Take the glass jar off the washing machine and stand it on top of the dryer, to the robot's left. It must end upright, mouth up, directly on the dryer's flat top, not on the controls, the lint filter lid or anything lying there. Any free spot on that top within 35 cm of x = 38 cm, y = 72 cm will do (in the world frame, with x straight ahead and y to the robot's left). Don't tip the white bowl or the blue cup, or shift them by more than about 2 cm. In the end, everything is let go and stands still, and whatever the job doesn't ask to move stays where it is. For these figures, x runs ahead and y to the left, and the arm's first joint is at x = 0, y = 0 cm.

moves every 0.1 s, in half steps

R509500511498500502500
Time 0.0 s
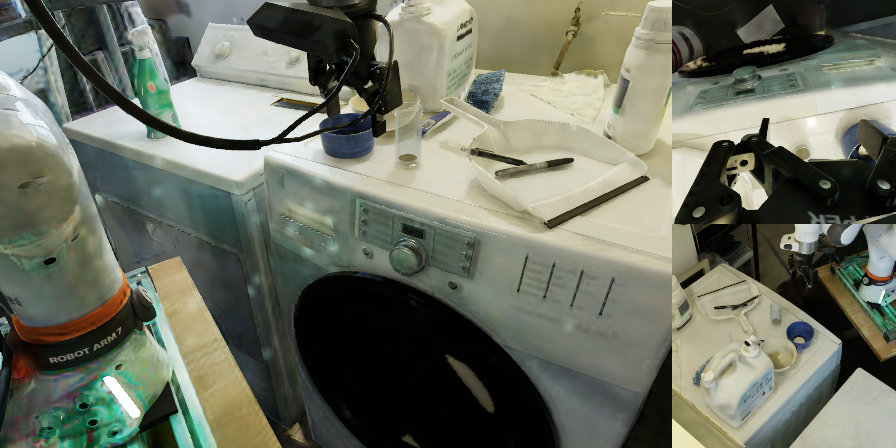C534 R503562400505599514433493574088e402459333

R518498522496500502500
R538496546492500503500
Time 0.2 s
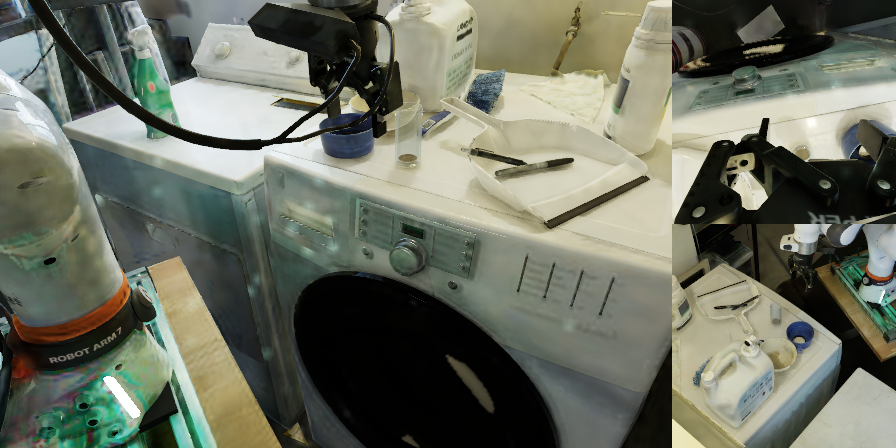C534 R504562400504599513433493574088e403459333

R558494567490500503500
R578494591486500505500
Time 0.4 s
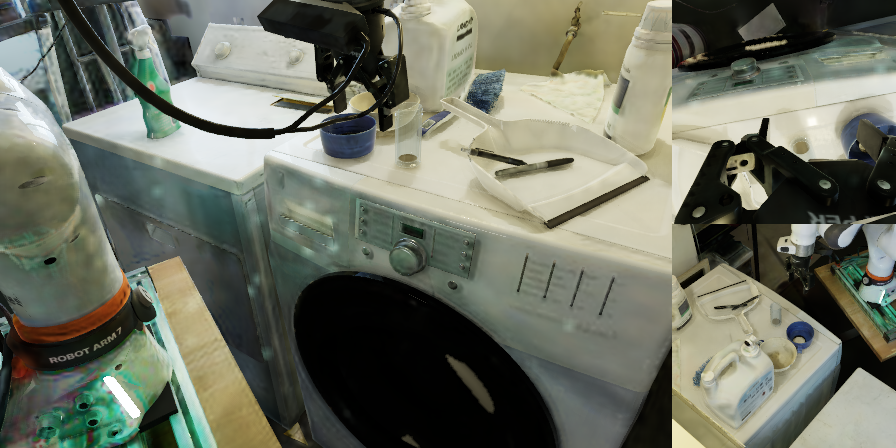C534 R507561405505599512433494574088e407458337

R593496607483500507500
R593498605481500508500
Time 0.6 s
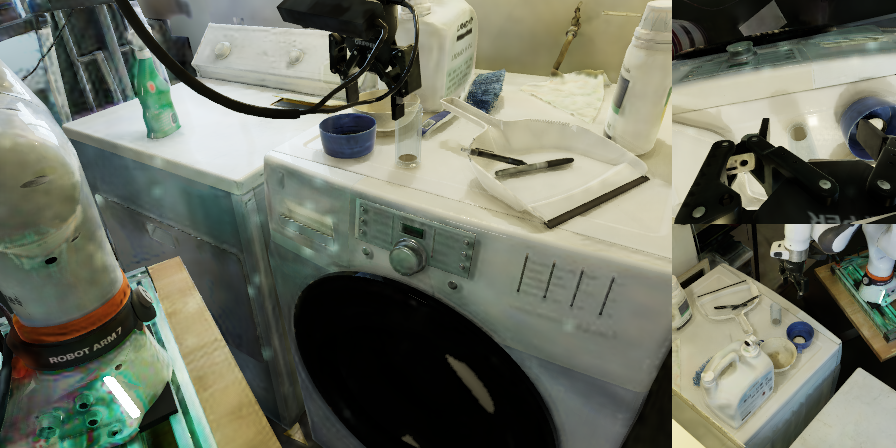C534 R512561412504599510433495574088e415456343

R592500599481502508500
R579500577481502508500
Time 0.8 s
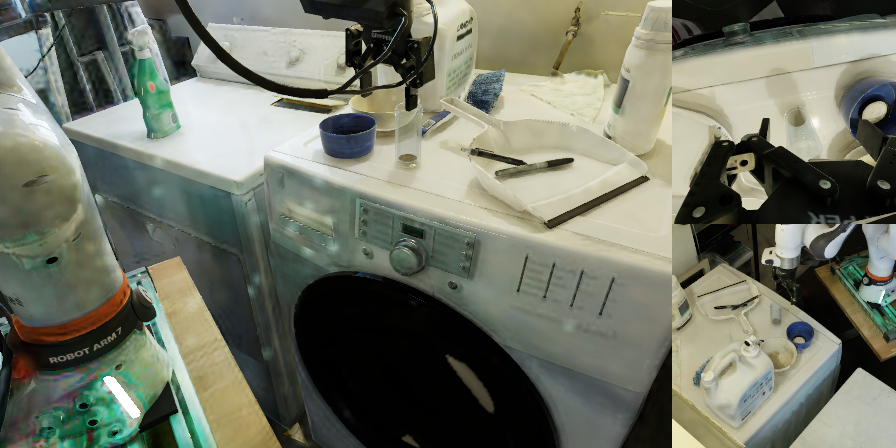C534 R518561419502600507433497574088e423456349

R565498560483502507500
R545496536488502505500
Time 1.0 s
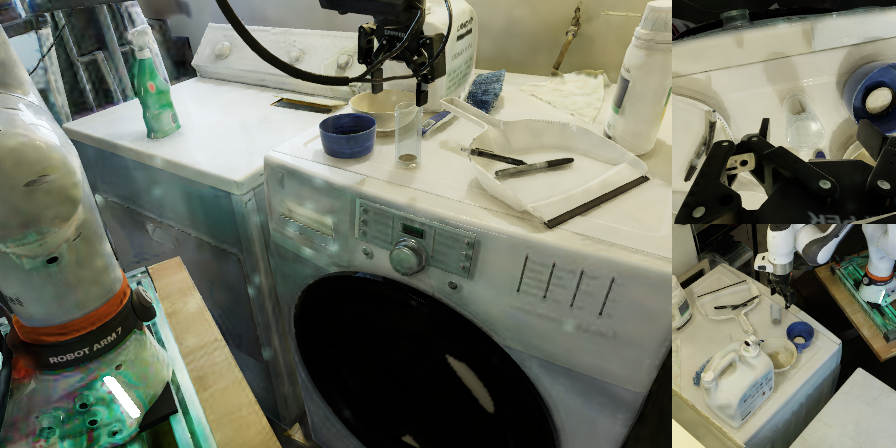C534 R522562423500600504433497574088e429457354

R528492519490502503500
R515490507492502501500
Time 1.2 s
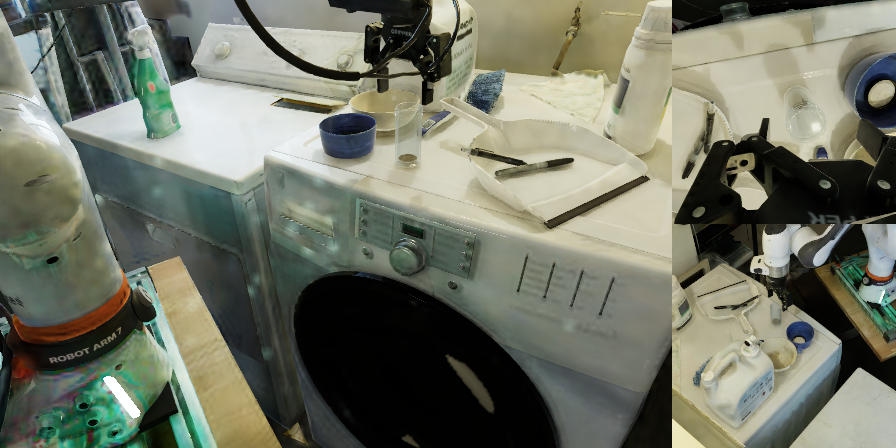C534 R524562425500600503433498574088e431458356

R508490501492502499500
R506490501494502499500
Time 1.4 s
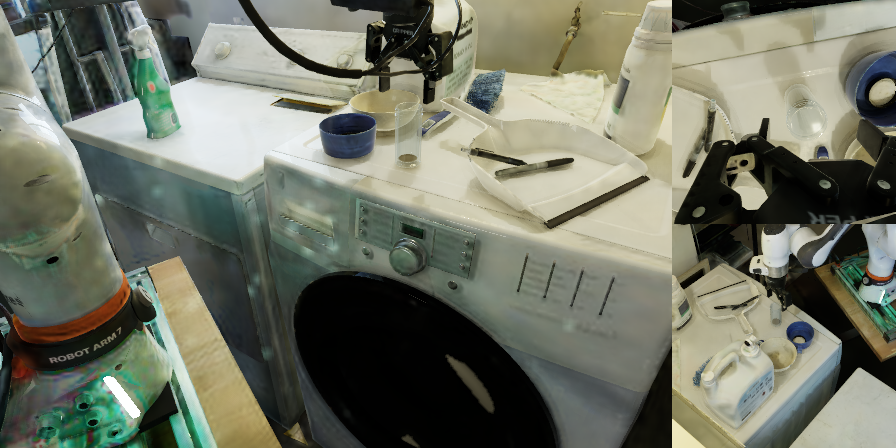C534 R524562425500600502433498574088e432458356

R504492498
R504492500
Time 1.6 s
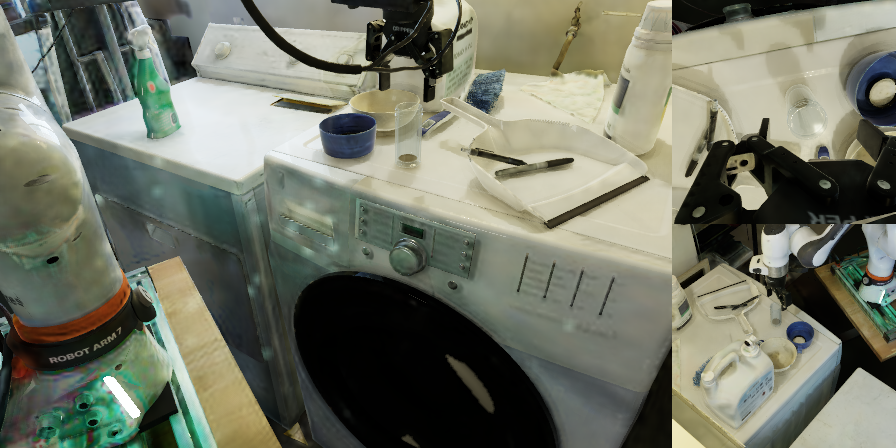C534 R524561425500600501433499574088e432458356

R504496500
hold
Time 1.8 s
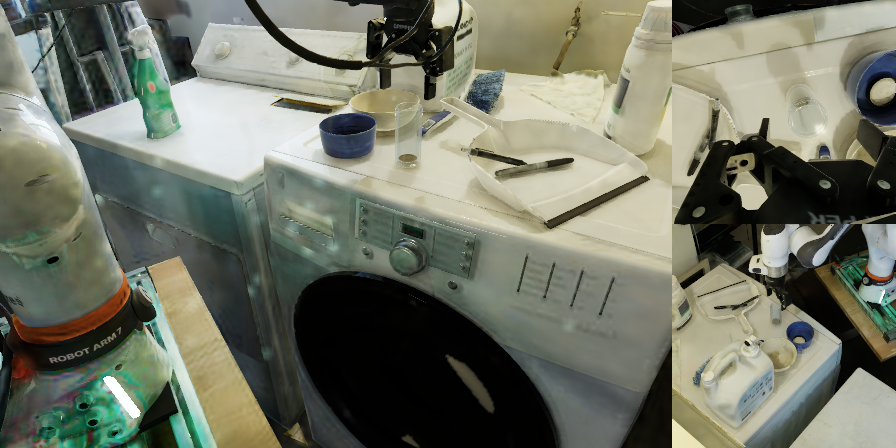C534 R525560425500600500433500575088e432458356

hold
hold
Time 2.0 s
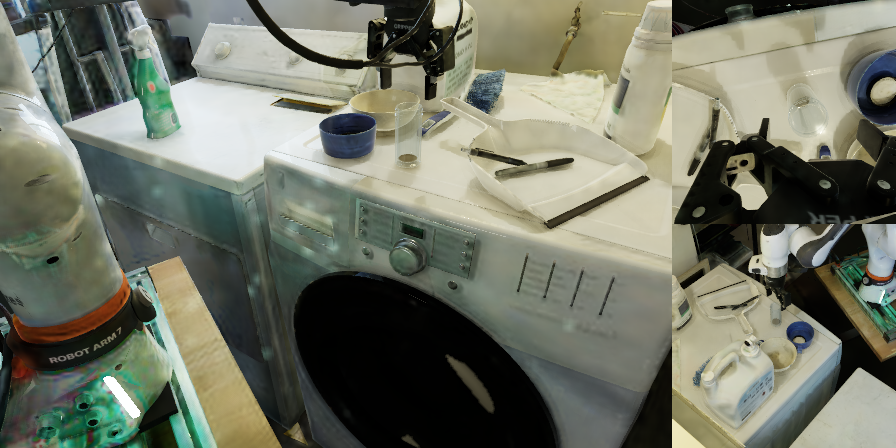C534 R525561425500600500433500575088e433458357

hold
hold
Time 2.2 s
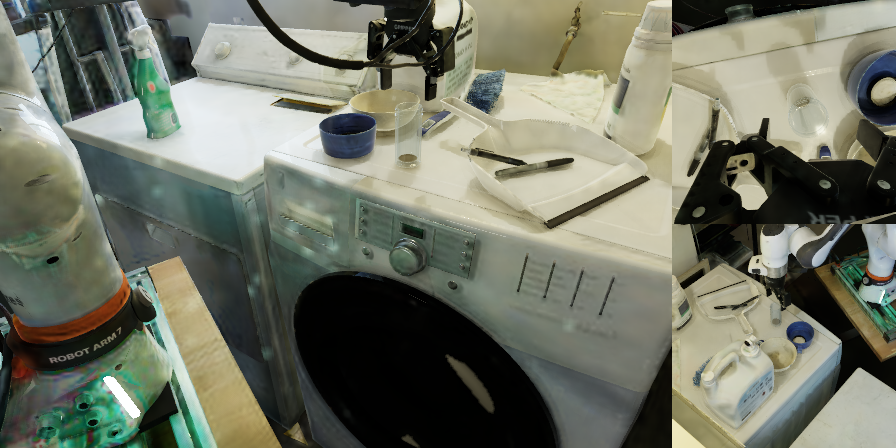C534 R525561425500600500433500575088e433458357

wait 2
R500514500
R502528502
R504544502
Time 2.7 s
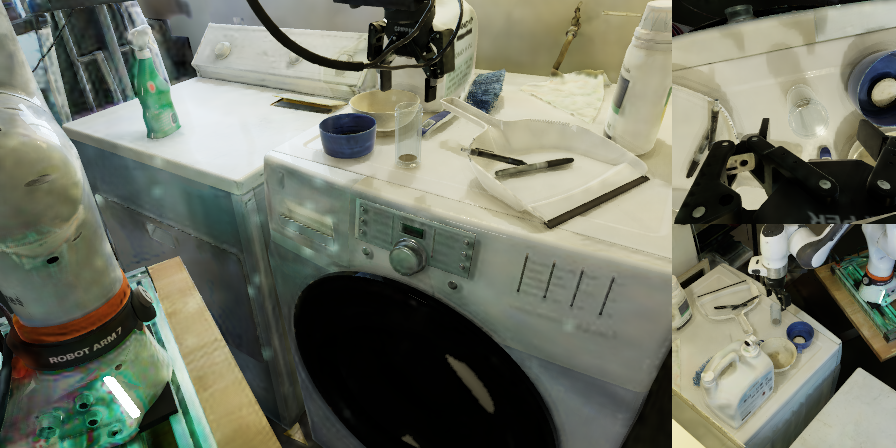C534 R525562425499600499433500575088e433458357

R506558505
R506562505
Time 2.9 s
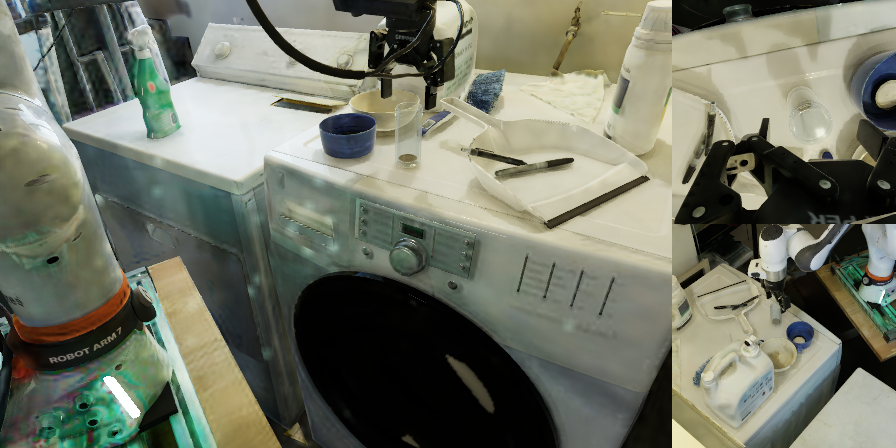C534 R525565425498600499433500575088e435459358

R504560504
R502550502
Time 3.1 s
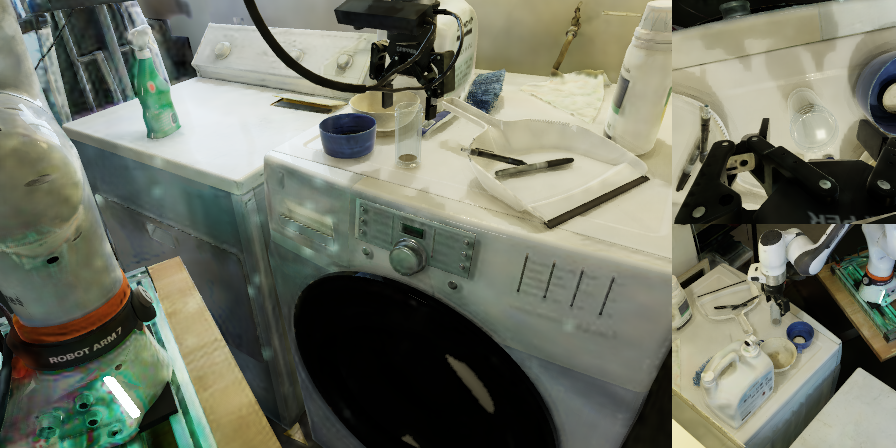C534 R525570425498600498433500575088e437459360

R502538502
R500524500504500496460
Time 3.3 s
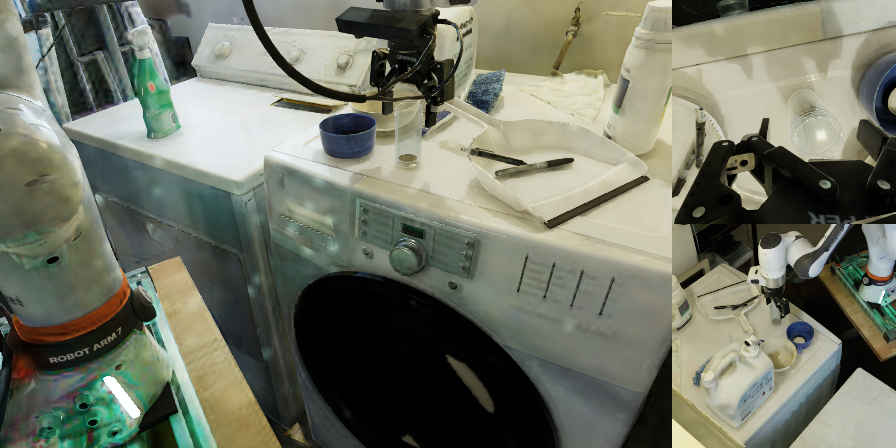C534 R525572425498600498433500575087e437460360

R500514500505500494460
R500510500505500494460
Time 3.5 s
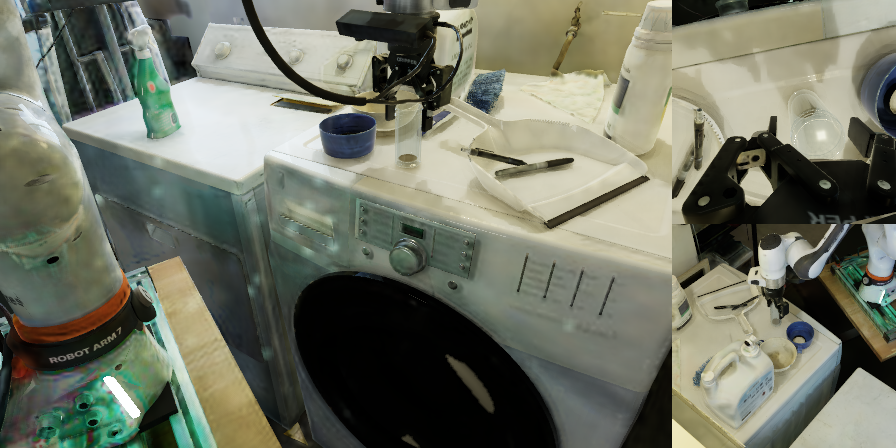C534 R526573426498600498433500575069e438460361

R500508500505500494460
R498508500502500496460
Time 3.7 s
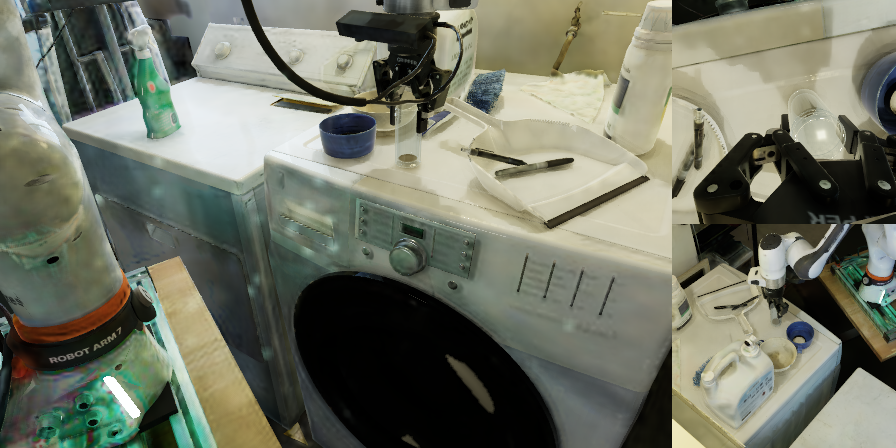C534 R526573426498600499433500575051e438460361

R498508500502500496460
R498508498502500496460
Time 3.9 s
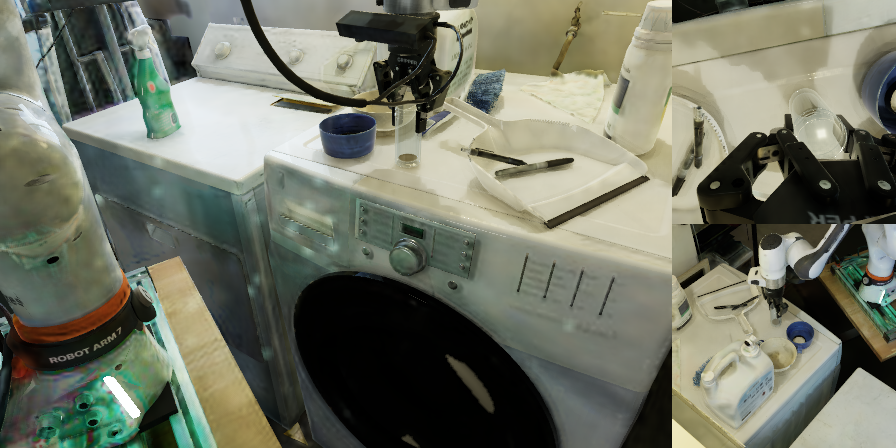C534 R526573426499600499433500575047e438460360

R496508498502500498460
R494496495502500498460
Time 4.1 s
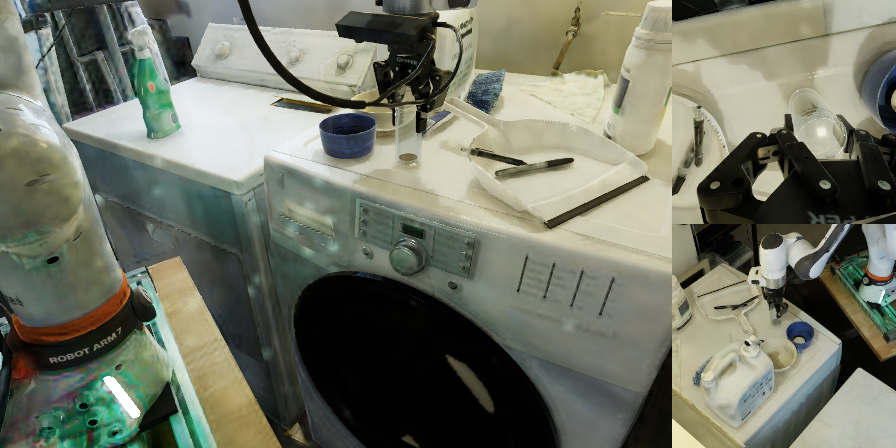C534 R526573426500600500433500575047e437460360

R494484497
R496452498
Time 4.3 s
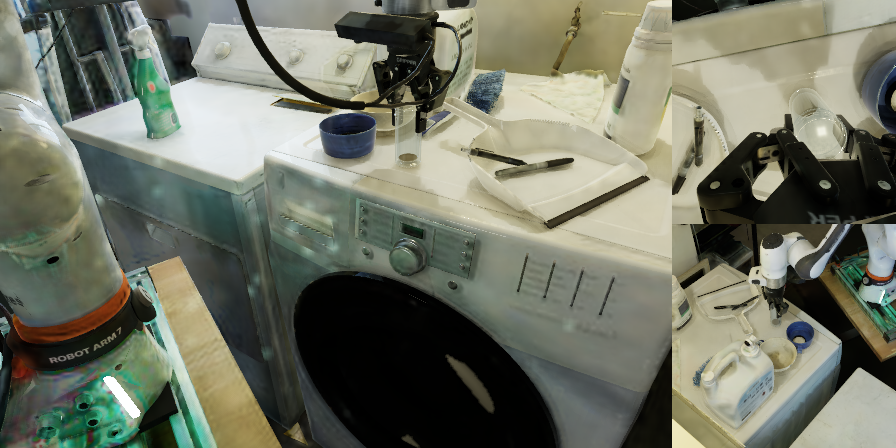C534 R526573426500600500433500575047e437460360

R496422498
R490390503
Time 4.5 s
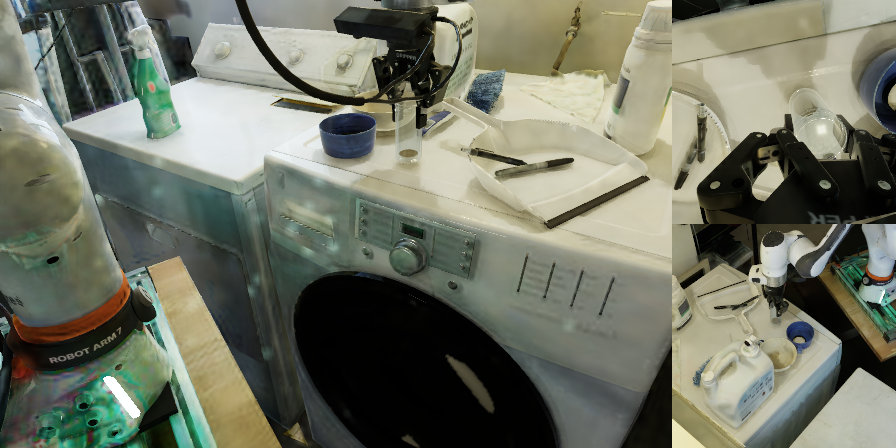C534 R526569426501600501433500575047e435459359

R481370508
R472386518
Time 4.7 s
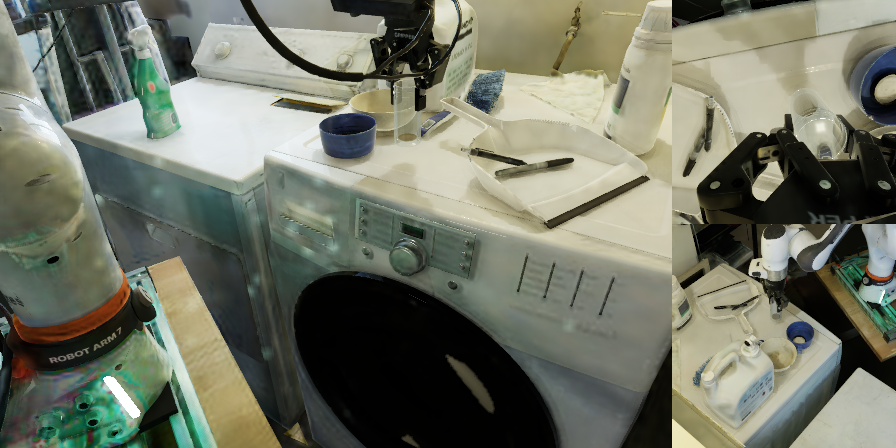C534 R525561427501600501433500574047e433458357

R463412527
R470446521
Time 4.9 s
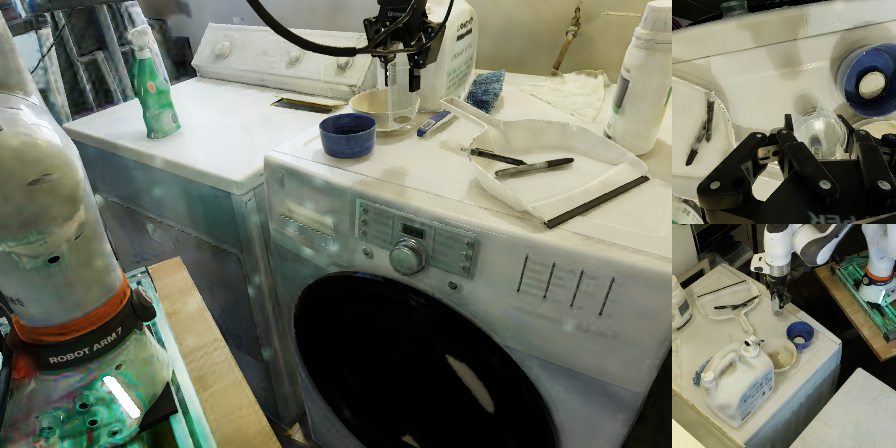C534 R523556429502600501433500574047e430458356

R479468512
R492480501495500506490
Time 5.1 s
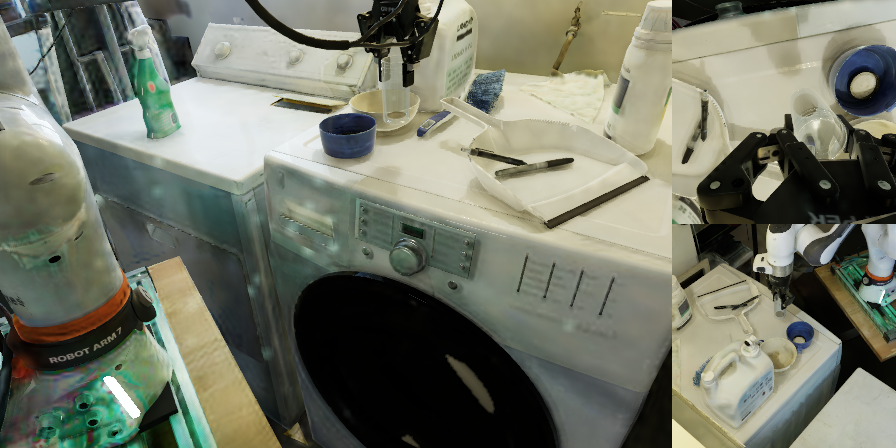C534 R521555430502600501433500574047e430457355

R498482496
R500480496
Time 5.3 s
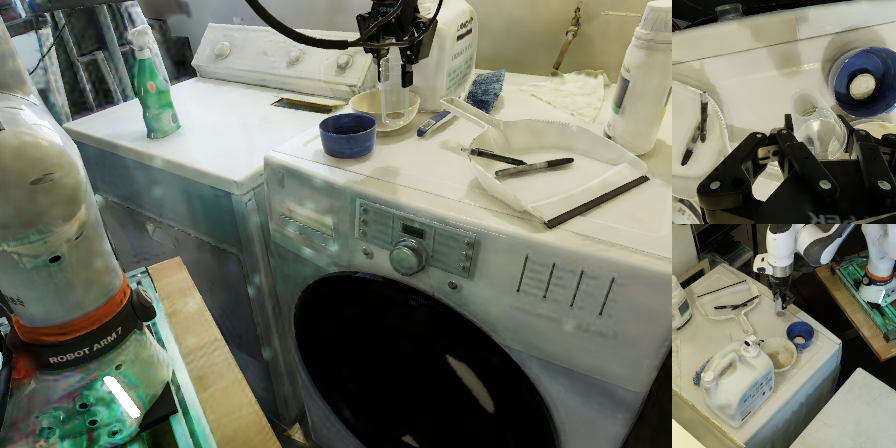C534 R521555430501600501433500574047e430457355

R502480498
R504482500
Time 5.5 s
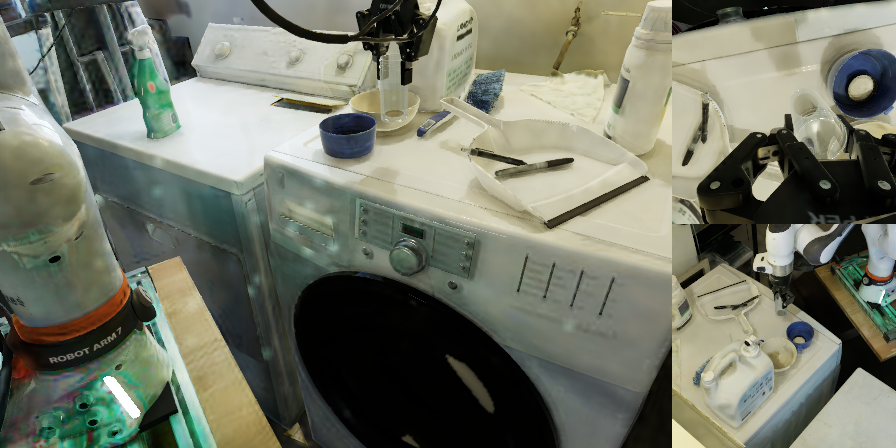C534 R520554430500600500433500574047e430457355

R504488500
R504496500
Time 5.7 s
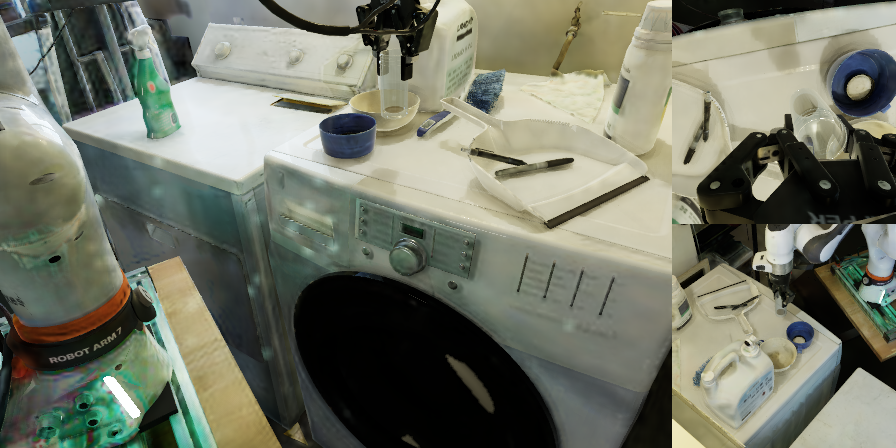C534 R520552430500600500433500574047e430458355

R504502500
R504506498
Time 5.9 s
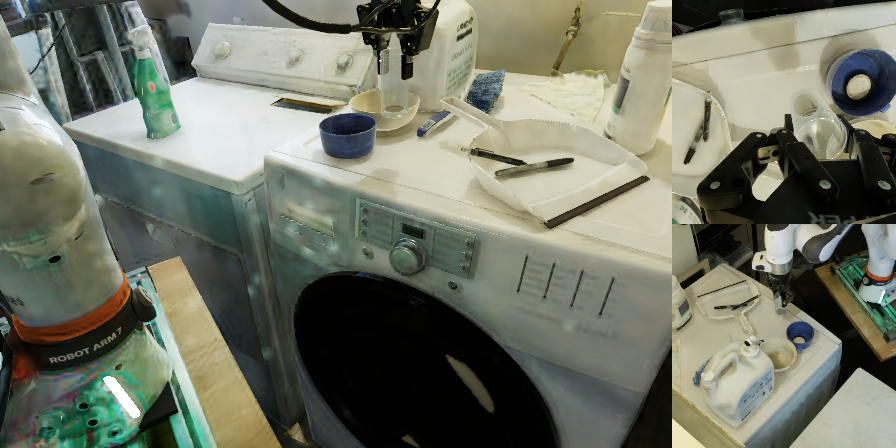C534 R521552430500600500433500574047e430458356

R502506498
hold
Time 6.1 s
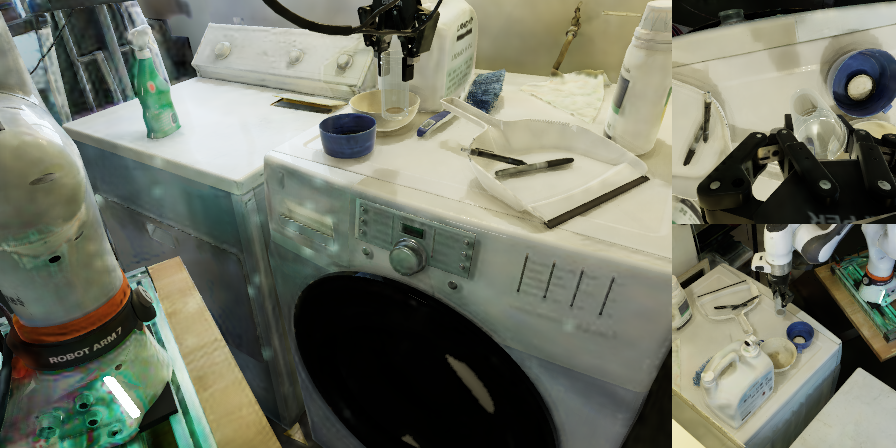C534 R521553430499600499433500575047e430458356

hold
hold
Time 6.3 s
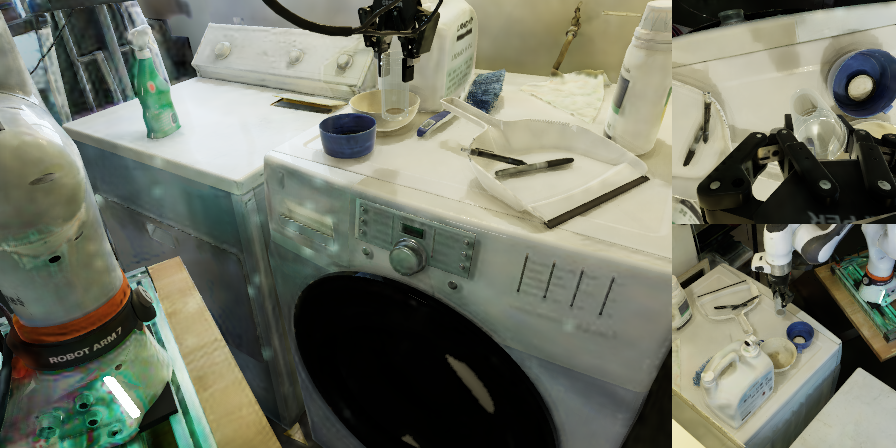C534 R521553430499600499433500575047e430458356

hold
R485498513
R469498527
R437498555
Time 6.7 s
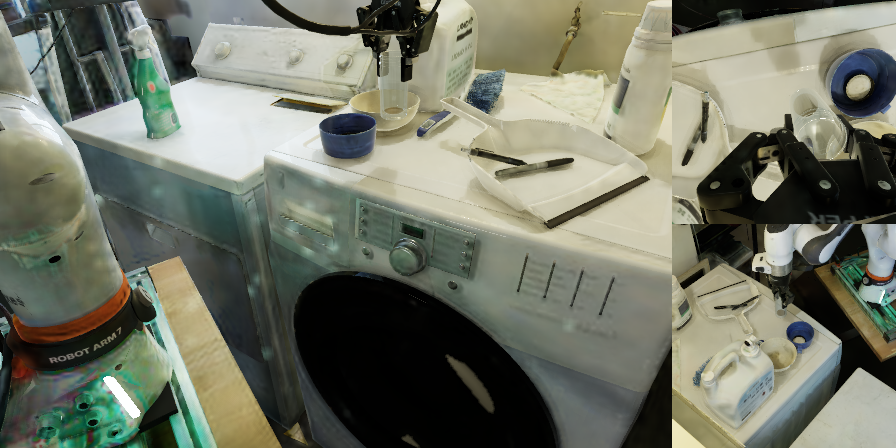C534 R520553431499600499433500574047e430458356

R408498580
R378498602
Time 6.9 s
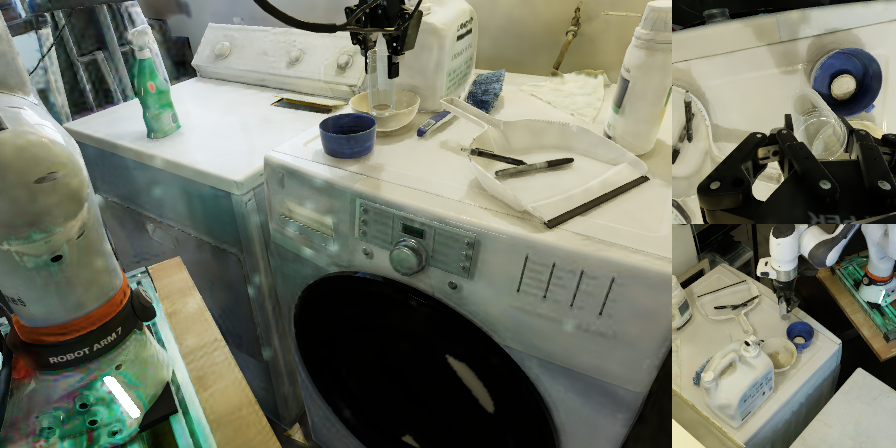C534 R514553438499600499433500574047e429458357

R361498612500500498490
R353496615
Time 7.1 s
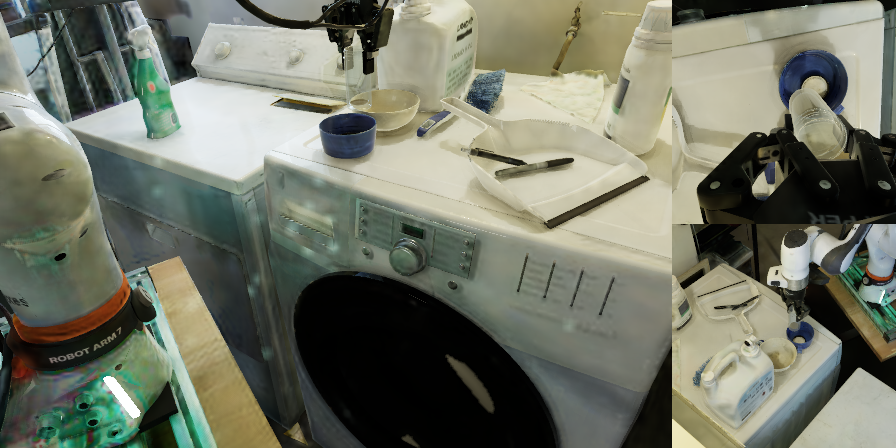C534 R504553447499600499433501574047e428458358

R351496615
R355496613
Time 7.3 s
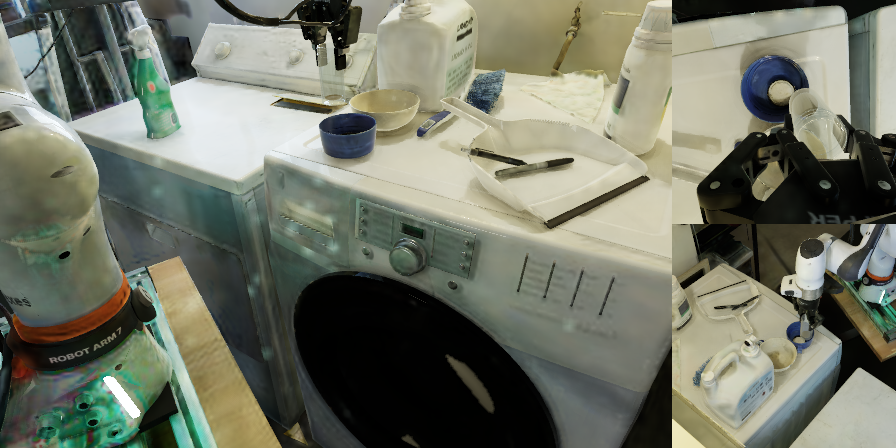C534 R492553456500600499432501574047e427458360

R361496614500502498490
R365498616
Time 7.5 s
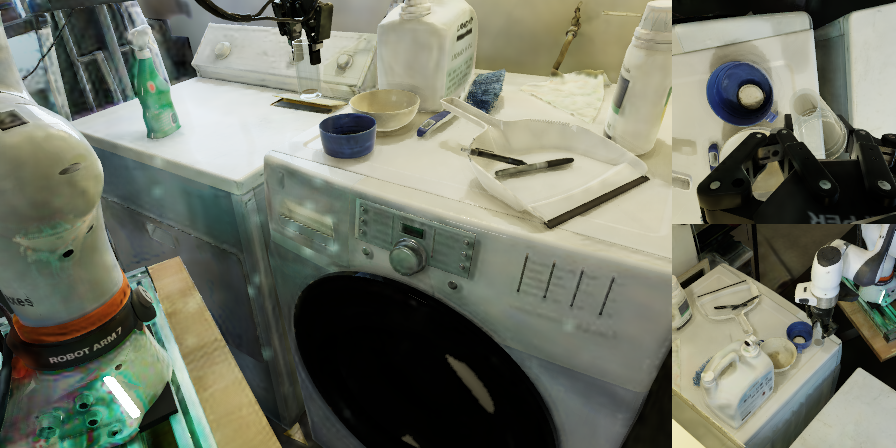C534 R481552465501600500433501574047e426458361

R367502621
R368506623498502500490
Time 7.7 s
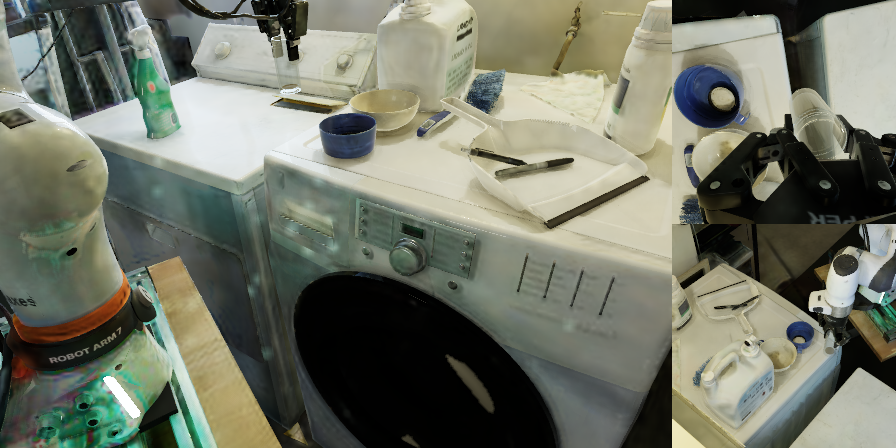C534 R471552473501600500433501574047e426459364

R368508627
R370530625
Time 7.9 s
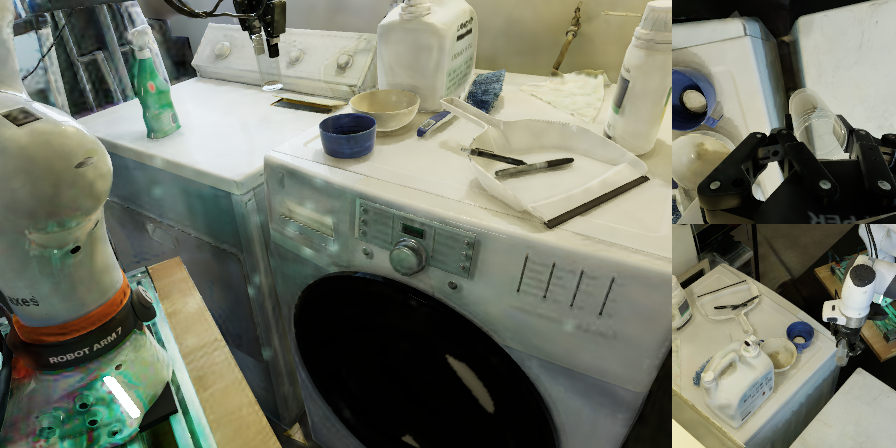C534 R461552482502600500433501574047e427460369

R372550623496502500490
R392592607
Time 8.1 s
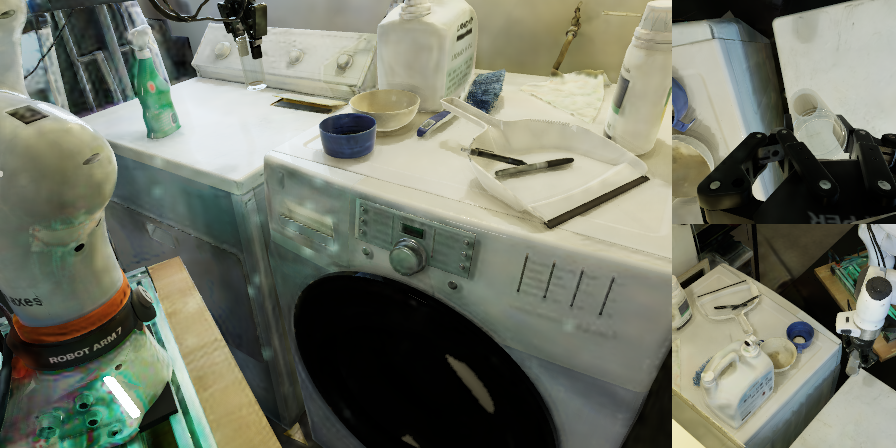C534 R451555490503600499433502574047e428462375

R407626594
R435646572
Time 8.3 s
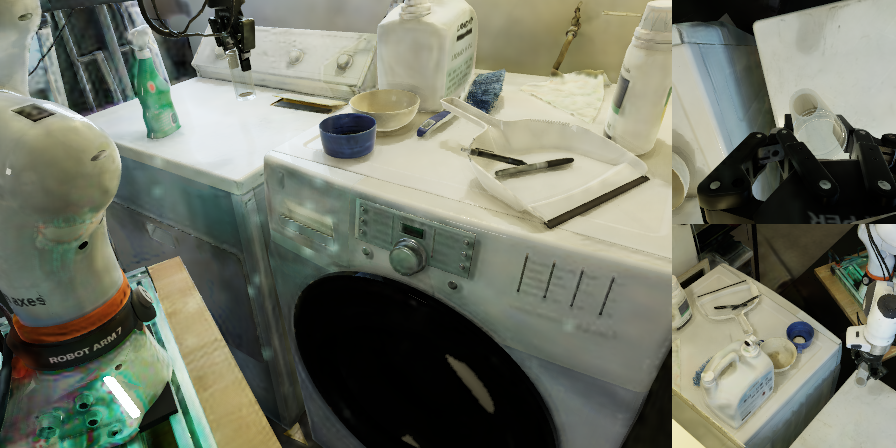C534 R444564496503600498433504574047e430466381

R457654556
R475638538
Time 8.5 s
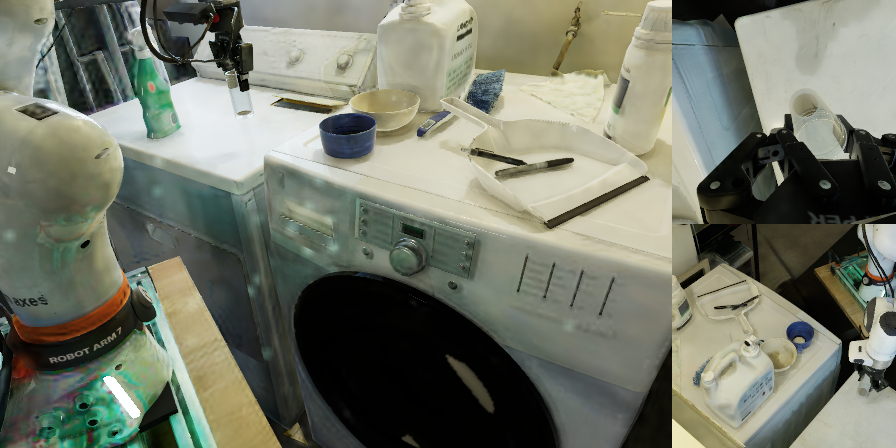C534 R441576499502600497433504574047e433469388

R484620527
R488590517
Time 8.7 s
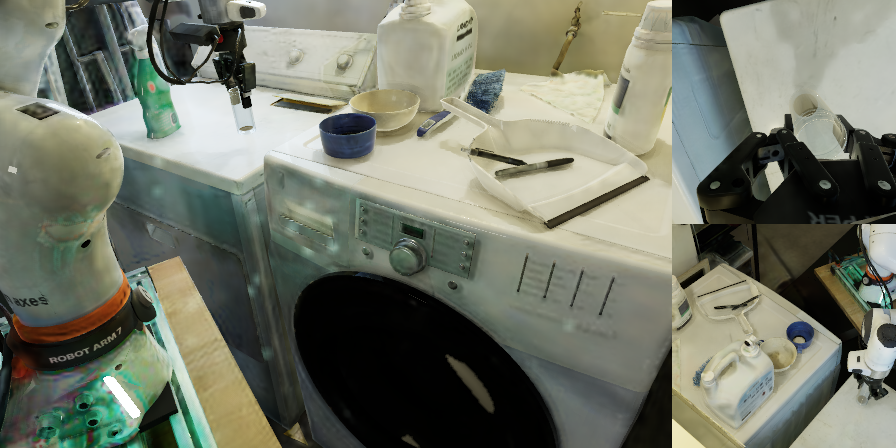C534 R441585501502600496433504574047e435473392

R491568511
R489548507
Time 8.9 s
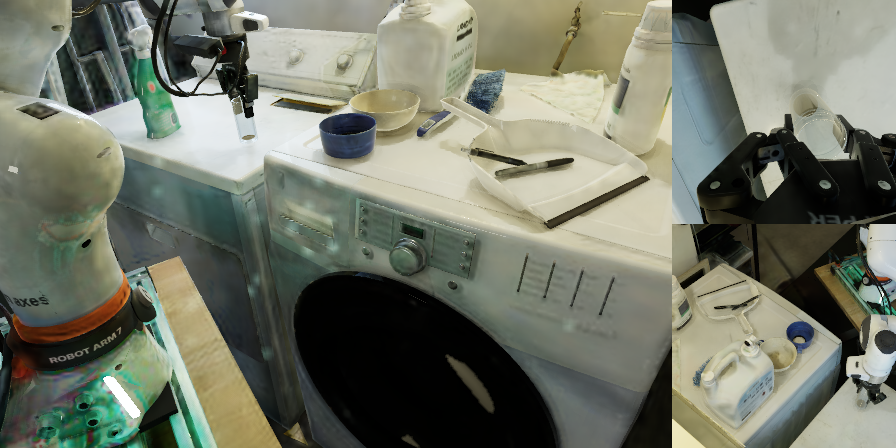C534 R441590501501600496433504574047e436475394

R490536503
R490524503
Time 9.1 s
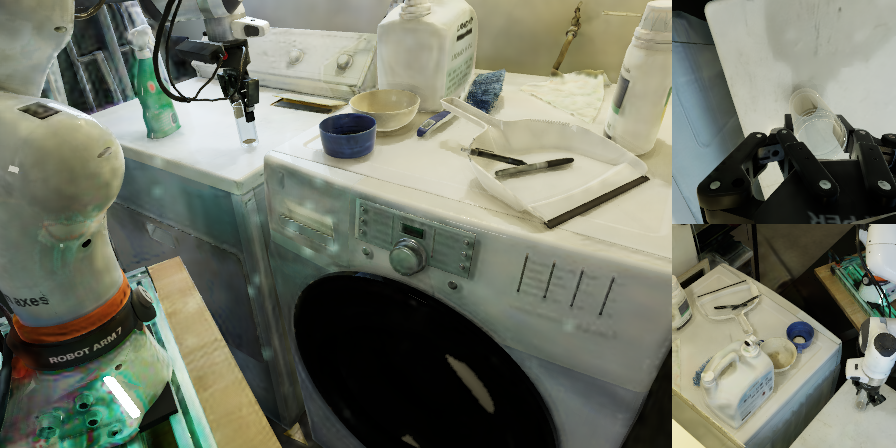C534 R441592502501600496433504574047e436475395

R490516501
R490510499
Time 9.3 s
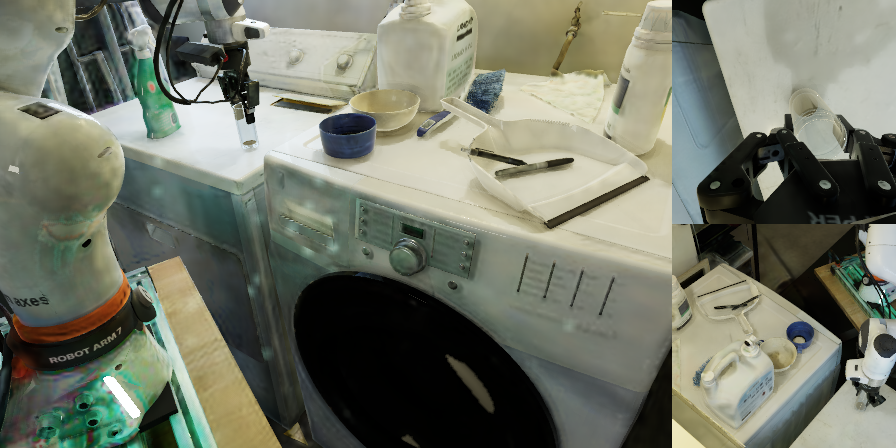C534 R441593502501600496433504574047e436476395

R490508499
R490508499504500498540
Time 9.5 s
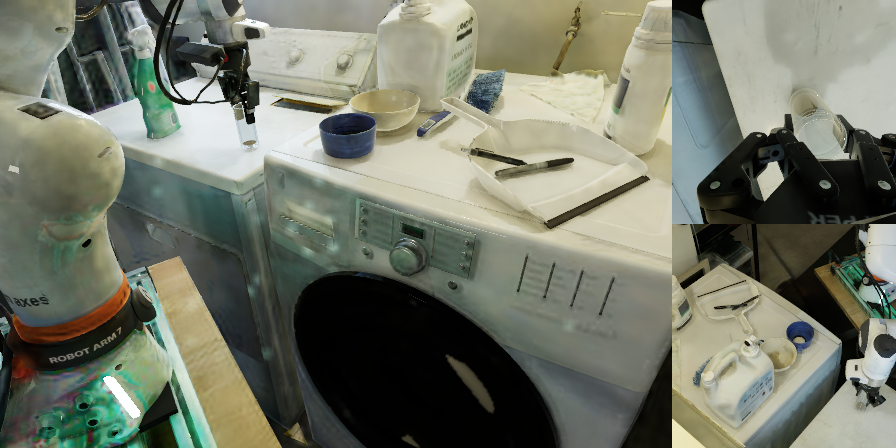C534 R441593502501600497433503575047e436476395

R490508499504500498540
R490508497502500498540
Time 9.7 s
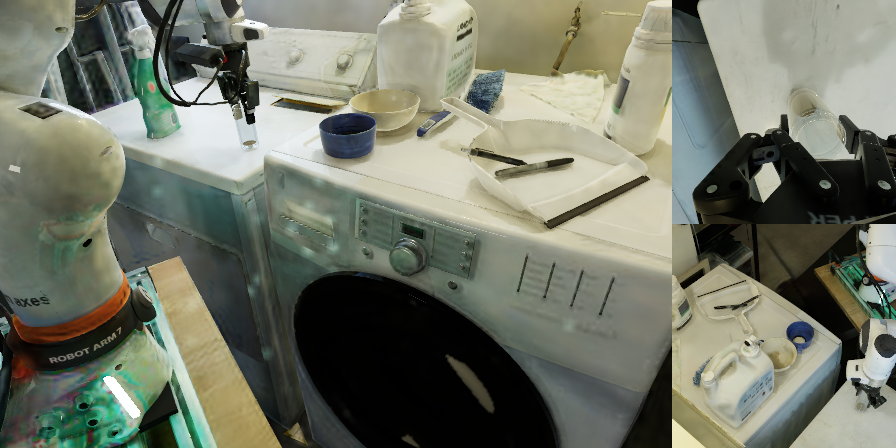C534 R440594503502600498433503575060e436476396

R495506493500500498533
R499502494500500498523
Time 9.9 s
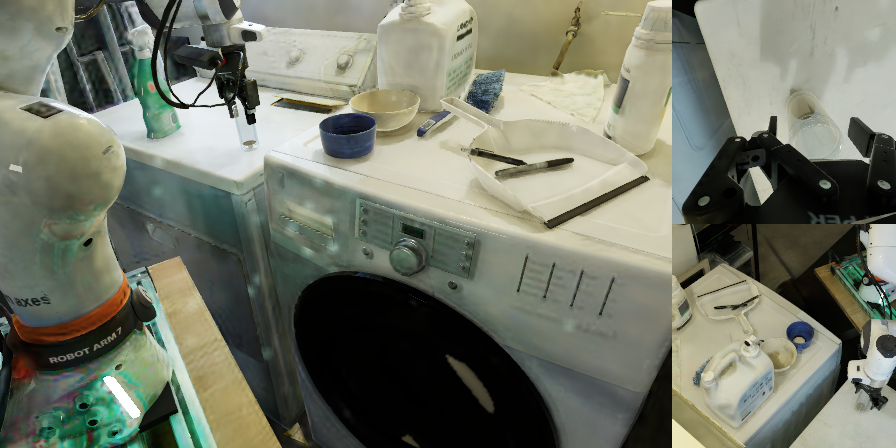C534 R440594502502600498433503575080e435476396

R501500494500500500514
R502496496
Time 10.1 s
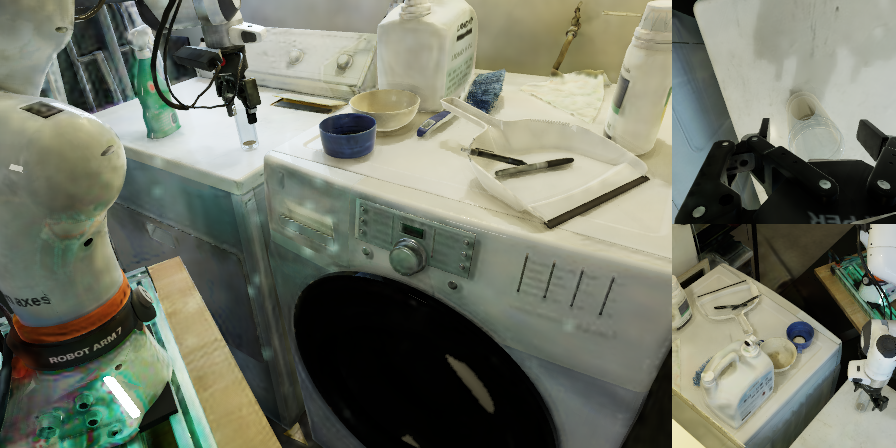C534 R440595502502600498433503575088e435476396

R502496496
R500494496
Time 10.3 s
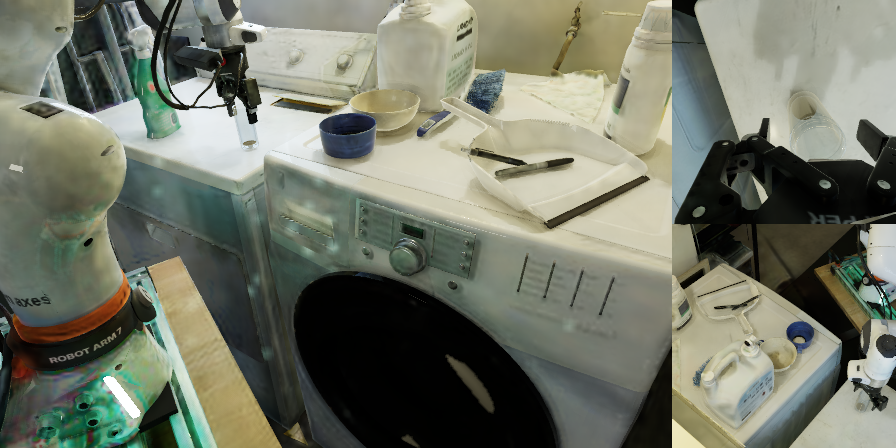C534 R440594502502600498434503575088e435476396

R500496496
hold
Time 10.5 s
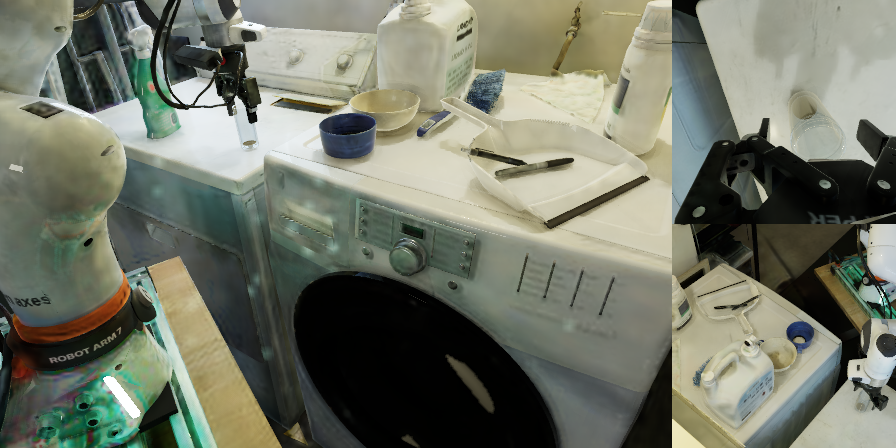C534 R440594502503600498433503575088e435475395

hold
hold
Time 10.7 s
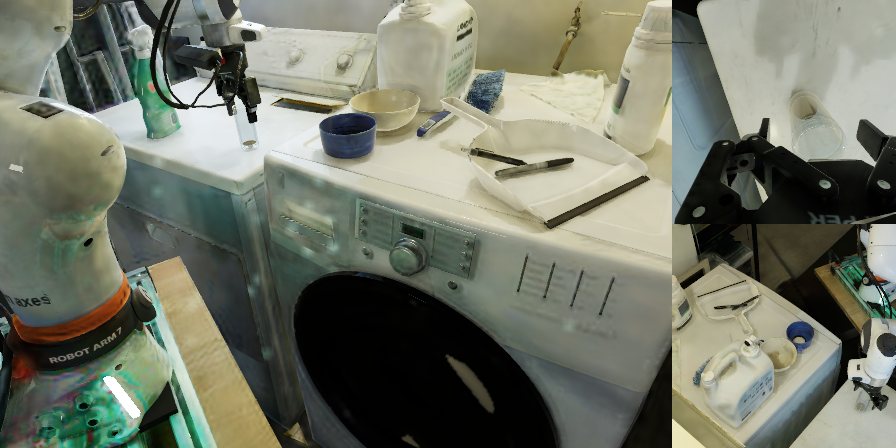C534 R440594502503600498433503575088e435475395

R498486500
R498472500
R498442502
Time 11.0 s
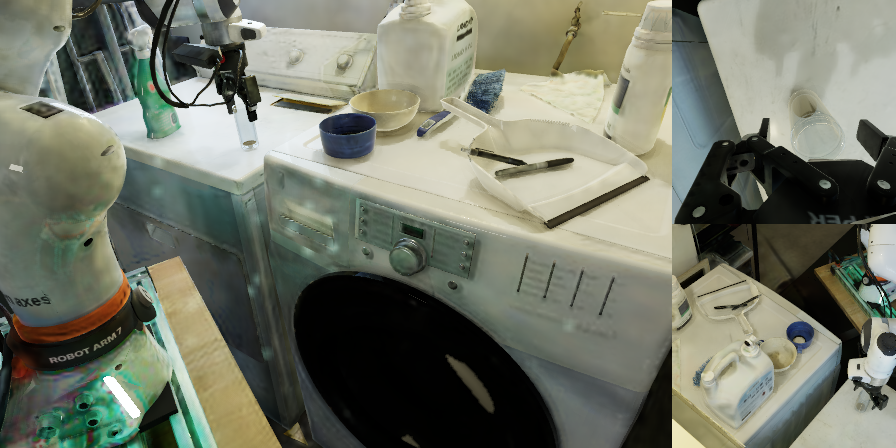C534 R440592502503600499433503575088e435475394

R496418500
R492400497
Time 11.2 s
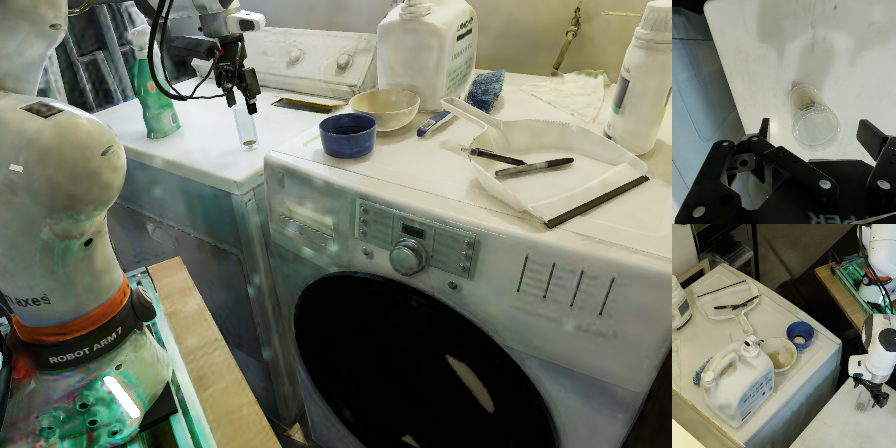C534 R441587502504600500434503575088e434473392

R490390499
R488404501495498506500
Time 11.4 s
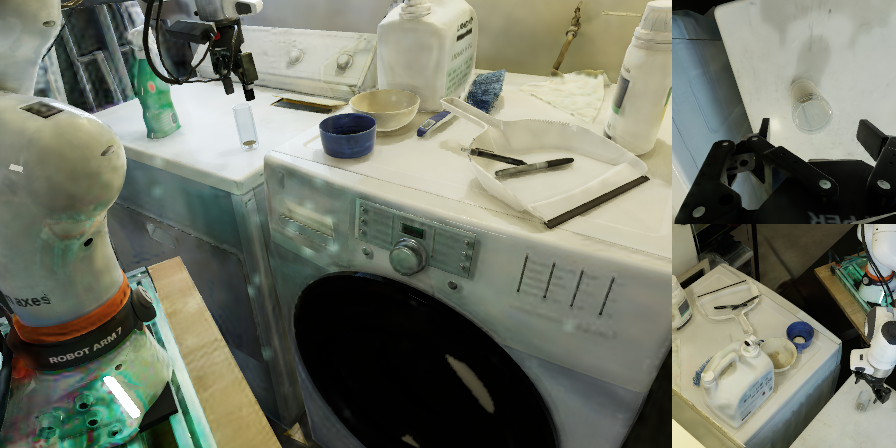C534 R441579502505600500434503575088e432471390

R488424501495496506500
R488456501495496506500
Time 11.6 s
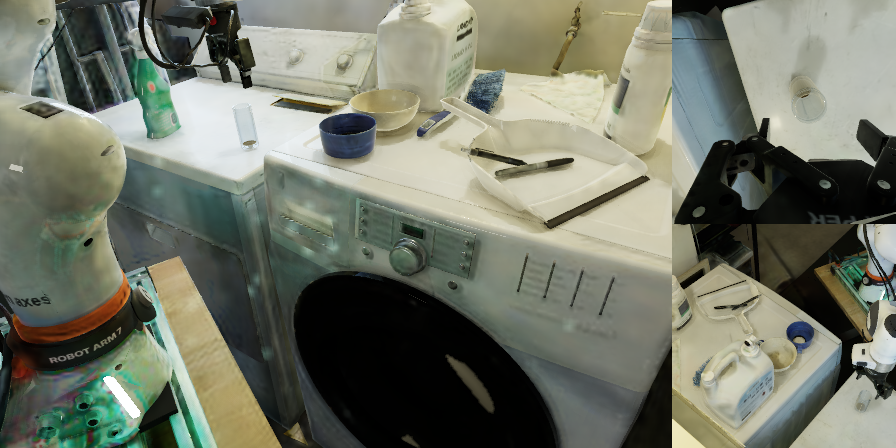C534 R441573502505600500434503575088e431469388

R488480501495498508500
R490494501495498508500
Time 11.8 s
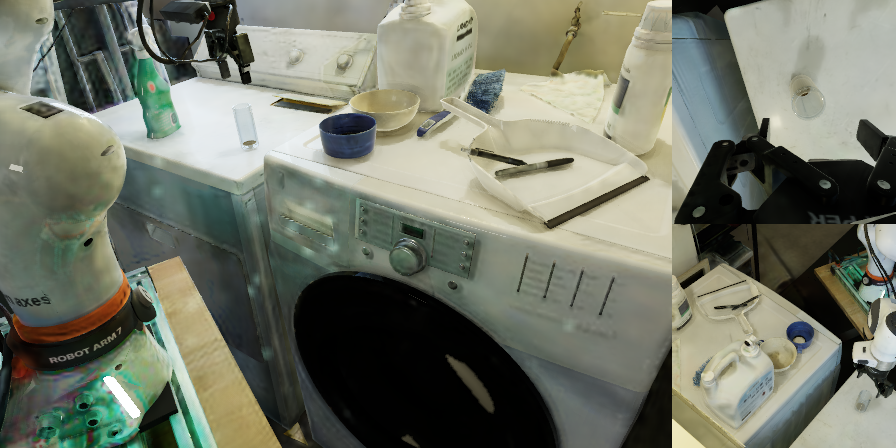C534 R440572502505600500434503575088e431469387

R490498503495498508500
R490498503495498508500
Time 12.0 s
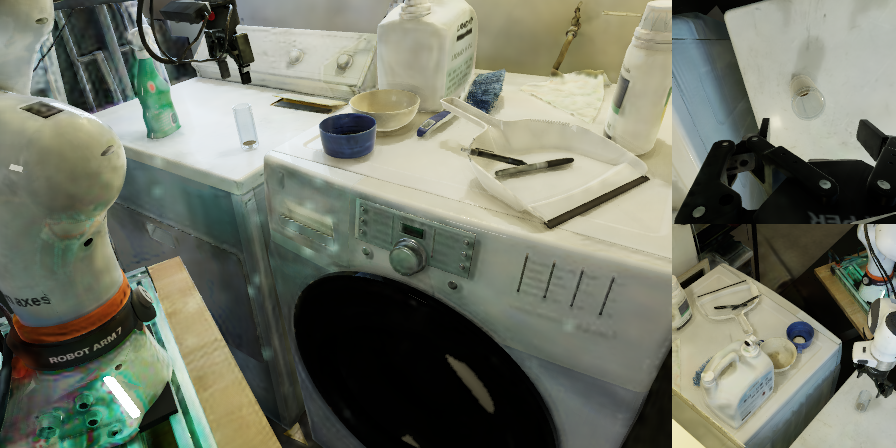C534 R440572502505600500434503575088e431469387

R490498503495498508500
R491498505495498506500
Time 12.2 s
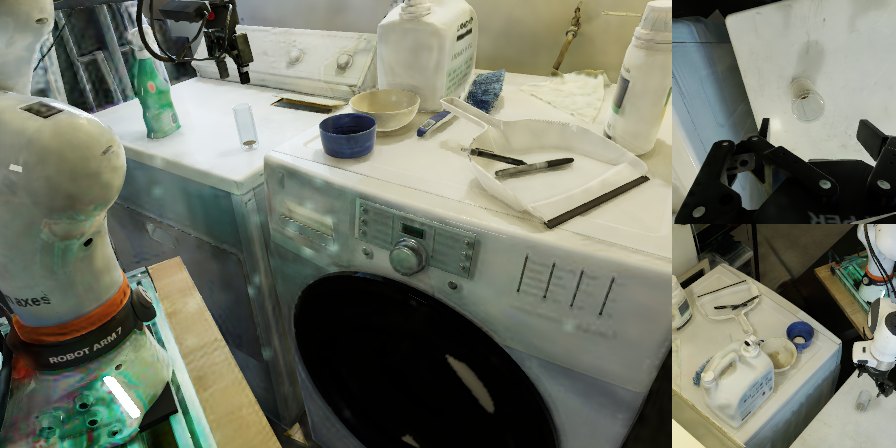C534 R440571501504600499434503575088e431469387

R495500508
R497502508
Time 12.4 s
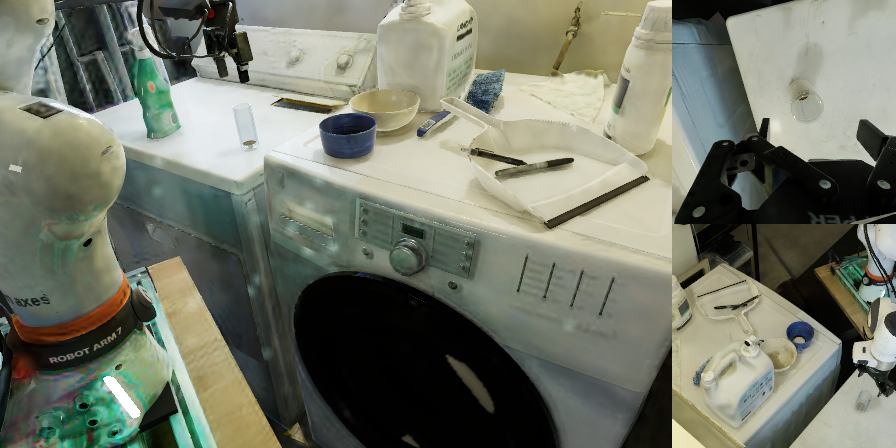C534 R439571502503600498433503575088e431469388

R497504508
R499504506
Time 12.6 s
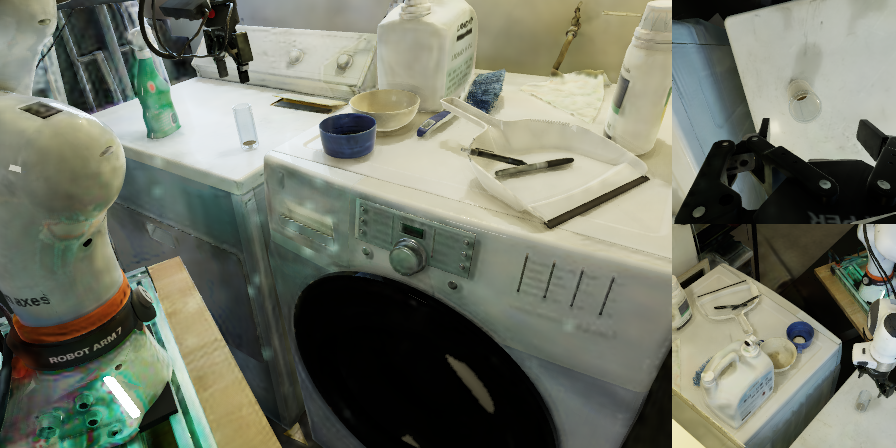C534 R439571502502600498433503574088e432470388

hold
hold
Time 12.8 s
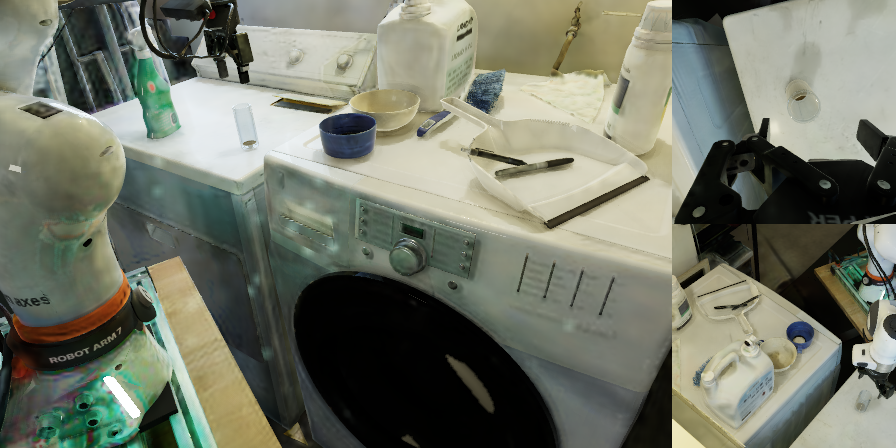C534 R439572503502600498433503575088e432470389

hold
hold
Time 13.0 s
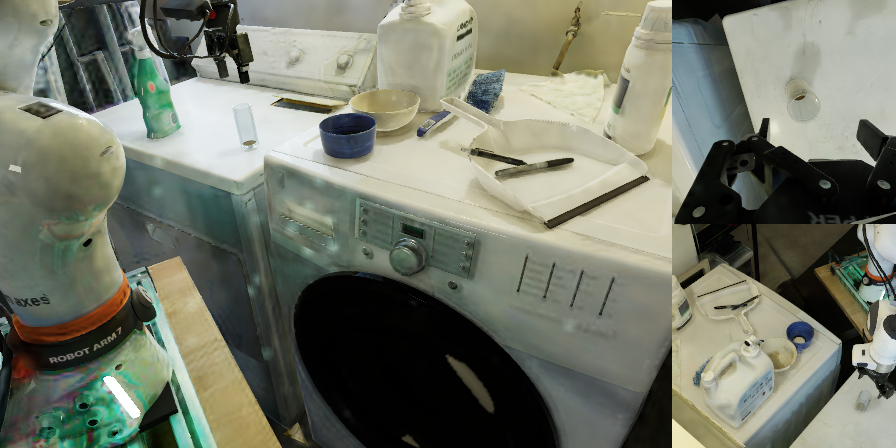C534 R439572503502600498433503575088e432470389

hold
hold
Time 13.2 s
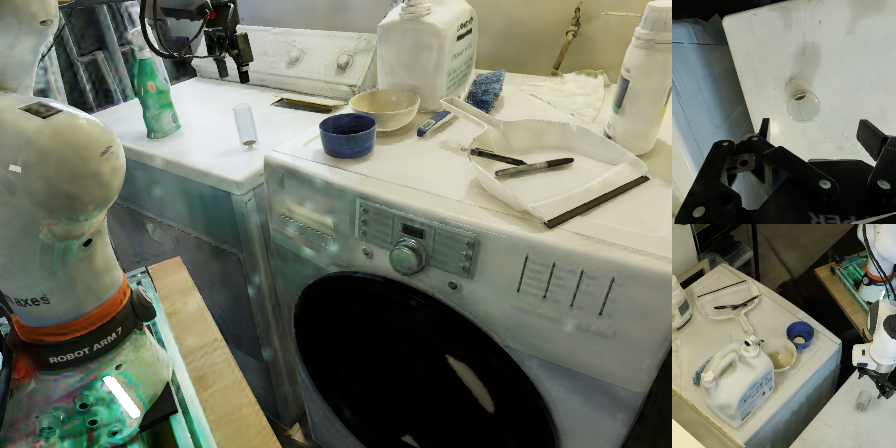C534 R439572503502600498433503575088e432470389

hold
hold
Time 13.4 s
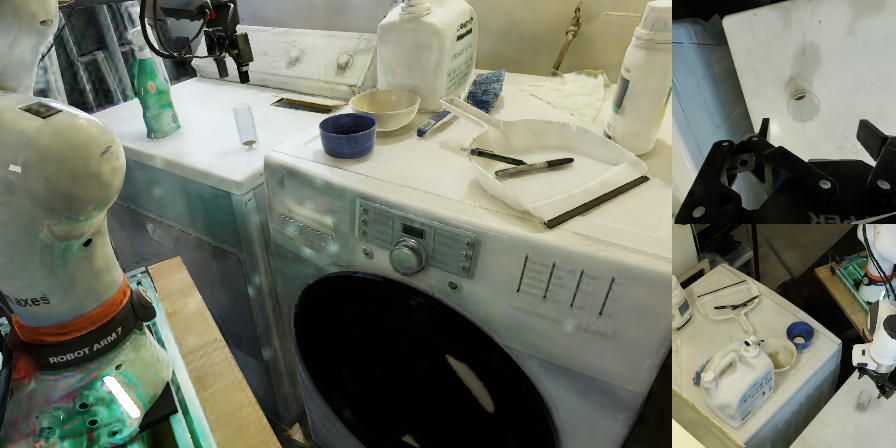C534 R439572503502600498433503575088e432470389

hold
hold
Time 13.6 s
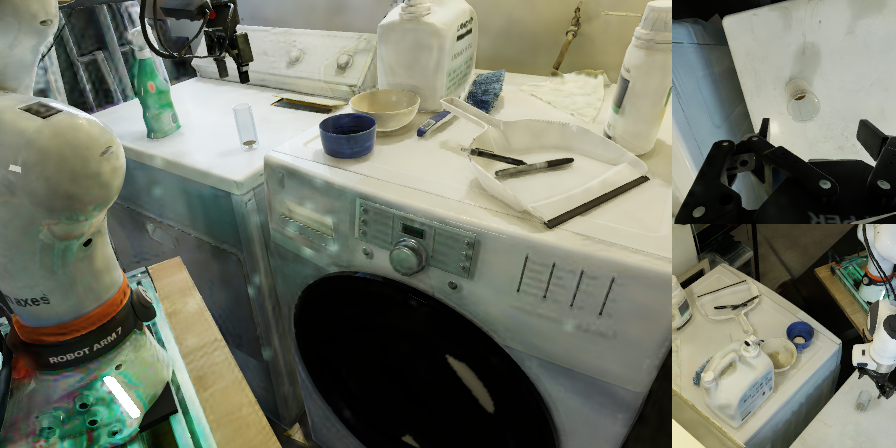C534 R439572503502600498433503574088e432470389

hold
hold
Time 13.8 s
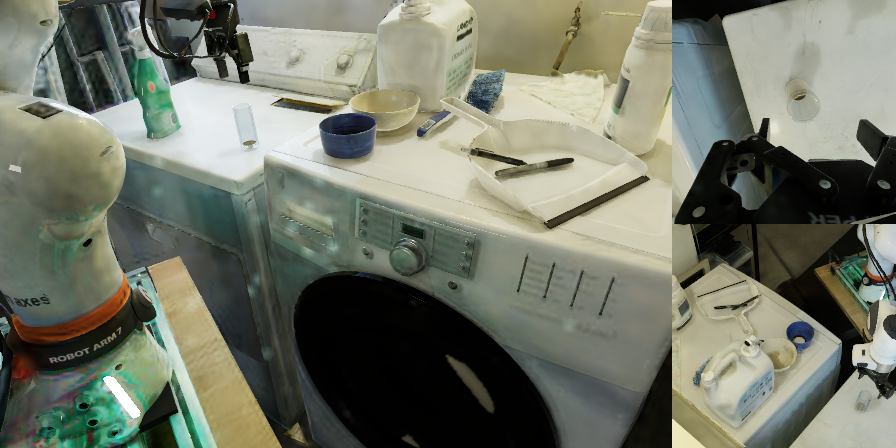C534 R439572503502600498433503574088e432470389

hold
hold
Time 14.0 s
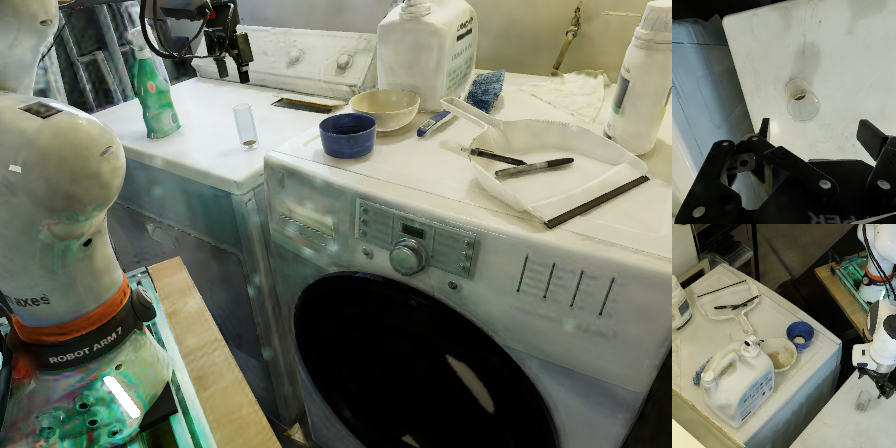C534 R439572503502600498433503574088e432470389

done
